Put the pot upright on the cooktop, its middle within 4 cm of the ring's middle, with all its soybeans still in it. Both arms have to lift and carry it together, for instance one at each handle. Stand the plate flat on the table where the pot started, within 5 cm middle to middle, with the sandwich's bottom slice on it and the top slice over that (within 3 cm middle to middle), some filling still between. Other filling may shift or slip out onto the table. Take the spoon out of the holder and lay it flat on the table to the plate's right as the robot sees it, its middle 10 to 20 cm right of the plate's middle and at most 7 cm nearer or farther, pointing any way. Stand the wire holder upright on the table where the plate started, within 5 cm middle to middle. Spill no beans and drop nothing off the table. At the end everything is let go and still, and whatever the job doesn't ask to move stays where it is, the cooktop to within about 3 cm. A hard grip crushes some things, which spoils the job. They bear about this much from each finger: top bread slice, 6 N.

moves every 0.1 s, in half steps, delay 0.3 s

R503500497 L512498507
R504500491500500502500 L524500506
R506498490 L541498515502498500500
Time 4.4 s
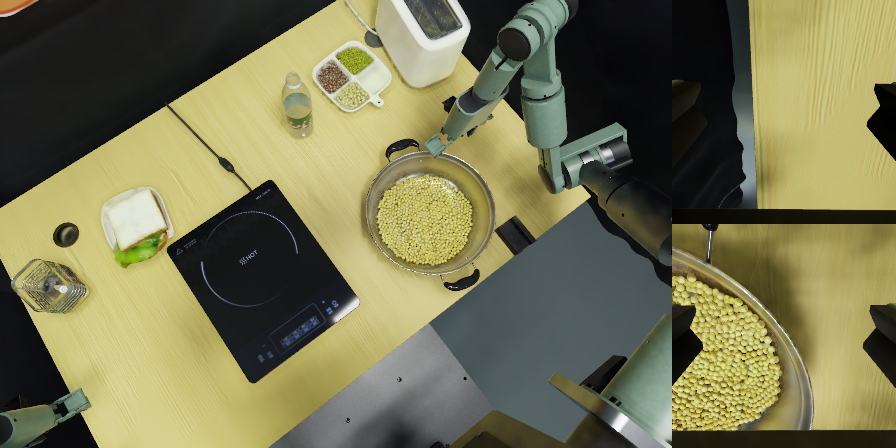C576 R565716346498600500581502558077e609691321 L382715208500600498580501560077e396691166

R508498490499500502500 L555496523503498497500e511502512
R509498487499502504500e528500503 L579494536505500497500e520502524
R511498487499502504500e534498504 L597494544506502499500
R513498486499498504496 L607492550505500497495
R513498486501500506500 L610492553507500496495
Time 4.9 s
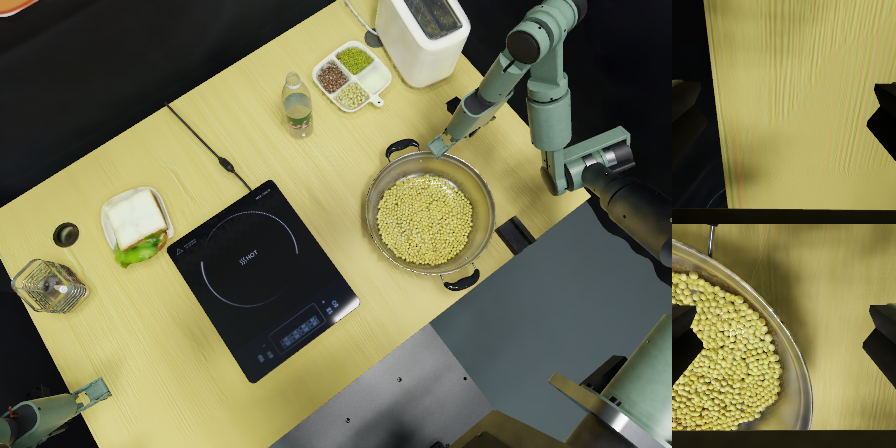C576 R566716345495600501581504558077e611691320 L394714214501600501580499560077e401692171

R515498484501502506495 L612492555507500496494e547500542
R516496482500500506500e538500497 L612492553507498496500e536494538
R518496481500500506500e547498499 L610492551507500496500
R522496482500500506500 L610492553505500497500
R522496480500500508500 L610490553506500499500e543486541
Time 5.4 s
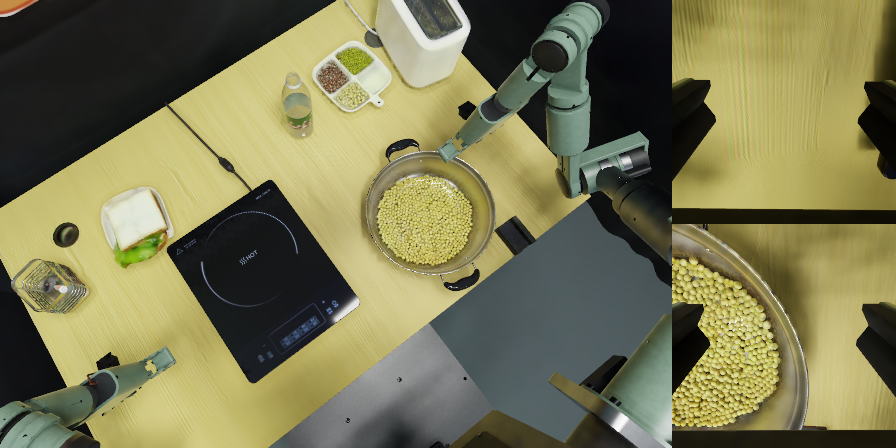C576 R570714342489599502581508558072e618692319 L423712229504600508579492560070e416693185

R521496478500502508500 L610490553508500498500e530482538
R521496476500502508495e557498488 L608492552507502496495
R521496478500500510495e567494489 L610492553507500496495
R524496480502498508495 L610492553505498497495
R522496480501502506500 L610492553505500497500e527468541
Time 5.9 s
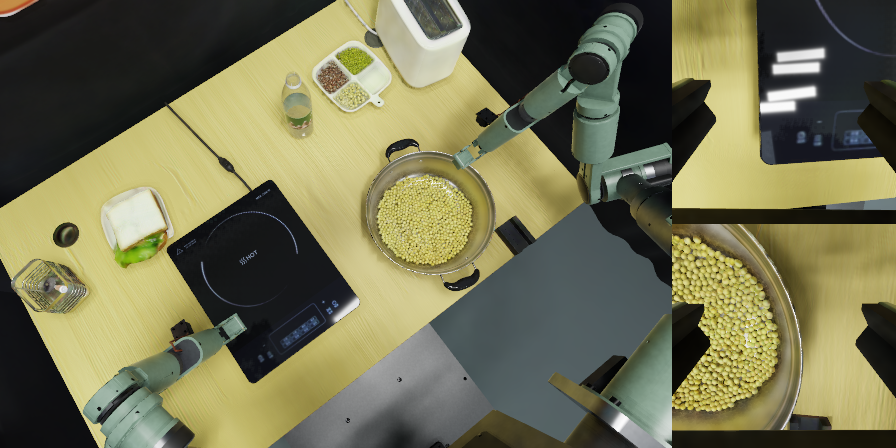C576 R575713338481598503580514558072e628693316 L454708244507599515580485559069e429689196

R518496483500502506500e550494484 L609494555508500498500e514462542
R518498481500500506500e558490486 L607498556506500499500
R518498483500500506500 L607502558503498497500
R517498485499500504500 L608504560503498497500e520446549
R513498486501500504500 L604506561e495420561
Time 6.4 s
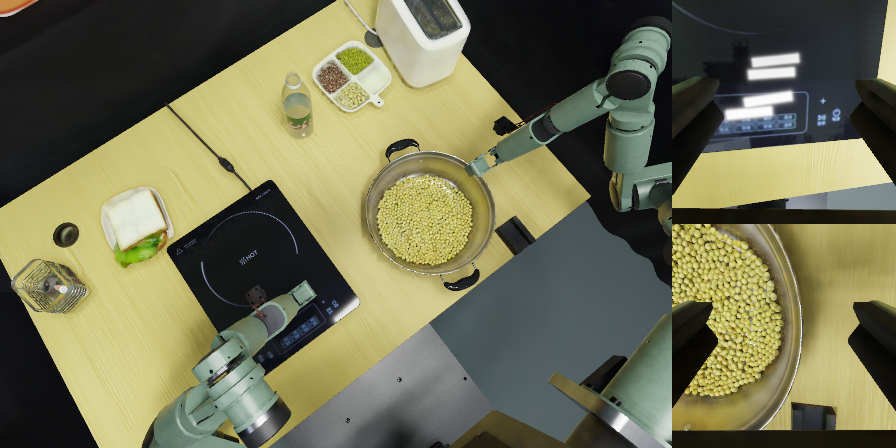C576 R580711333473596505579519558066e642692312 L484706260510597522579479558064e440681208

R511500487501502504500e539494482 L598508564502500501500
R512500489499502504495e540490486 L592512562
R512500491499500502495 L589514558e507376562
R508500490 L565510548e509382551
R506500490499500502500 L544506536
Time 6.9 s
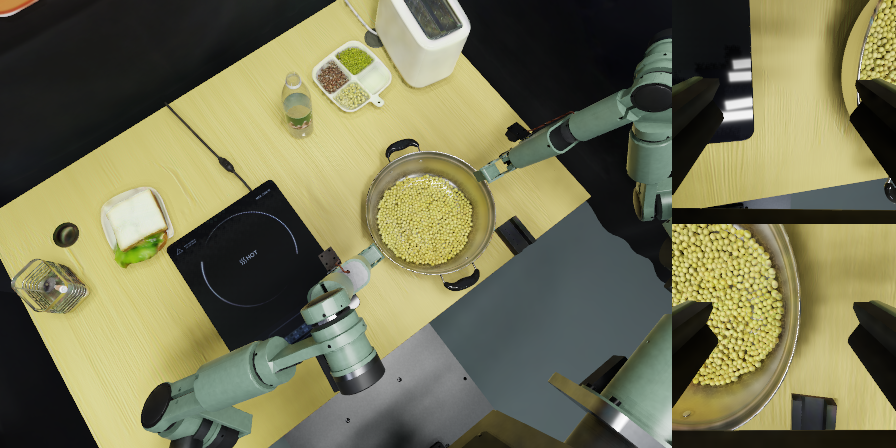C576 R584710330468595506578523558065e652691307 L516708279512596525578476557064e447661223

R505502495e514500488 L521504517
R503502497
R501502496 L497504497
R501502496 L498504499
L498504499
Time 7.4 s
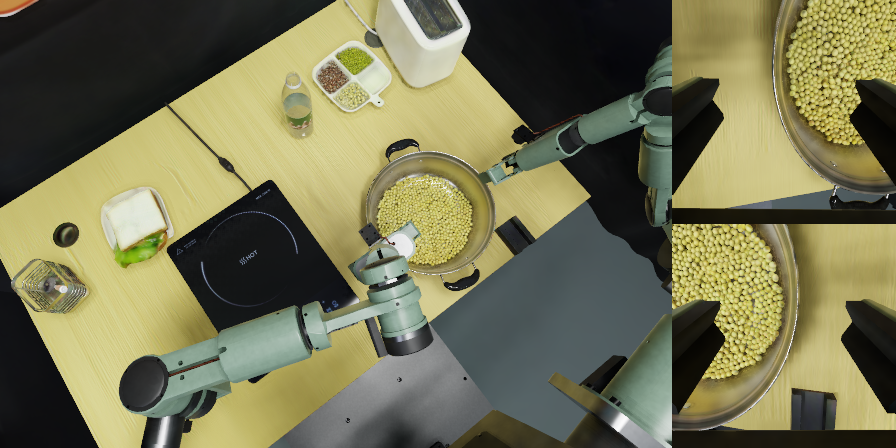C576 R585710329466594506577524559061e655691305 L528709287511596526579476557064e450640232

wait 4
R495520503500500500492 L499520504502500500488
R489540505500500500492 L502540510502500500488
R486548503500502500484 L503550512500500500483
R485552506500502500491 L503554514500500500493e504498501
R485552506500500500487 L503550514500500500487
R487548505500500500493 L501546512500500500492
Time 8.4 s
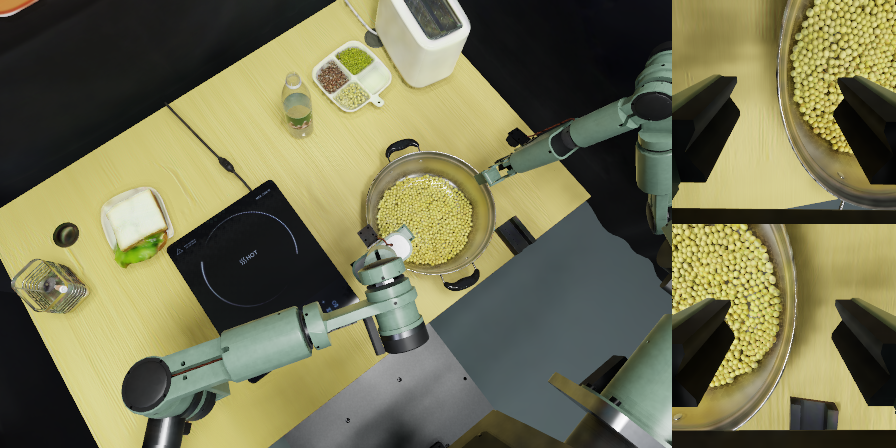C576 R583715330466594506578524558050e656692301 L527715288511596526578475557049e450642231

R494524501500500500461 L501526506500500500462
R500506498500500500467e506496500 L500506500500500500467e500490502
R500500500500500500480 L500500500500502500481
R500500500500500500491 L500500502500502500491
R500500500500500500491 L500498500500502500491
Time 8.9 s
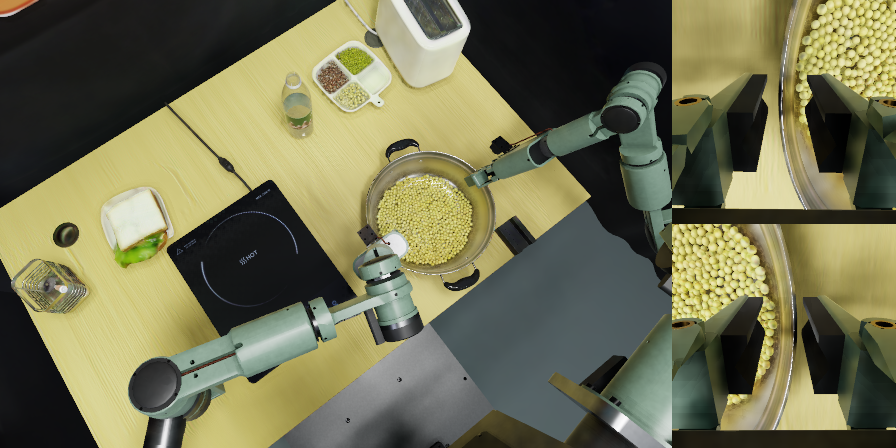C576 R580725331466594506578524558016e657695294 L528726291511596526578475558015e452642231

R500500500500500500491 L500500500500502500491
R500480500 L500480502
R500460500 L500460500
R499454502 L500452500
R499454502 L500452502
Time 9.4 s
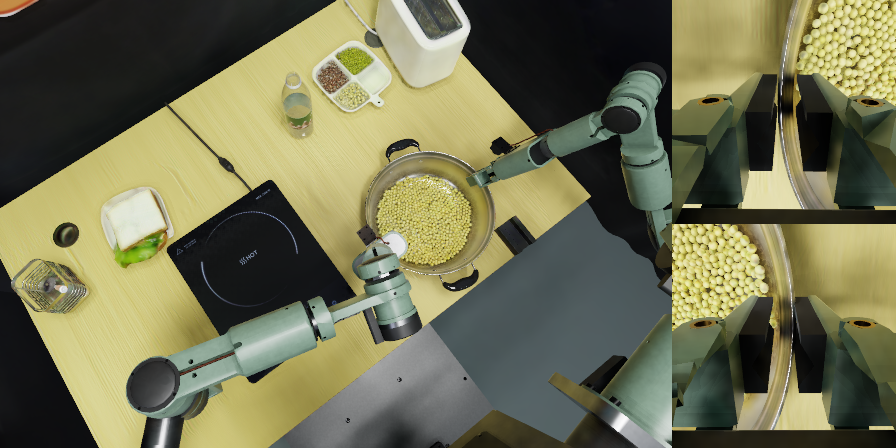C576 R580725330467594506578524557011e658695295 L528725291512596525578475558010e451640231

R499472502 L500474502e500468506
R499492502 L500494500e499480504
hold
hold
R496480499 L496478499
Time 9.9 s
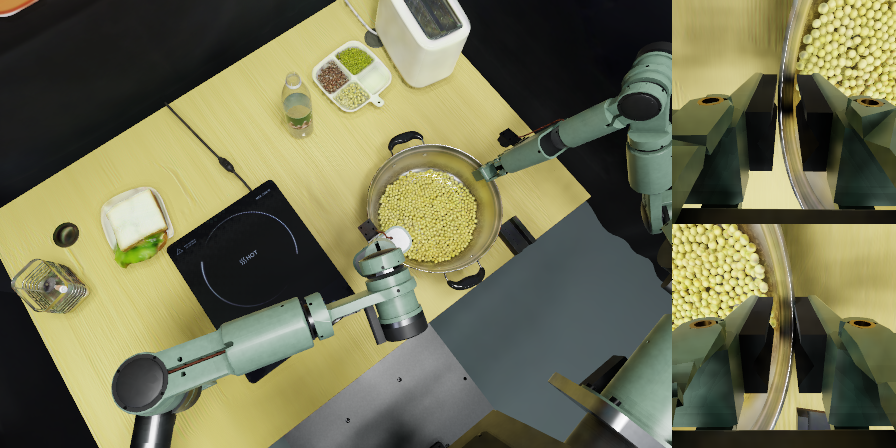C576 R581716330467594505578524558011e654692303 L528716291511596525578475558010e450634233

R491458496 L491456498
R465448490 L466448494
R443448485500502500491 L441448488500502500491
R419468479 L414470484500504500491e408474494
R403488473502504501491e404494544 L396492480500506500491e393490485
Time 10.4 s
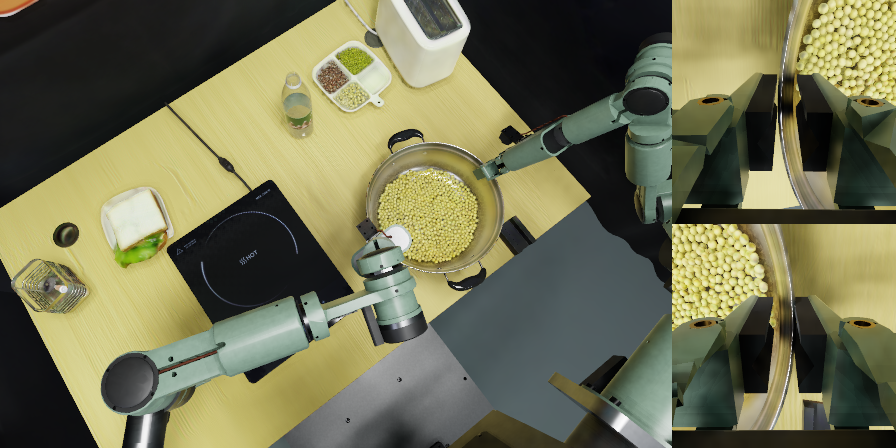C576 R577709329467594505578524557011e646691310 L525709289511596525578476558010e444630233

R398496470e406492536 L390498480
R398496470502502500491 L392500479500504500491
R398496470500506500491 L392500479500506500491
R397498468 L391500478
R397498468500504502491e406488505 L391500478500504500491e409526450
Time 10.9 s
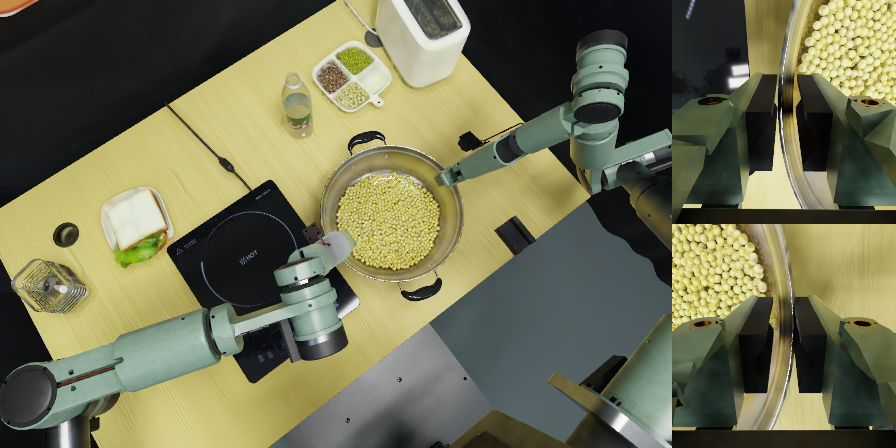C576 R556705322467594507580524555011e623690321 L501705285512596525580476555010e423627230

R397496468500506502491e410484502 L391500478500506500491e414530445
R400496469502504500491 L393502477500504500491
R399498467500504500491 L393502477500504500491
R399498467500506500491 L393500477500504500491
R399498465 L393500477500504500491
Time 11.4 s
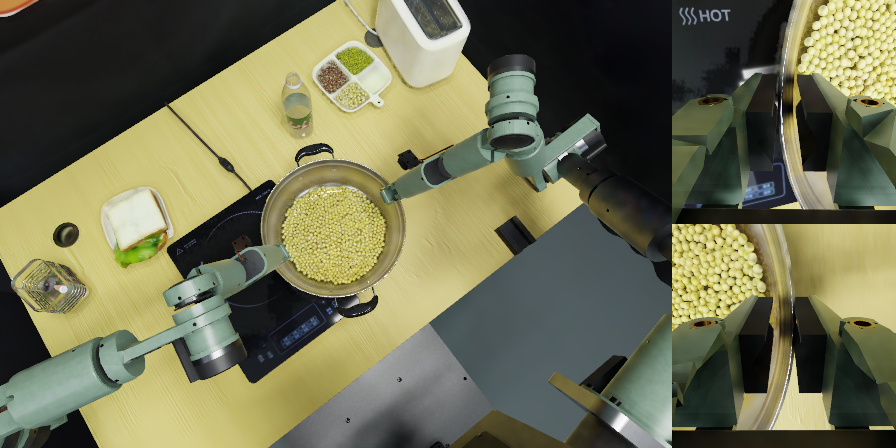C576 R526705313468594509583524551011e594688320 L469705279513596525583475550010e395632215

R399498467500506502491 L393500477500504500491e438518431
R401498467 L393500477500504500491e445522429
R419510473500504500491 L415514482
R437524479 L434528483498502499491
R462530487 L458534490
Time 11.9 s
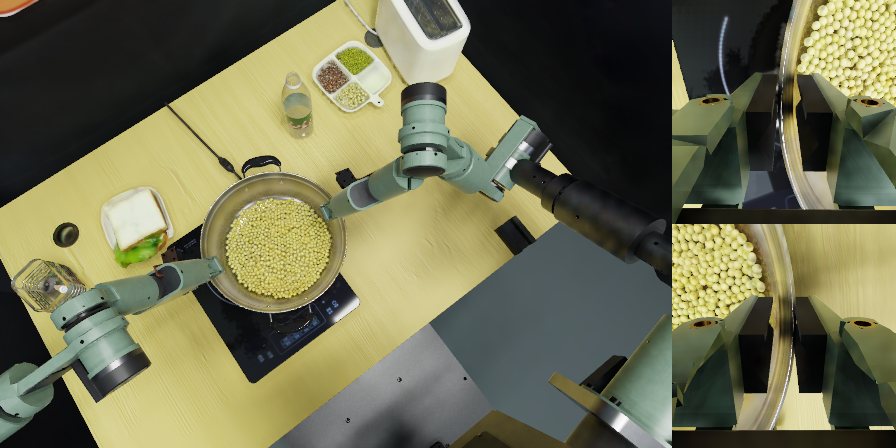C576 R501705305468594510585524547011e574686315 L444705273514596525585476546010e379634200

R478532493 L478534493
R491518496e502512483 L493518496
R498504500e499508488 L498504499
hold
hold
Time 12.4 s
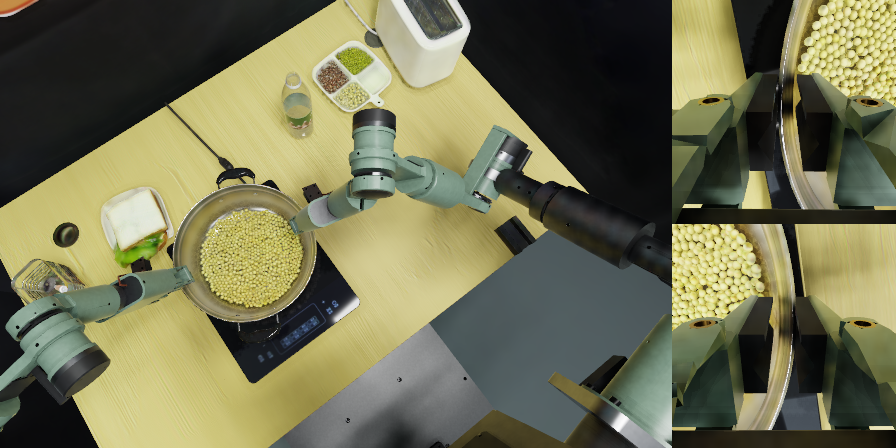C576 R489712301468594510586524546011e568685309 L431711270515596523586475545010e372638190

hold
R500500500500502500522 L500500500500500500523
R500500500500502500522 L500500500500500500523
R500500500500500500519 L500500500500500500520
R500500500500500500505 L500500500500500500505
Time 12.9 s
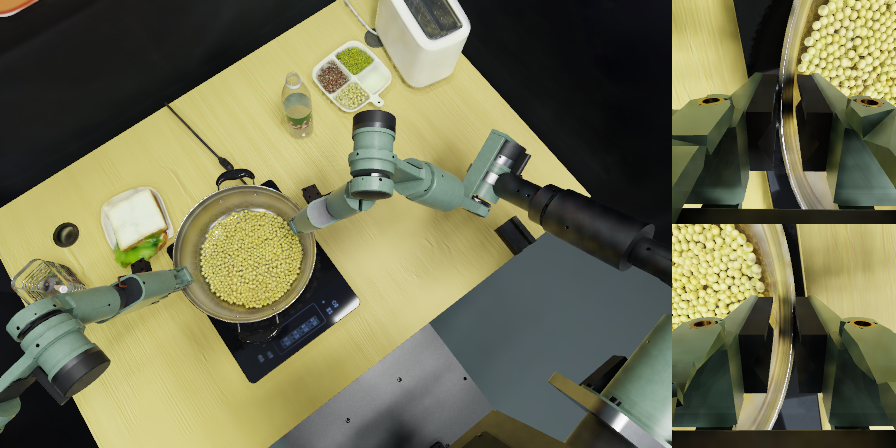C576 R489712301468594510586524546012e568686308 L431712270515596523586475545010e372638190

hold
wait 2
R505484497 L499480494
R511468495 L496460491
R518450498498502500500 L483440490500496502500
R523438501496504501500 L474426486500492502500
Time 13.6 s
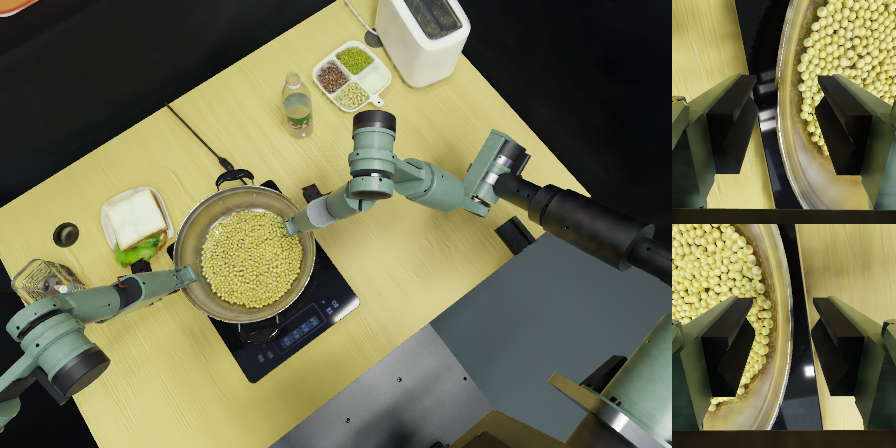C576 R489711301468594511586524545031e567685308 L431710270515596523586476544031e372637189

R528440522491516504505 L442442490498476507505
R535448541483528506505e500492508 L414466493495460512505
R533464551479534507507e513502509 L404486497495456514508e494494493
R530478556478538510505 L402498502495454514506e500504498
R531482558478536510507 L403504501493454512509
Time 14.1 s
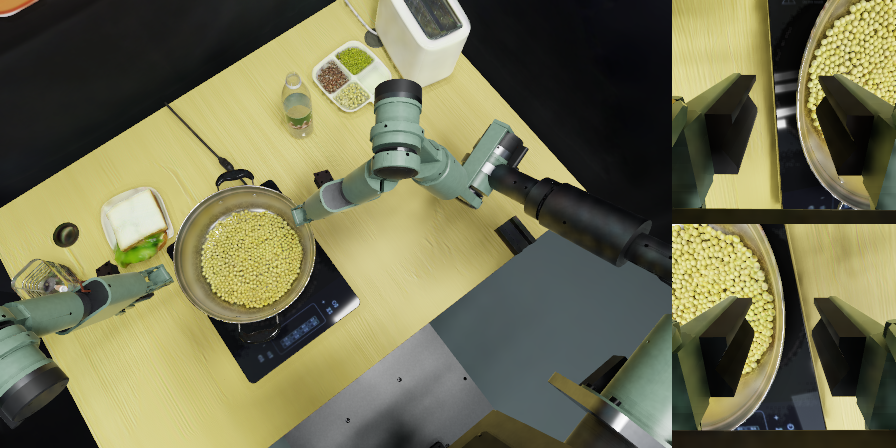C576 R495697303467594508589529536033e564681311 L422697267509597523580479556033e369630188

R531482558477536508505 L403504501493454514506
R531482558477536508507 L403502501493452514508
R531482558477536508505 L401502500495452514506
R527484551481532507507 L411502499495458512508
R524486546483528506505 L421502499494462510505e513506519
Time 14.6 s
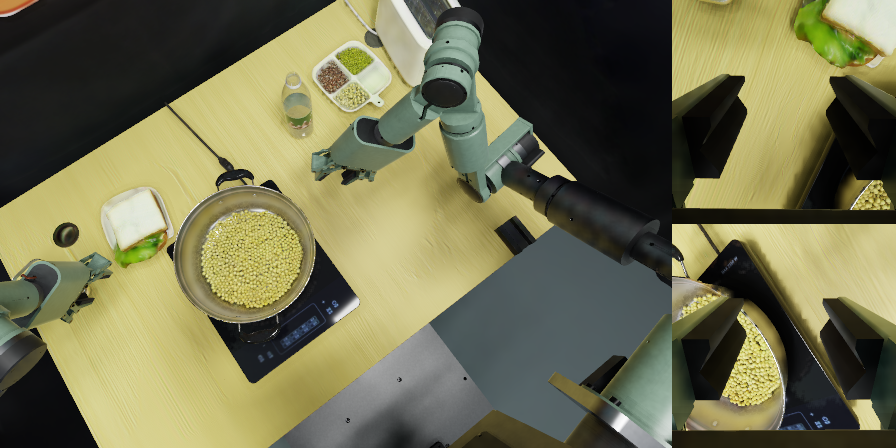C576 R504689320459591500591540493042e569681315 L392697266485598515544493590044e369627188

R519490534487522505505e523498519 L442500500496472509505e513508517
R512492524491516504500e521498519 L461502501498480507500
R507496513496506501500 L480502501499490502500
R503500503 L496500501
hold
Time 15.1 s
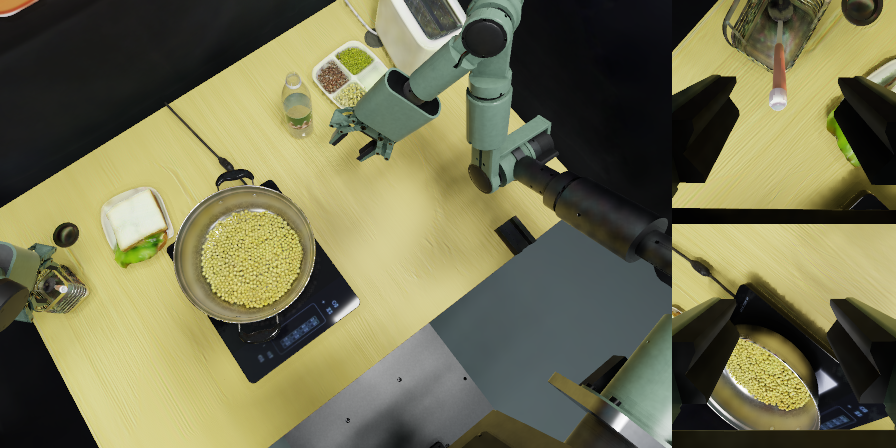C576 R509686330455589497584542466048e573681318 L374697267474596505515499599051e371627192

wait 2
L501518498500500490493
L505536495497502480493
L502554493497502480485
L501566496498500482491
L499560496498500490492
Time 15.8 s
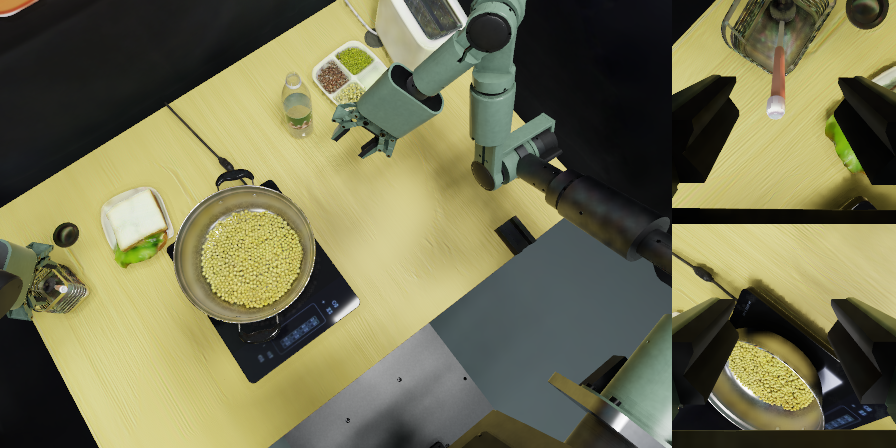C576 R510686332454589497584542464048e575681319 L373700267480598503514500599044e371628191

L498548499
L498524500500500500467
L500506500500500500468
L500502500500500500481
L500500500500500500491
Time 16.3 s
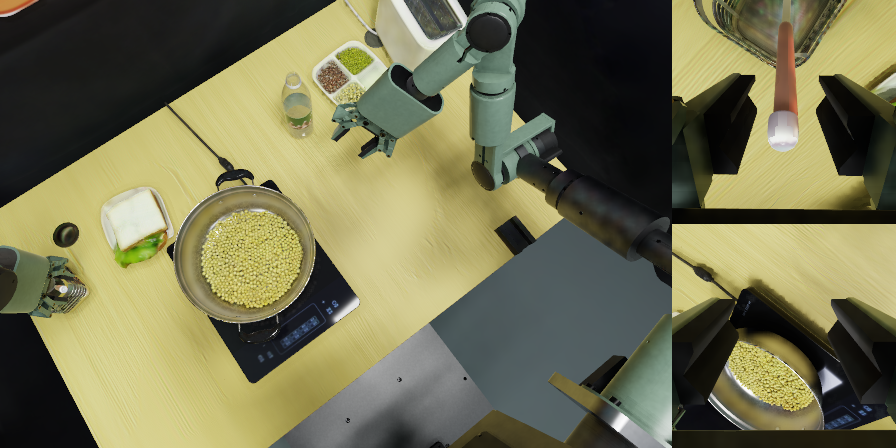C576 R510686332454589497584542464048e575681319 L373713266488599502514500599026e371634189

L498500500500500500491
L498500500500500500491
L508476498
L516452498
L522430499e502482508
L524416498e503478512
L526410498
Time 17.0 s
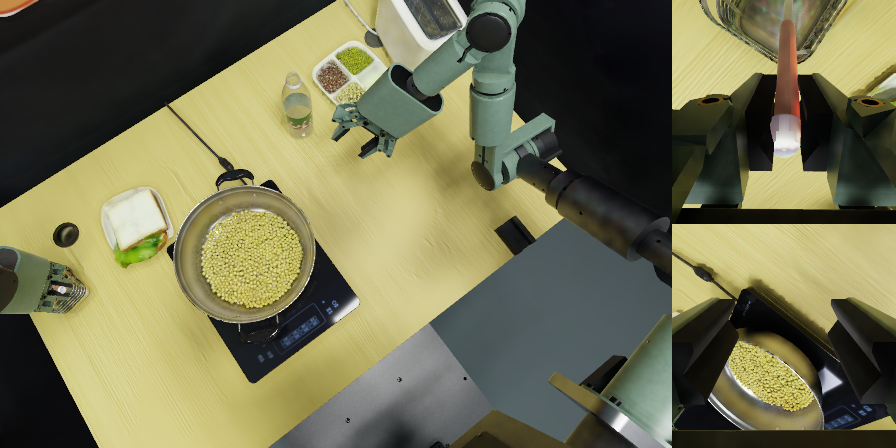C576 R510686332454589497584542464048e575681319 L375709266488599502514500599010e371632190

L526406498
L522424499
L516442500
L508470500
L502492501
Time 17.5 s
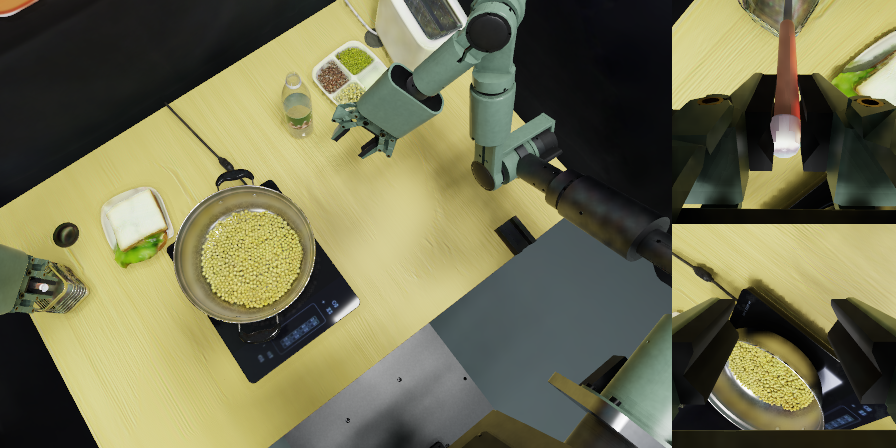C576 R510686332454589497584542464048e575681319 L381686265488599502514500599010e371625193

hold
hold
R498500499 L512500505501508504491
R495500497 L525502510504518507491
R493502498 L546502519505530511491
R493502498 L558502527506540515491
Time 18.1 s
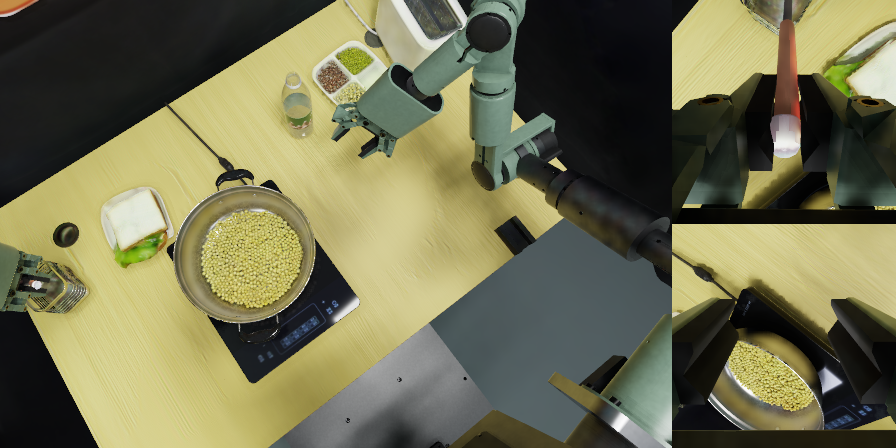C576 R510686332455589497584542464048e574681319 L383682265487599503516499599010e372622195

R491502496 L569502530508546517491
R491502496e508498506 L572502532509548518491
R491500496e508498508 L574504533509550520491
R489500497 L574504533509550520491e528522530
R488502495 L576502533509550518491e530524530
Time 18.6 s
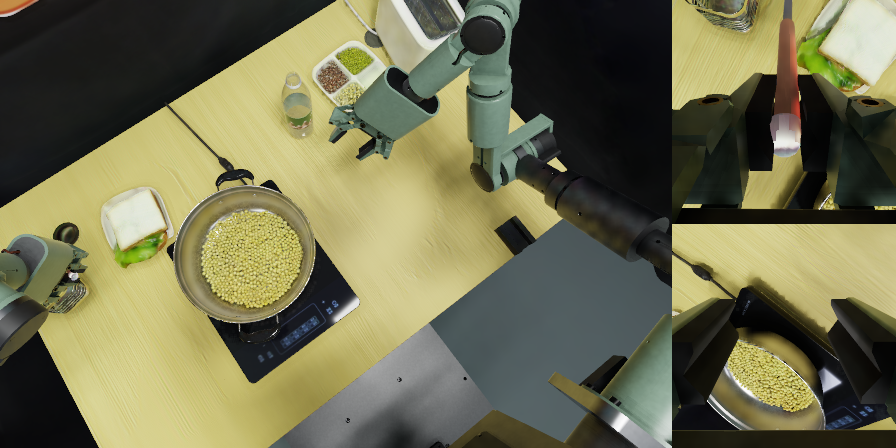C576 R508687331455589497584541464048e574681319 L397683271477596514548498588010e375623199

R488502495 L578504532509548518491
R486502493 L581506536509548520491
R486502493 L585506537509550520491
R484502494 L588506538509550518491
R484502494e501500504 L592510539509550518491
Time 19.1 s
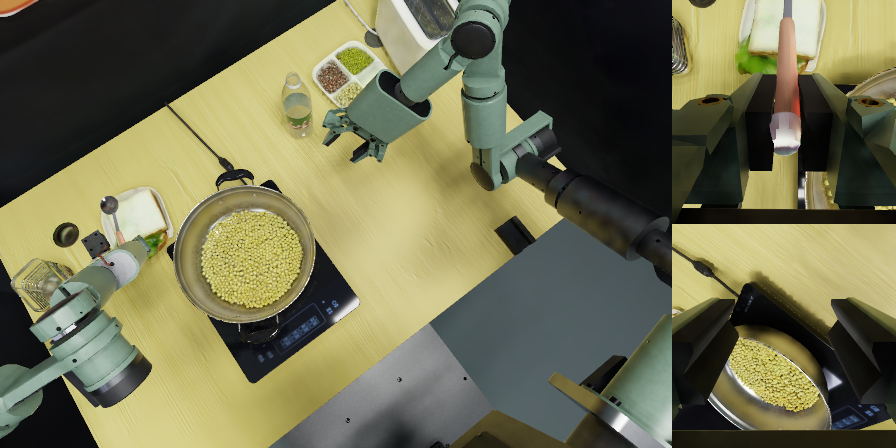C576 R505687330455589497584541464048e574681319 L417684280471589535583505556010e383627206

R486502493e503500503 L599512543509550520491e547528534
R488502495 L604514544509548520491e551532533
R488502495 L612520542508546517491
R488502495 L614520546508546517491
R491502496 L615520548506542517491
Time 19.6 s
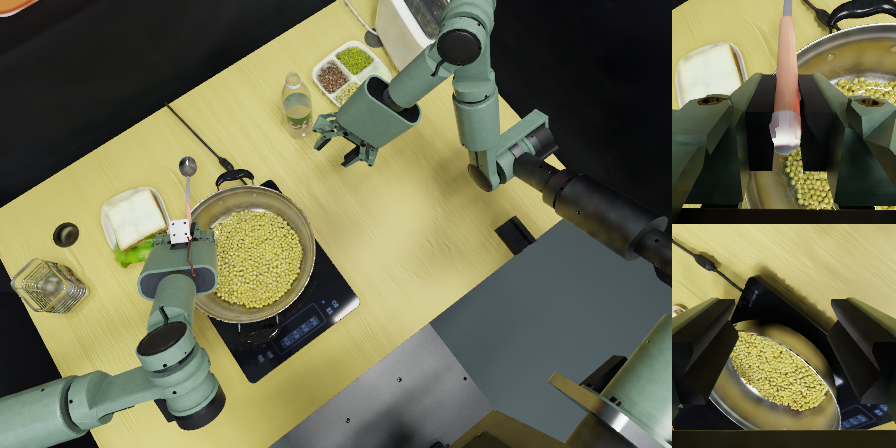C576 R502688328455589497584541464048e573680319 L442686292477580556597520512010e393630215

R491502496 L612522546506538515491e565522531
R491502496 L603522542507532513491e560528524
R491502496 L594524537505528511491
R493500498 L573516527502522508491
R495500497 L552510520503516505491
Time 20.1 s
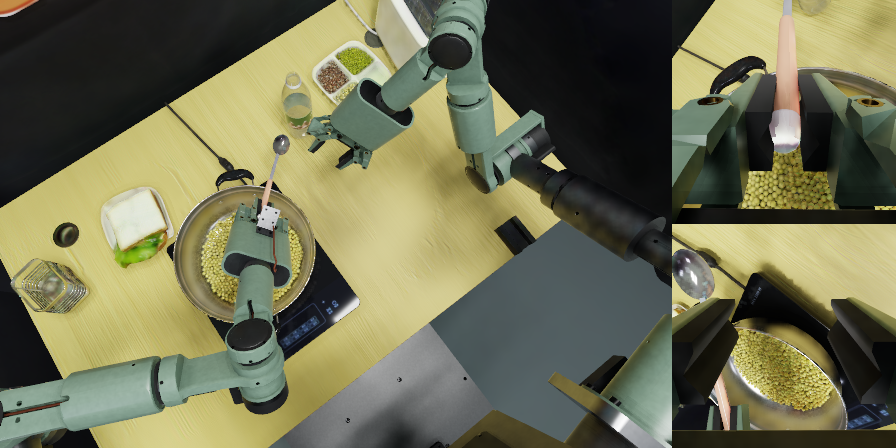C576 R499688327455589497584541464048e571680318 L475692305491572568589537473010e409634224

R495500497 L525504510503508503491
L505500503
hold
hold
hold
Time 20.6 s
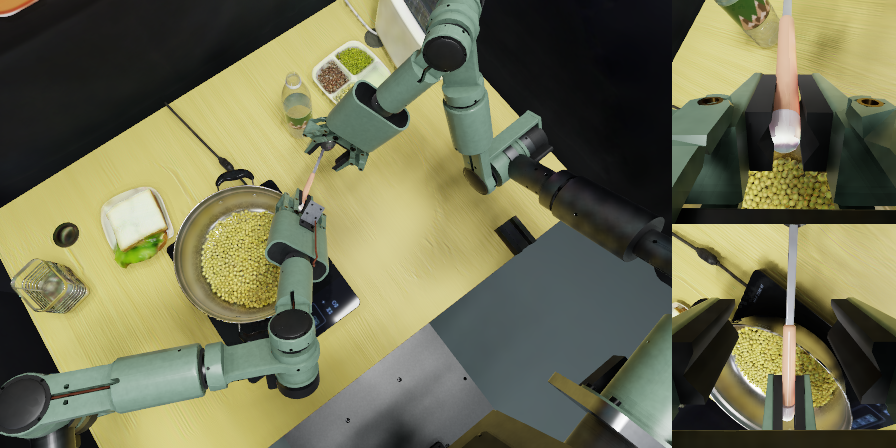C576 R498688326455589497584541464048e571681317 L488695309496571570583541463010e417635227

hold
R494516501500500500492
R488530501500500500492
R485538499500500500486
R485544498500500500493
R487542499500500500491
R487536499500500500495
R494520500500500500470
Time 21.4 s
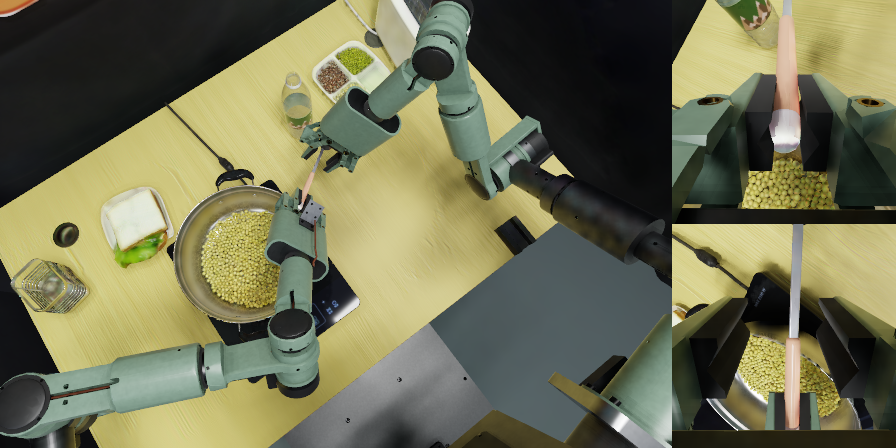C576 R494694327454589497583542464034e572683315 L487695310496571571583541463010e417635227

R500504500500500500474
R500500500500500500487
hold
hold
hold
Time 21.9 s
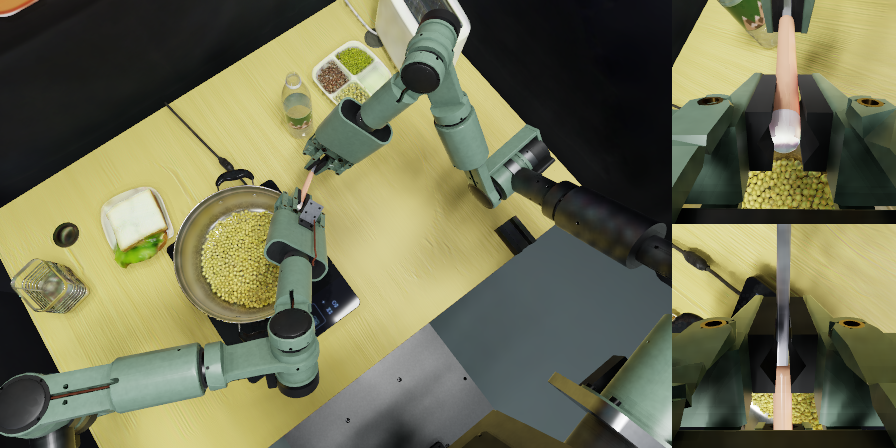C576 R492700326454589497583542463006e574686313 L487695310496571571583542463010e417635227

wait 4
L500502500500500500521
L500500500500500500521
L500500500500500500519
L500500500500500500505
hold
hold
hold
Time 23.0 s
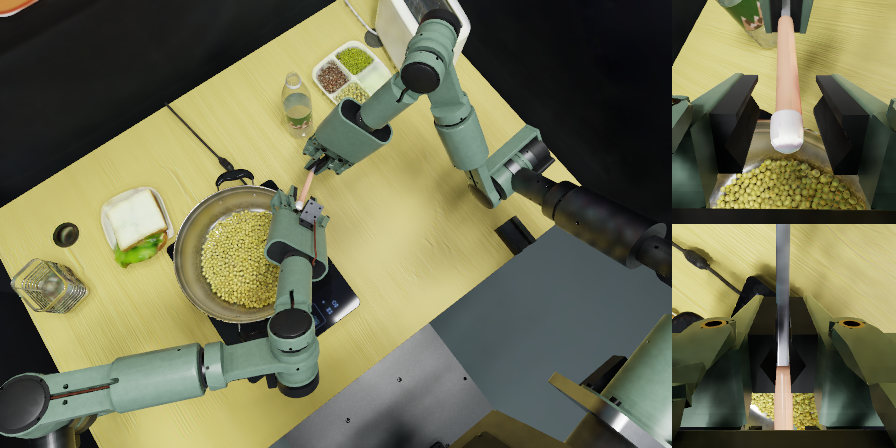C576 R492700326454589497584542464006e574686313 L487695310496571571583541463029e417635227

L501482481500500500505
L502466465500500500505
L469462458496492493508
L435464454493486487506
R517504504501494498496 L402486469489480482505
R532506506503488495496 L379506485486474477500e409530442
R559510512506482492496 L370512489484472475500e411536433
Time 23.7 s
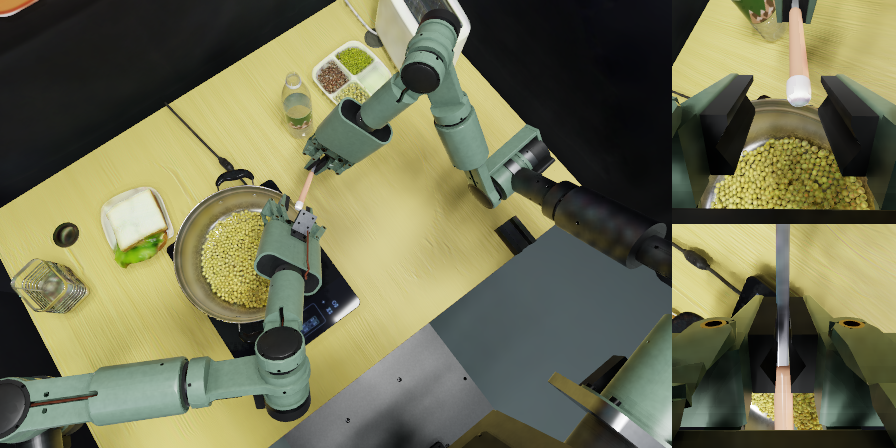C576 R492700326454589497584542464006e575686313 L483688302496572569586538465035e412633224

R580514517510474489496 L373512488485474475500
R605518523513466484496 L371512489486474477500
R622520525514462482496 L371512487485472475500
R627520528514462482496 L373512486485472475500
R626520526514460482496 L373512488484474477500
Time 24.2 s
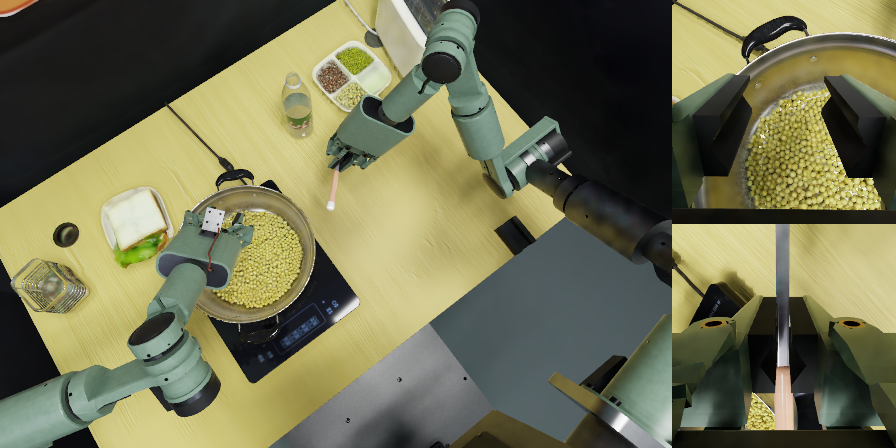C576 R507703329461592495591537483006e584686318 L451689298498581558598514483038e389637210

R628522526514460482496 L373510488484472475505e461514444
R629522528514462482496 L373510486485472475505e467516450
R626522526514460482496 L377514485485474475505
R627522528514460482496 L375512486485472475500
R620532520512466483496 L378512489485472475500
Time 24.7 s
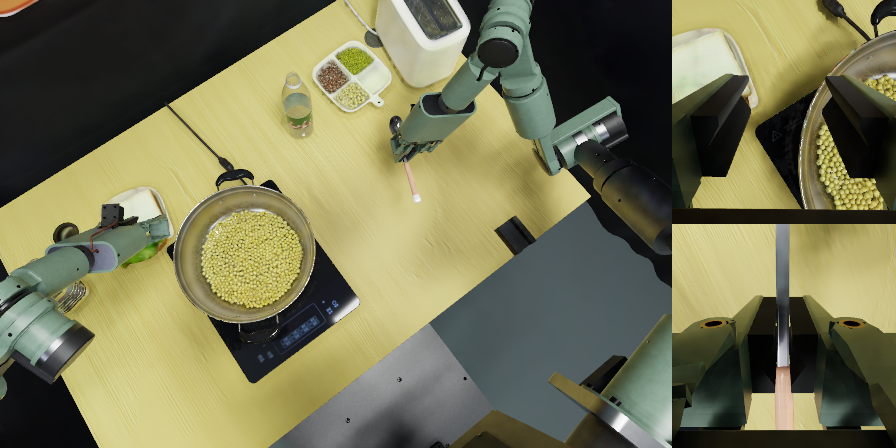C576 R541708336479598497595521524006e607684328 L416692295504589546599491508040e375638194

R613542513513470484496 L378516491486474477500
R589558501508478490496 L394538497489478480500
R569572487504488493496 L408558504489480482500e517516520
R549576480501494496496 L439578511493486487500e528528530
R533576475 L467592516496492493500
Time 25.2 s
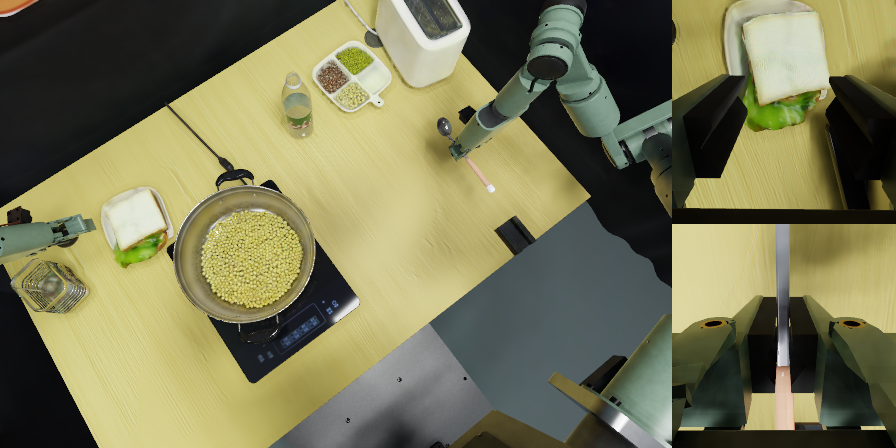C576 R572717341493600505583503556006e636681329 L383697292515592536590472534042e370638187

R518558481 L485580516
R510542489 L495560514
R503536497 L500530508
R502534500 L500508502
R501518498
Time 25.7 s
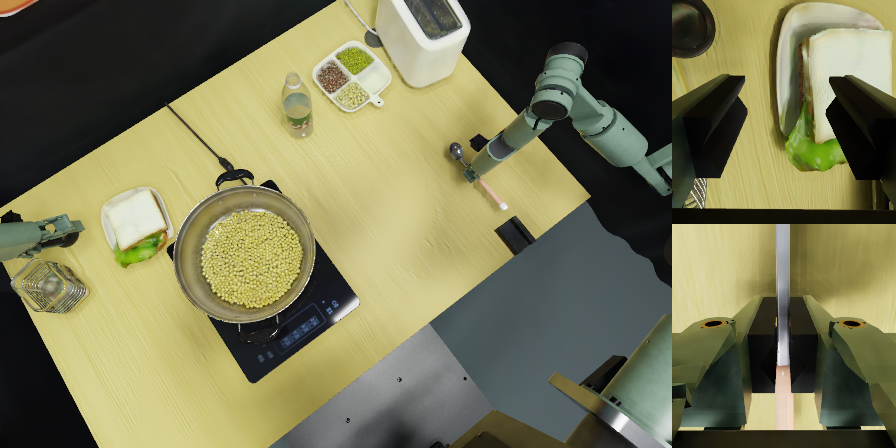C576 R582735336496600505580500560006e653684319 L370717295519592534584467543042e376643193

R501504498
hold
hold
hold
R500500500502500500522 L502510500
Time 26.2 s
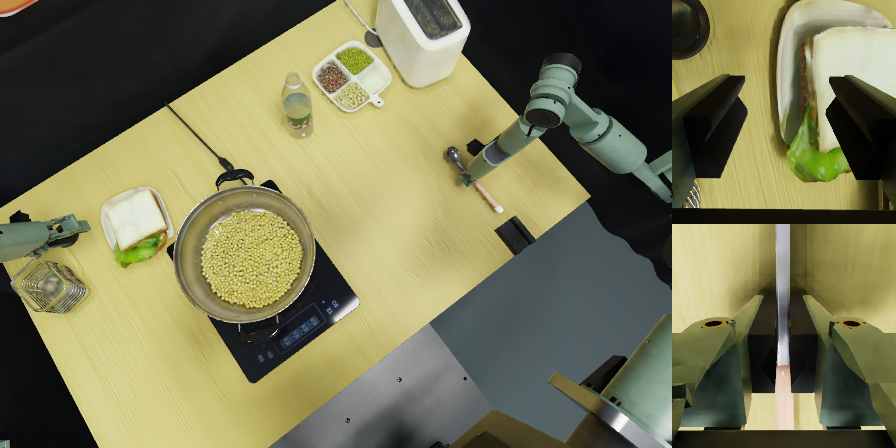C576 R582740336496600506580500560006e655685316 L371719296519592533584467543042e377644194

R500500500500500500522 L504518501500502500500
R500500500500500500518 L502526501500502500490
L505532503500502500490
R499480504 L507534502500502500488
R498462507 L507530504
R500442516500500500511 L505528505500502500494
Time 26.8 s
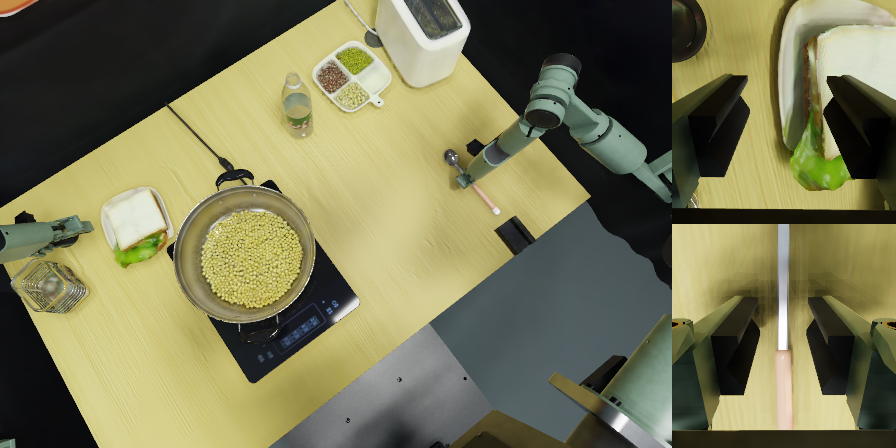C576 R582740336496600506580500560026e654685317 L371723296519592533585467542035e378646195

R504428524498500499511 L505526505
R514422540498500499526 L505524505498500500495
R524420554495500497520 L505522505
R526428553495502495527 L504520507
R523438550497502497517 L504520507
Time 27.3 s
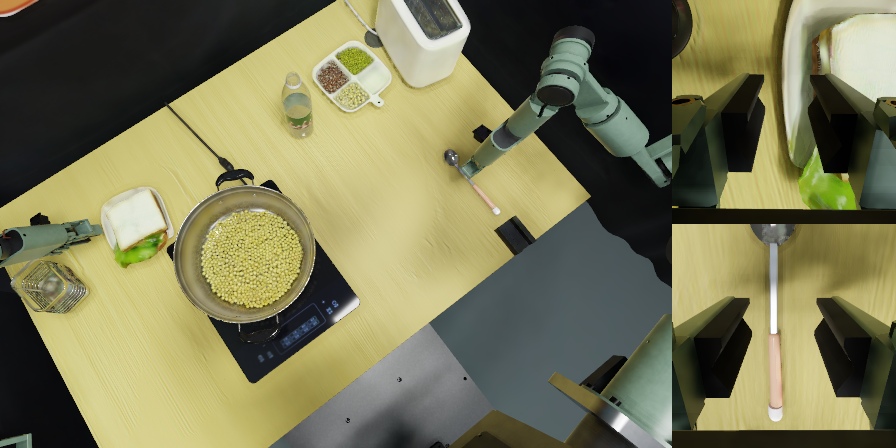C576 R584725341497600504580500560041e650679324 L372732298520592533585467541023e382649197

R518454539498500499518 L503518505
R515466527498500499510 L506516507
R508482515500500498506 L503510503
R501494504 L502502501
hold
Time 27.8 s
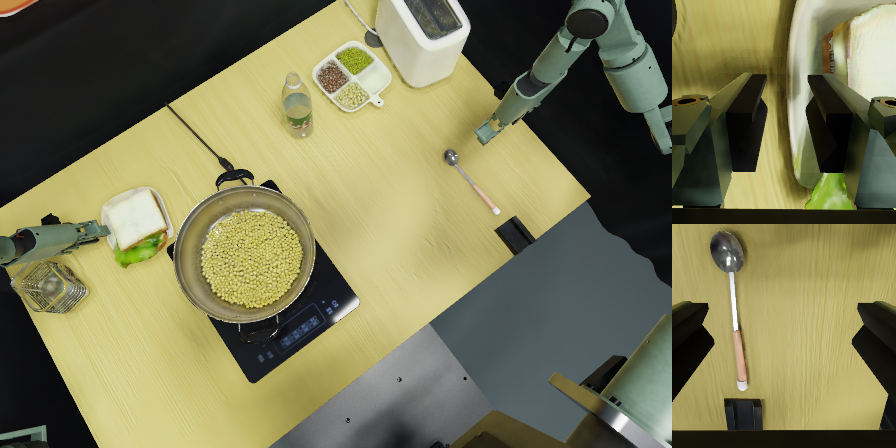C576 R589711352499600500580500560071e649671333 L373737299520593532585468541021e385650200

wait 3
L502502500500500500493
L502502501500500500493
L502504501
L503504503
L502502501
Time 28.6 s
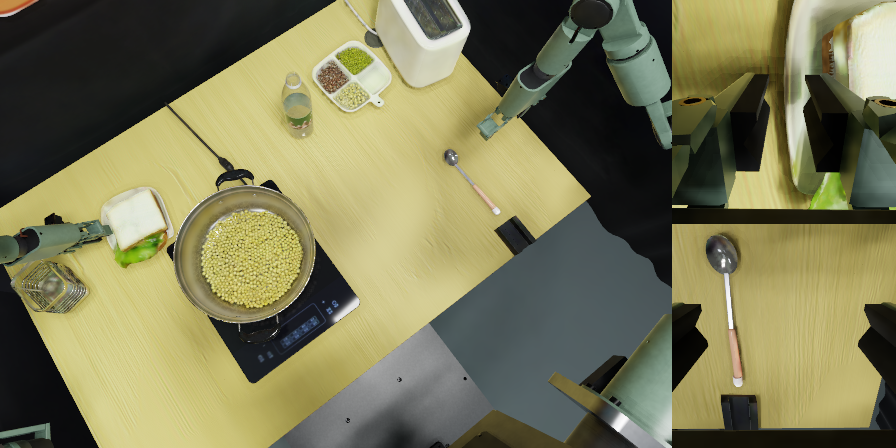C576 R590709353500600500580500560074e648669335 L374738299520593532585468541013e386650201

L502502501
L502506501
L503504503
L500504502
L502504501
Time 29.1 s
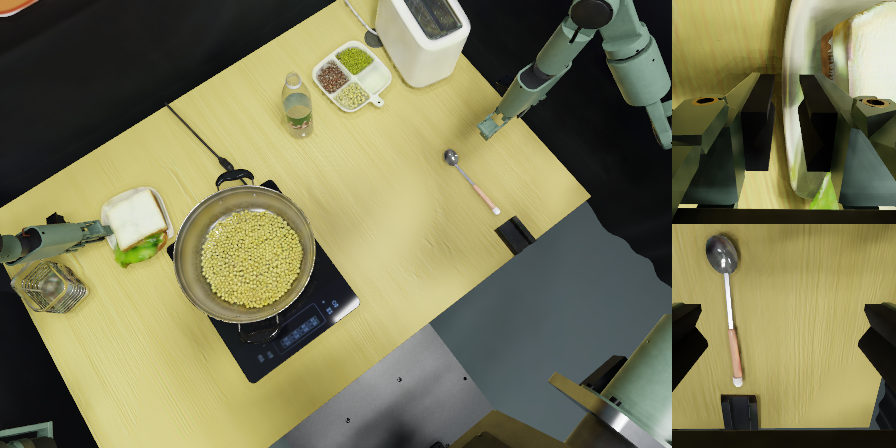C576 R590709353500600500580500560074e648669335 L374738300520593532585468541012e386650202

L502504501
L502504501
L500504502
L500504502
L502504501
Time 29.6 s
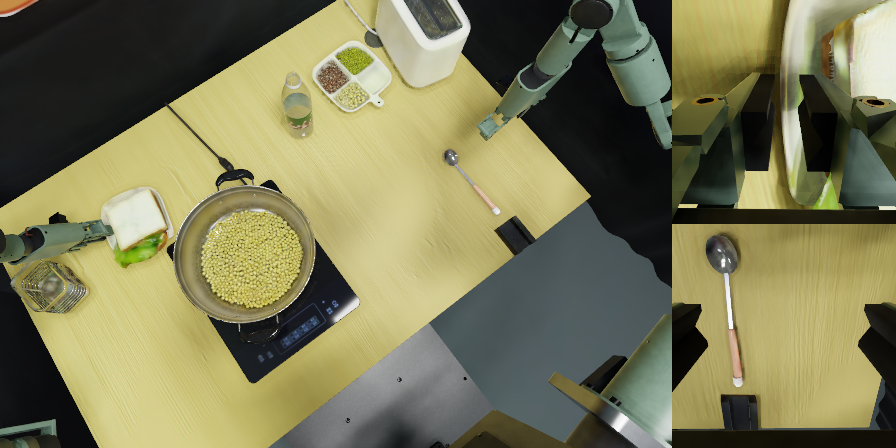C576 R590709353500600500580500560074e648669335 L375740300520593532585468541012e387651202

L502504501
L502504501
L503504503
L503504503
L500500500
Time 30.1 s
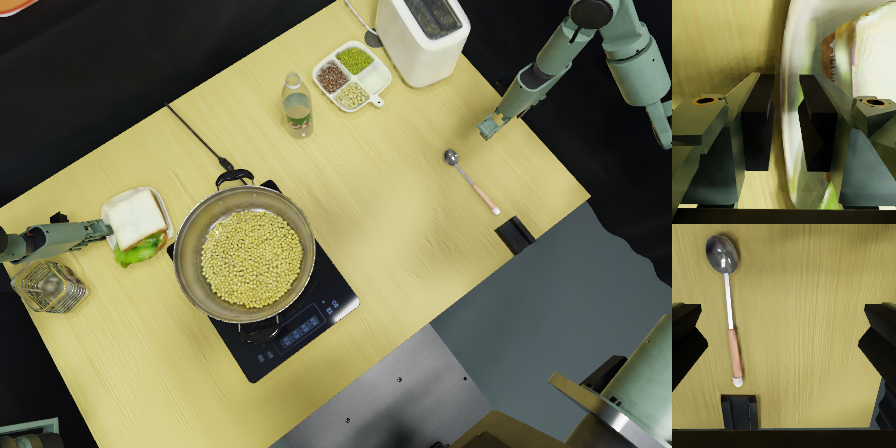C576 R590709353500600500580500560074e648669335 L375740301519593532585468541012e388651203

hold
hold
hold
hold
L504500501500500500488
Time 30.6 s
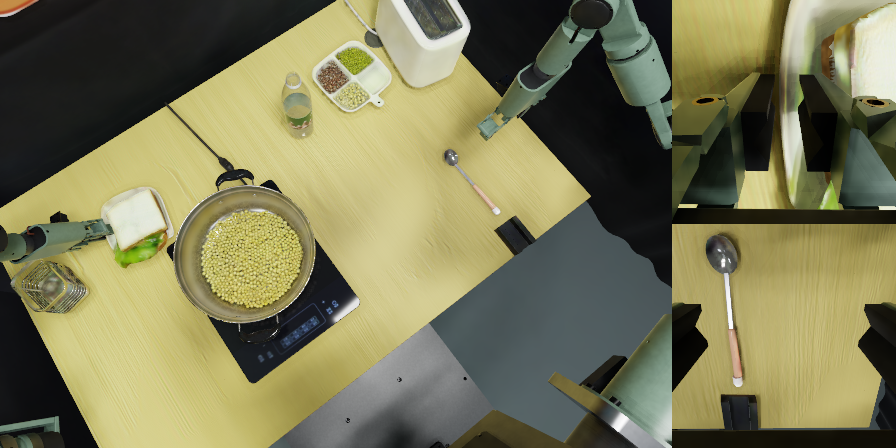C576 R590709353500600500580500560074e648669335 L375740301519593532585468541012e388650203

L507498502500500500488
L505500503500500500492
L502502501500500500493
L505492503506498492493
L508482506510496483493
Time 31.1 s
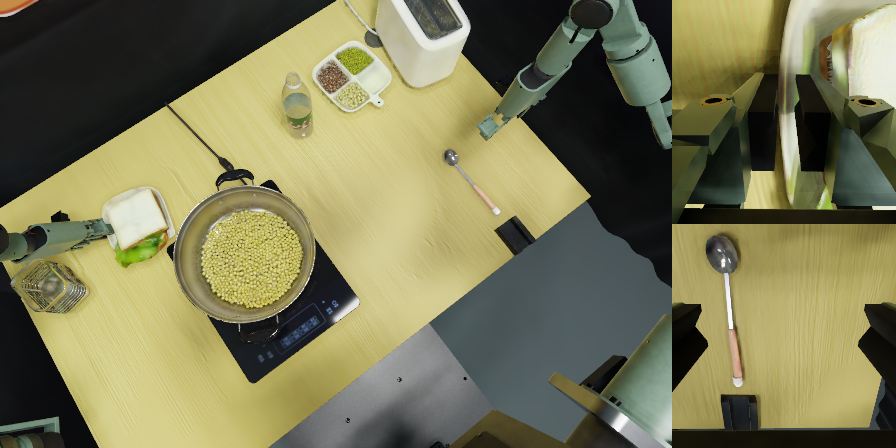C576 R590709353500600500580500560074e648669335 L376740301520592533585467541008e388651203

L506476507511494477493
L511472512514494474493
L514468513516492471494
L511468512516490471495
L514466515516490473500
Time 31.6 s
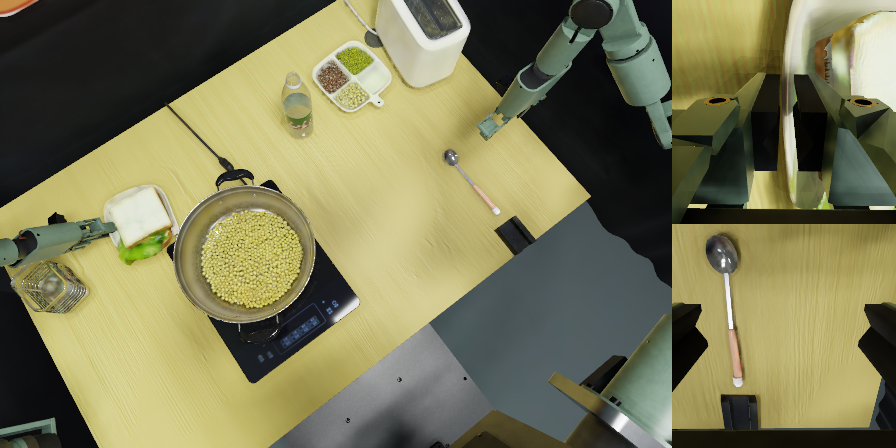C576 R590709353500600500580500560074e648669335 L378736303533585541577451540006e386652201

L516466517516488473500
L516464517517486475497
L516464517515486476497
L516472513513490478497
L513474511512490483497
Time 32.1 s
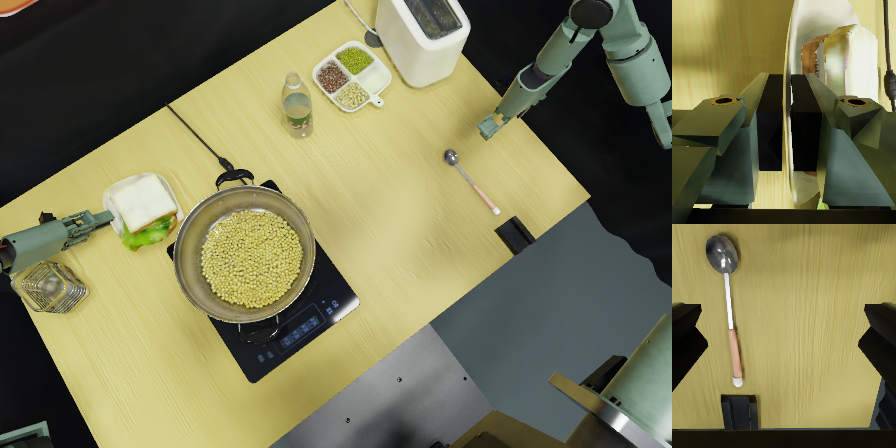C576 R590709353500600500580500560074e648669335 L382727307546569556560429538004e383654196

L508486506506494490497
hold
hold
hold
hold
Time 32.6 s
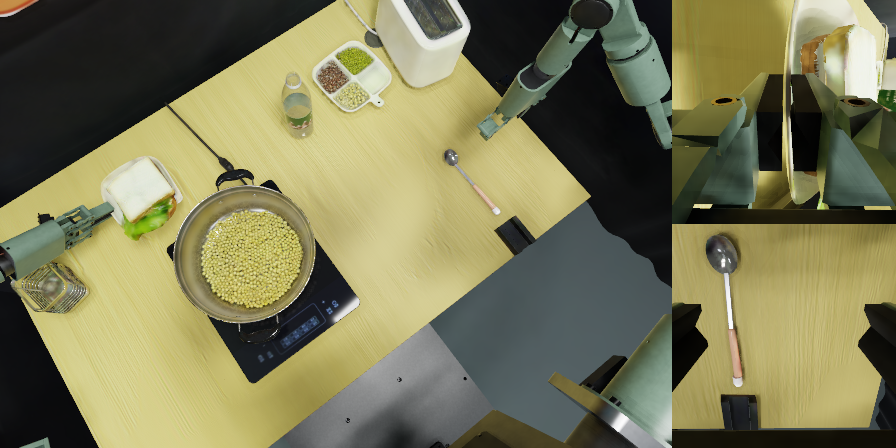C576 R590709353500600500580500560074e648669335 L384722309550557565545418536003e381660189

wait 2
L502478500
L504456499
L510436500
L520420499
L550424496
L575432496
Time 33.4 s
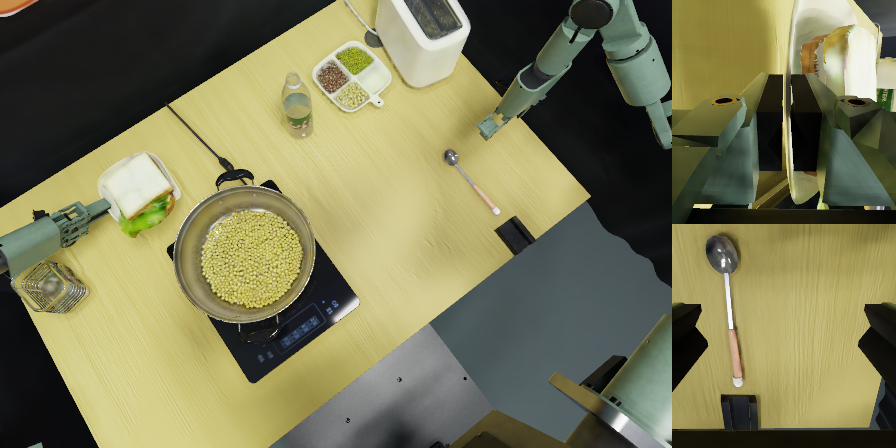C576 R590709353500600500580500560074e648669335 L387713310551556565545418536003e379659186

L599462494500504502497
L614486492
L618500493500504502497e520538491
L620502493e527540500
L624504494
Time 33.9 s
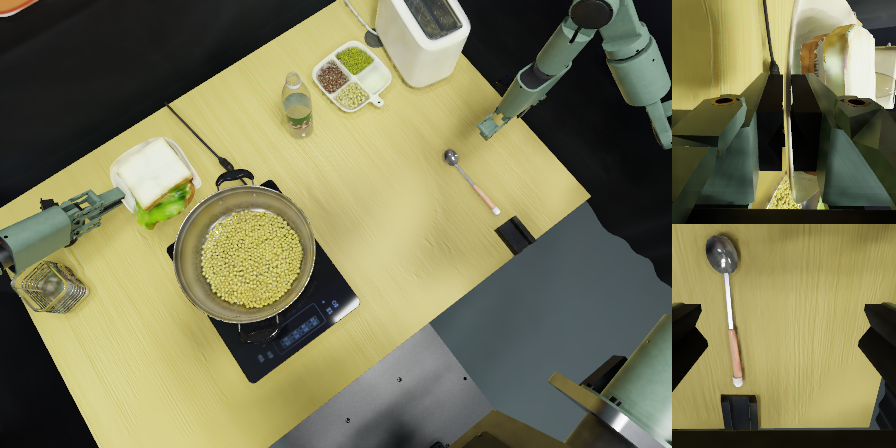C576 R590709353500600500580500560074e648669335 L405698309551556565545418535003e375660179

L622502494502504500497
L620502495
L620500495500504500497
L620500495
L620500495500504502497e555536532
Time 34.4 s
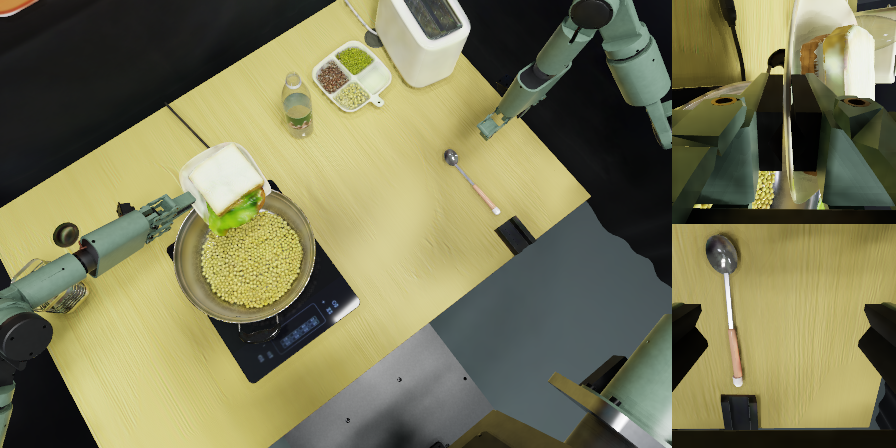C576 R590709353500600500580500560074e648669335 L438698307553556564546418534003e381668180

L622500494e564540534
L625500496
L625500496502504500497
L625498496
L624498494500504500497
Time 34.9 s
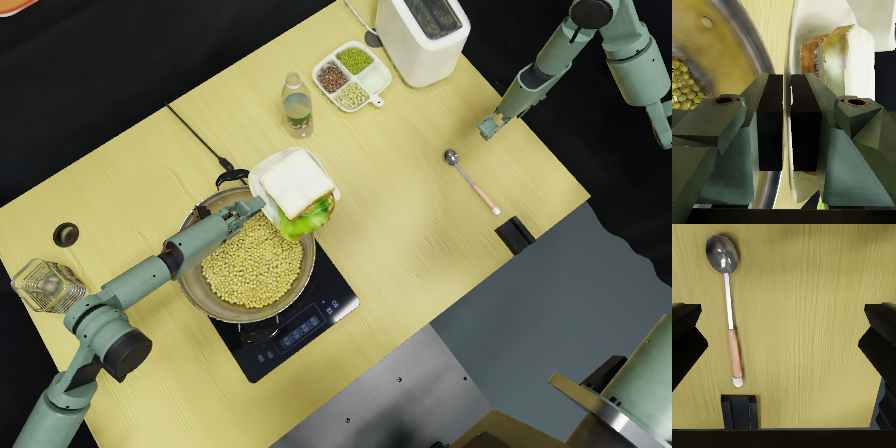C576 R590709353500600500580500560074e648669335 L475698306554556562547418533003e396676188

L622498494
L622500494e592524531
L624500494502504501497e592520531
L622508494
L616514496500504500497
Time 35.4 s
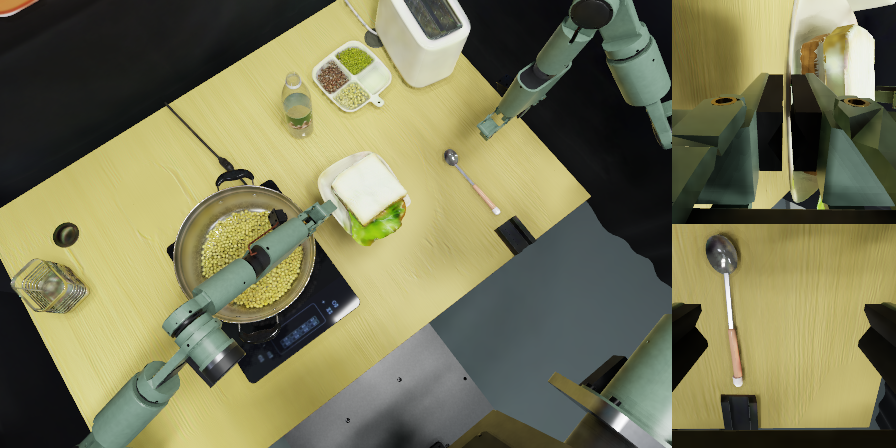C576 R590709353500600500580500560074e648669335 L504698304556556561548418532003e413682197

L604534495
L591552494498502500497e550500512
L559576496497500503497e524500504
L529590499
L516586496498502507497
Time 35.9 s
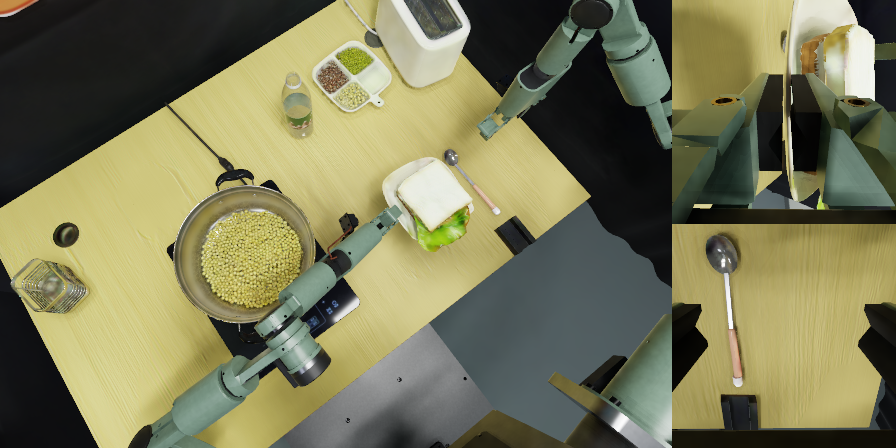C576 R590709353500600500580500560074e648669335 L537706302557557559549419531003e435686202

L509582496493500512497
L501566498490500517497e509474529
L499556496488500519497e505460544
L496538501489500521497
L498530499489502521497
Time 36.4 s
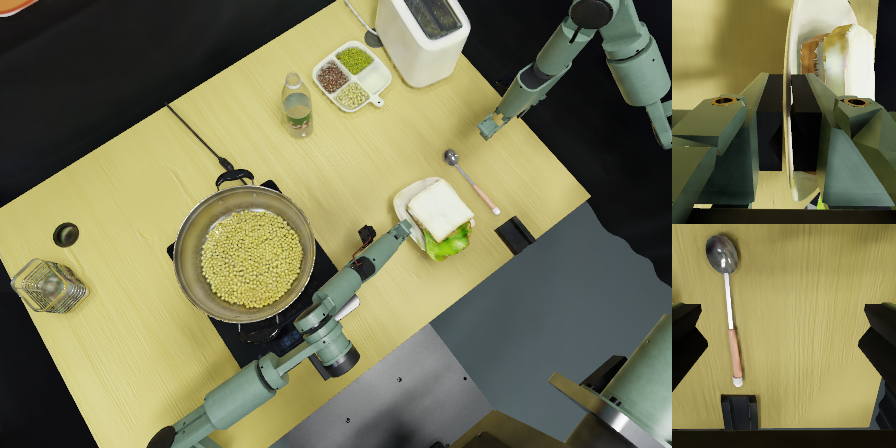C576 R590709353500600500580500560074e648669335 L541729301552566555557426536003e442685203

L500524500490502519497
L498524500490500517497e521450544
L498512500494500510497e506462532
L497498503
hold
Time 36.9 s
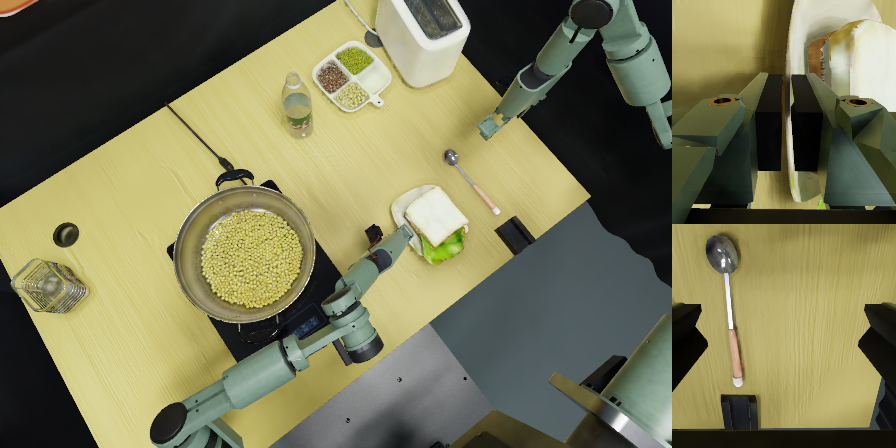C576 R590709353500600500580500560074e648669335 L541736301540578549568439542004e446677212

hold
L500502500500500500514
L500502500500500500512
L500500500500500500511
hold
hold
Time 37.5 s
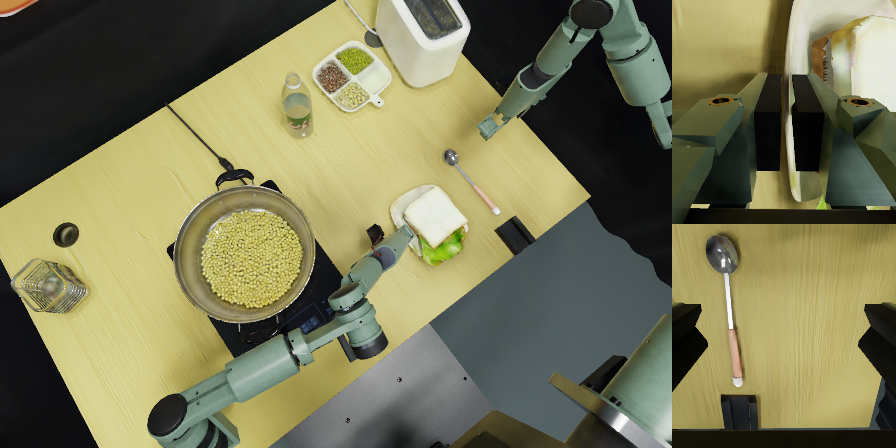C576 R590709353500600500580500560074e648669335 L541737301538580547569442542013e446673215

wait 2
L494480491
L485458481
L483428482499498504500
L484404487498496507500e482436542
L489386490498496509506e488416550
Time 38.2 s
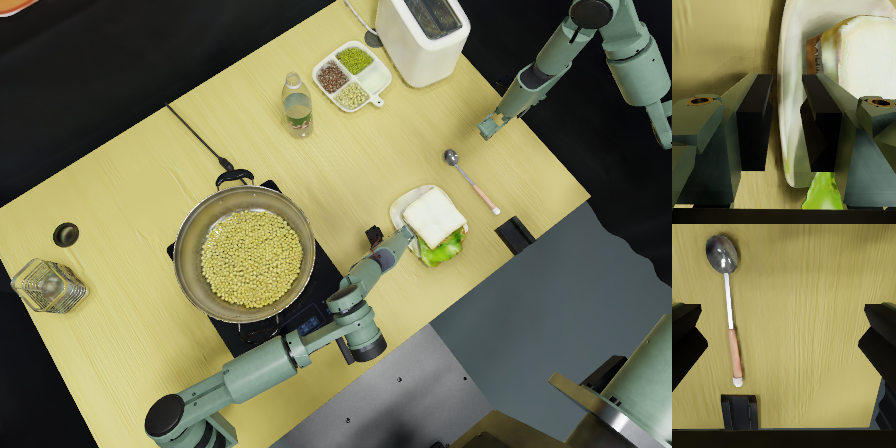C576 R590709353500600500580500560074e648669335 L540735299538580547570442542015e445671216

L485378491499496511506
L464386486497494511508
L442396483497492513505
L411434481498490515508e450432521
L387468477496490516506e428448508
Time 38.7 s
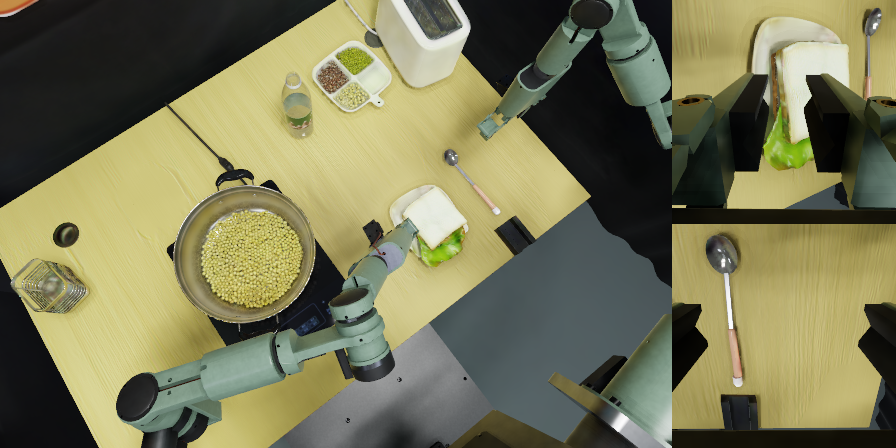C576 R590709353500600500580500560074e648669335 L533705295529584546572450548021e439655225

L377486477496492516508
L377496479495492514505
L377500477495490514507
L377500477497490513506
L377500477495492514508
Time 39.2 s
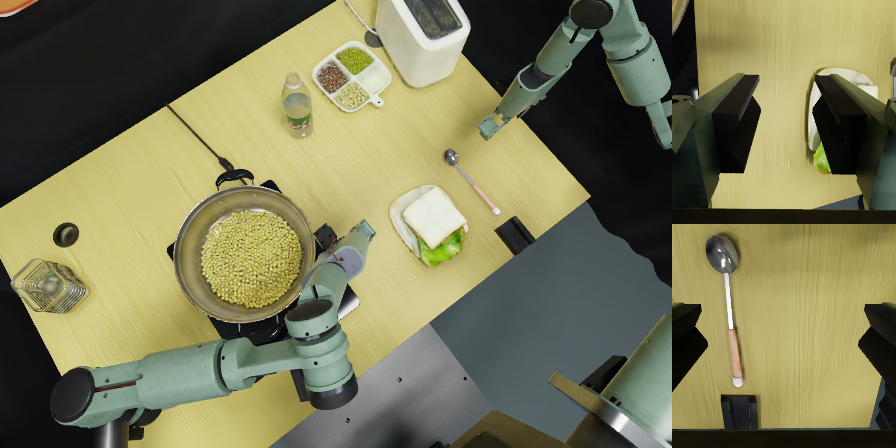C576 R590709353500600500580500560074e648669335 L508695289514588545574461555029e427643227

L374500476495490514506
L374500476495490514507
L377500477495492514505e441512463
L377500477495490514508e445516460
L376502475495490514506
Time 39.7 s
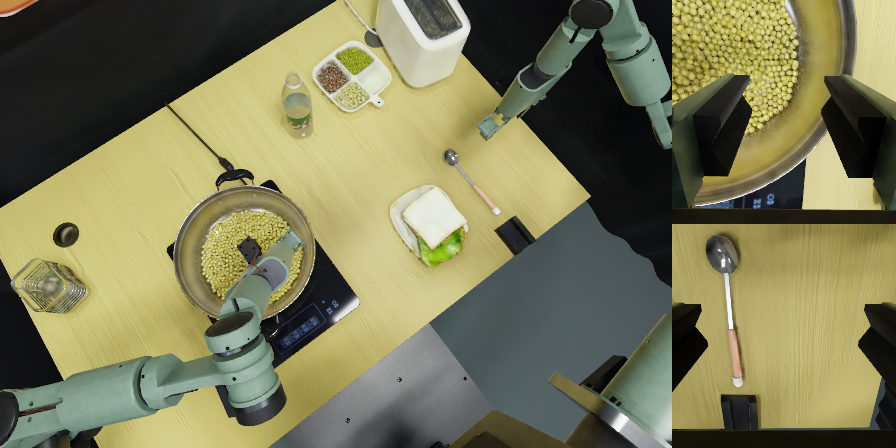C576 R590709353500600500580500560074e648669335 L474695283499591542573472563038e408641221

L376500475495492514508
L376500475495490514506
L378500475497490513508e449508453
L376500475497490513506e453512450
L378506475495490512507
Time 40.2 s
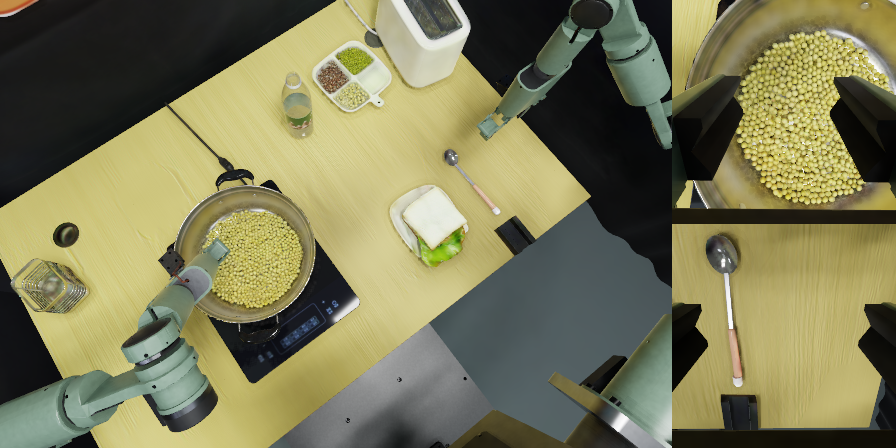C576 R590709353500600500580500560074e648669335 L437695276482591536570486570049e390642209

L376508475495492512505
L376512475497494511505
L378516475498494509500e454514429
L380522474499494504500e458520424
L382530474499496502500
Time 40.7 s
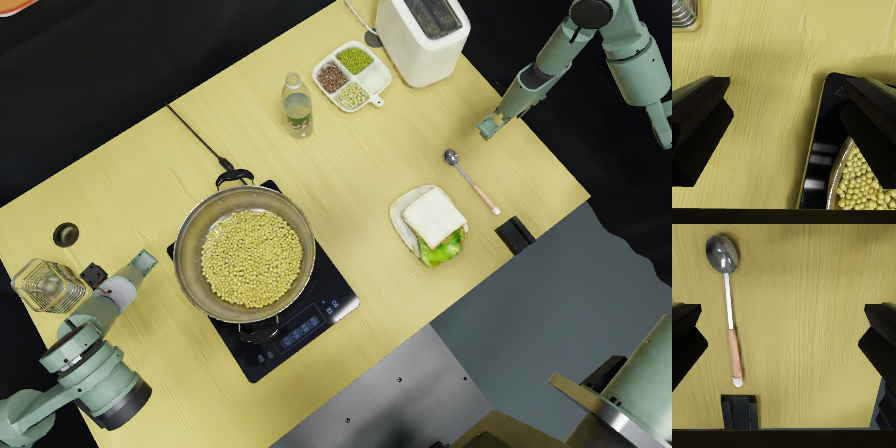C576 R590709353500600500580500560074e648669335 L408696270470590531567496575056e378642196

L382534474
L382536474
L393536475
L402534477e485514440
L426524483e491514457
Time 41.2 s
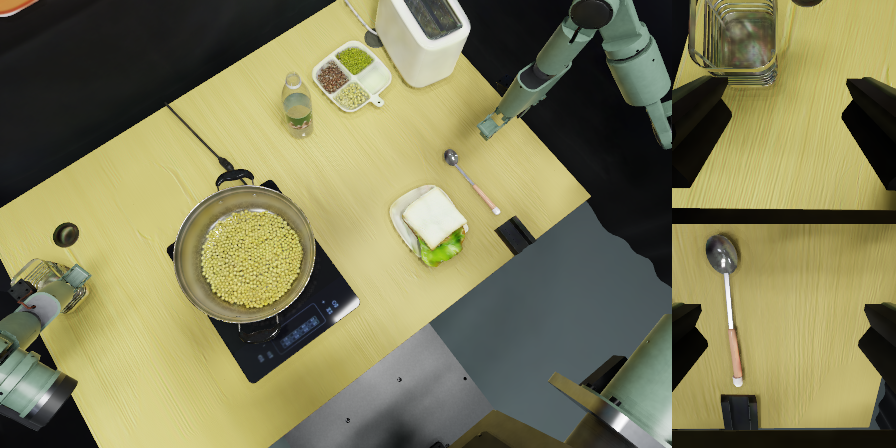C576 R590709353500600500580500560074e648669335 L376703264466589530565499576057e366644176

L450520488
L476510494
L493502498
hold
hold
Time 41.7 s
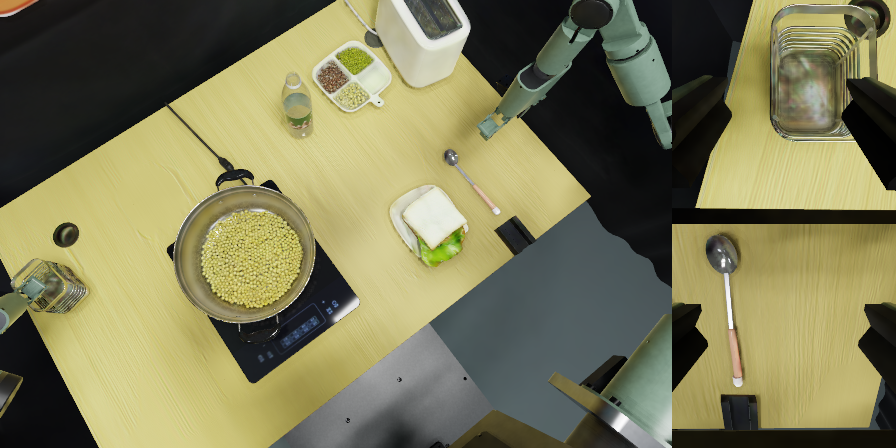C576 R590709353500600500580500560074e648669335 L354710259465589529564500577057e362646162

hold
L495516503500498500494
L487532507500498500494
L485542508500500500485
L483544508500500500490
L485542506500500500486
L487538505500500500492
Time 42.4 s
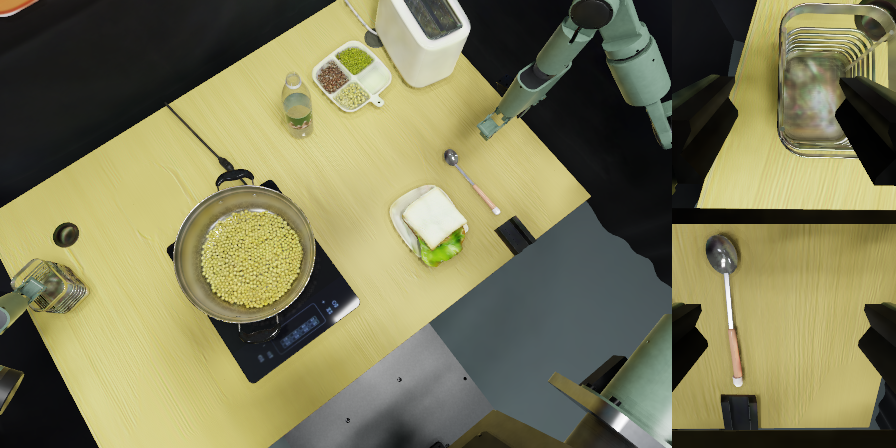C576 R590709353500600500580500560074e648669335 L353714260466589529564499577049e363647162

L493522504500500500463
L499504502500500500469
L500500500500500500483
hold
hold
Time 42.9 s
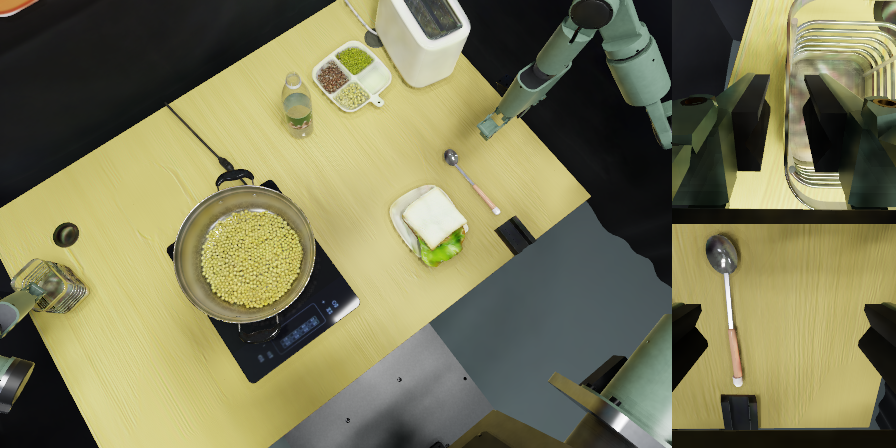C576 R590709353500600500580500560074e648669335 L350723262466589529564499577001e364650162

hold
L500486500
L500474500
L500470500
L500468502
L500482502
L498496500e502508500
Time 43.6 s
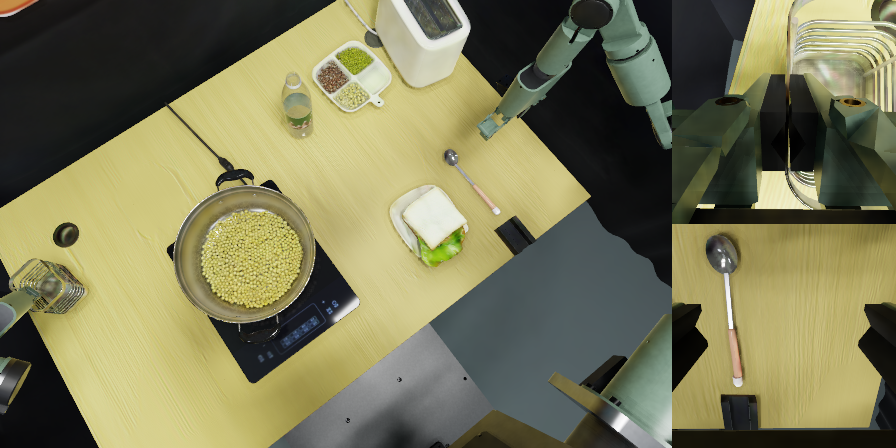C576 R590709353500600500580500560074e648669335 L350720261466589529563500577001e364649162

hold
hold
hold
hold
L512498514
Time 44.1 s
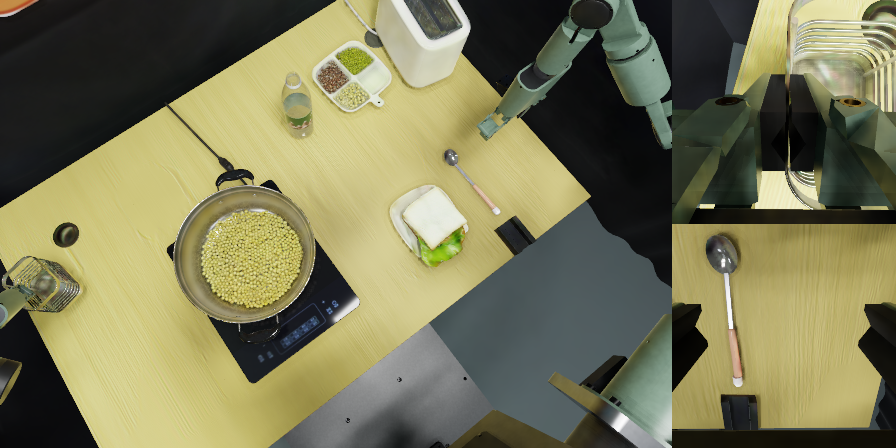C576 R590709353500600500580500560074e648669335 L350716262466589529564499577001e364649164

L524498529
L542498551
L554498567
L566496583
L575496593
L579496596e566512599
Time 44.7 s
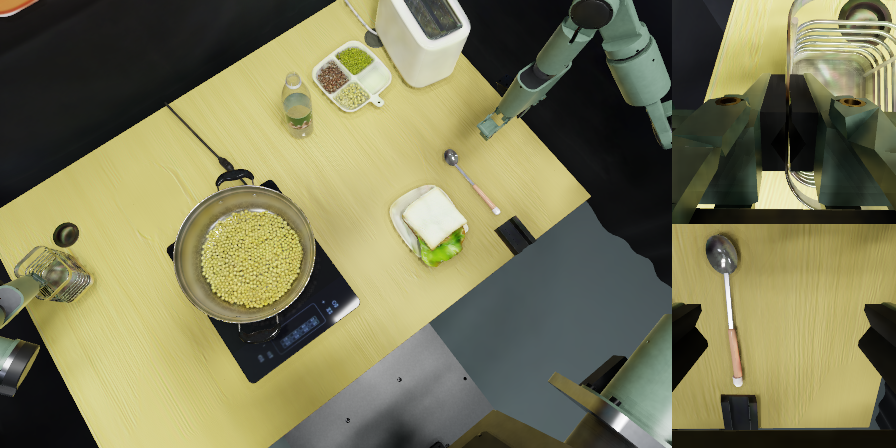C576 R590709353500600500580500560074e648669335 L356717269466589529564500577001e367650172

L579496594e571510596
L571508577
L559518564
L541526541
L528528522
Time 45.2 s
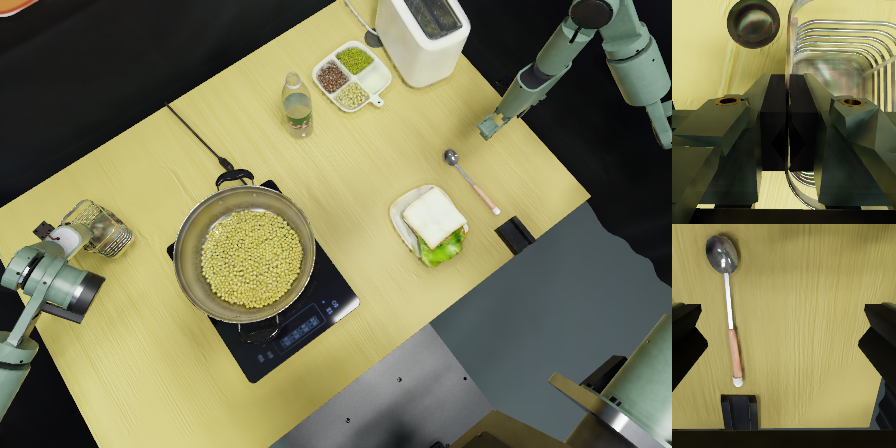C576 R590709353500600500580500560074e648669335 L376716293466589529564500577001e382652195

L514518507
L504504501
hold
hold
L500500500500500500529
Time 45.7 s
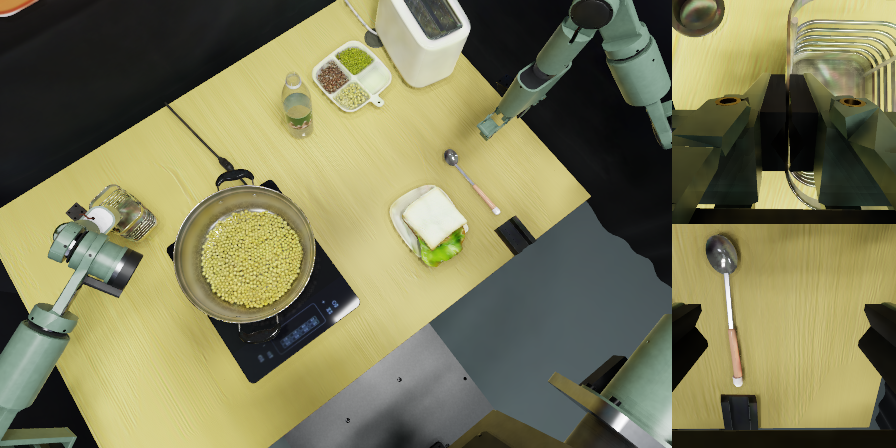C576 R590709353500600500580500560074e648669335 L384721301466589529564500577001e390653203

L500500500500500500529
L500500500500500500524
L500500500500500500506
hold
hold
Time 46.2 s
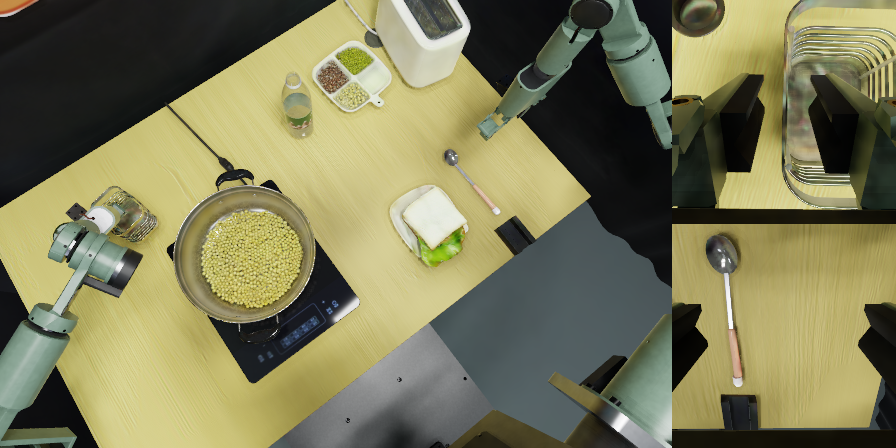C576 R590709353500600500580500560074e648669335 L384721301466589529564500577027e390653203

hold
L507478494
L514458490
L515436478500502500500
L515418468498504499500
L495428437495510495516
L476440411492514492516
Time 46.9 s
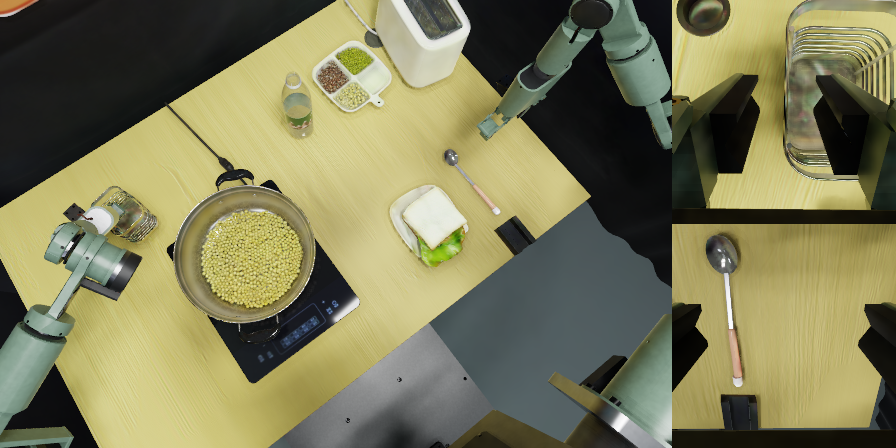C576 R590709353500600500580500560074e648669335 L386715299466589529564500577029e388651202

L462450396489516488525
L457456391487518489517e441492422
L459462401489516490522e454494429
L466468412491514490514
L473476434492510492514
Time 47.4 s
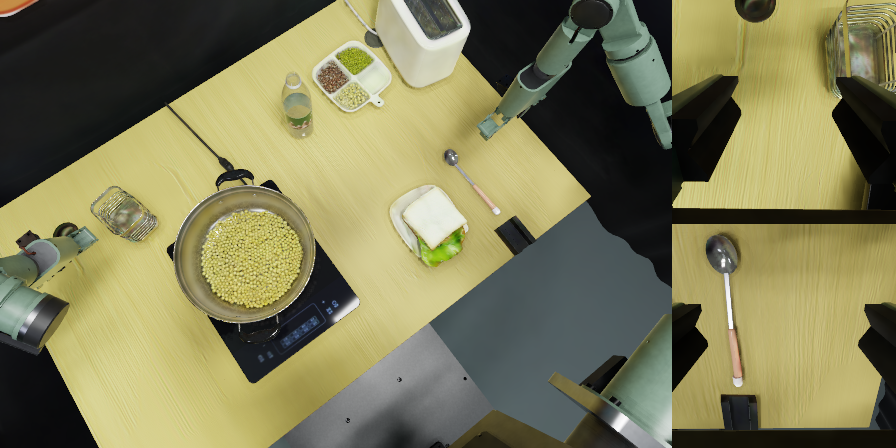C576 R590709353500600500580500560074e648669335 L381697278475593526573500568052e375644191

L480482453495506495508
L492490477497504497505
L497498495
hold
hold
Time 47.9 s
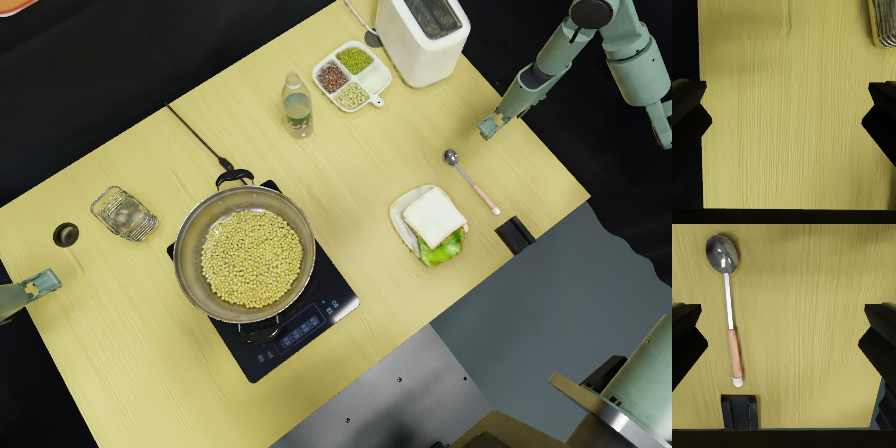C576 R590709353500600500580500560074e648669335 L374691260484596521580500560074e366642177

hold
hold
hold
hold
hold
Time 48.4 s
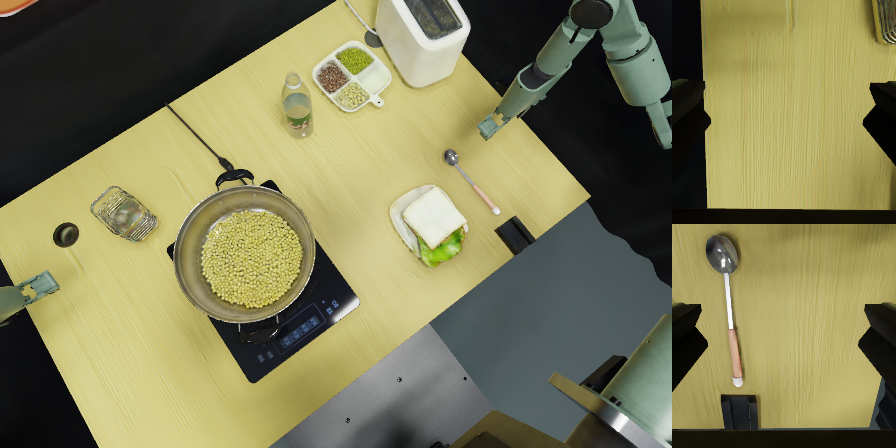C576 R590709353500600500580500560074e648669335 L374691259485597521580500560074e366642176

hold
hold
hold
hold
hold
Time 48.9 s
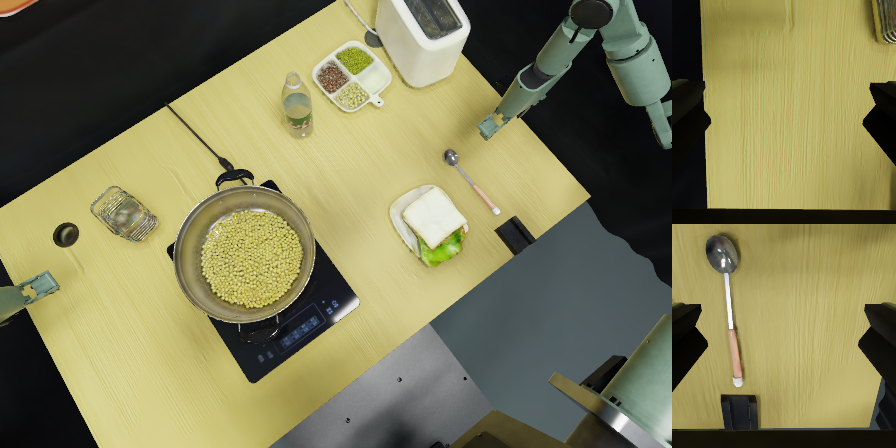C576 R590709353500600500580500560074e648669335 L374691259485597521580500560074e366642176

hold
hold
hold
hold
hold
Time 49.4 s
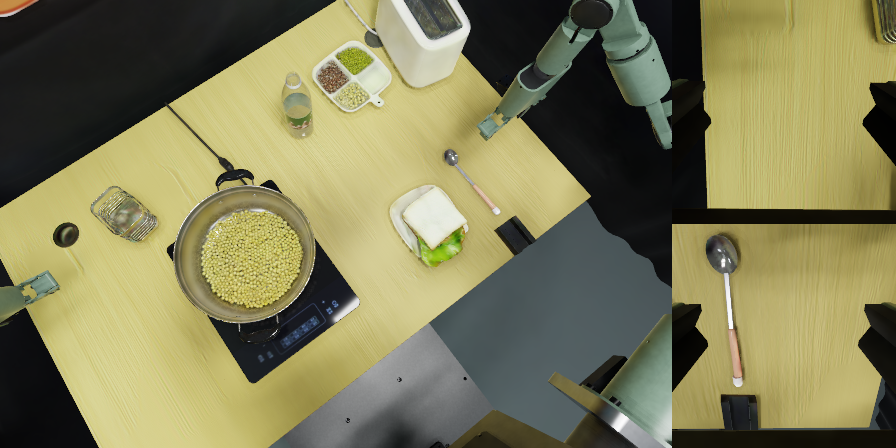C576 R590709353500600500580500560074e648669335 L374691259485597521580500560074e366642176

done
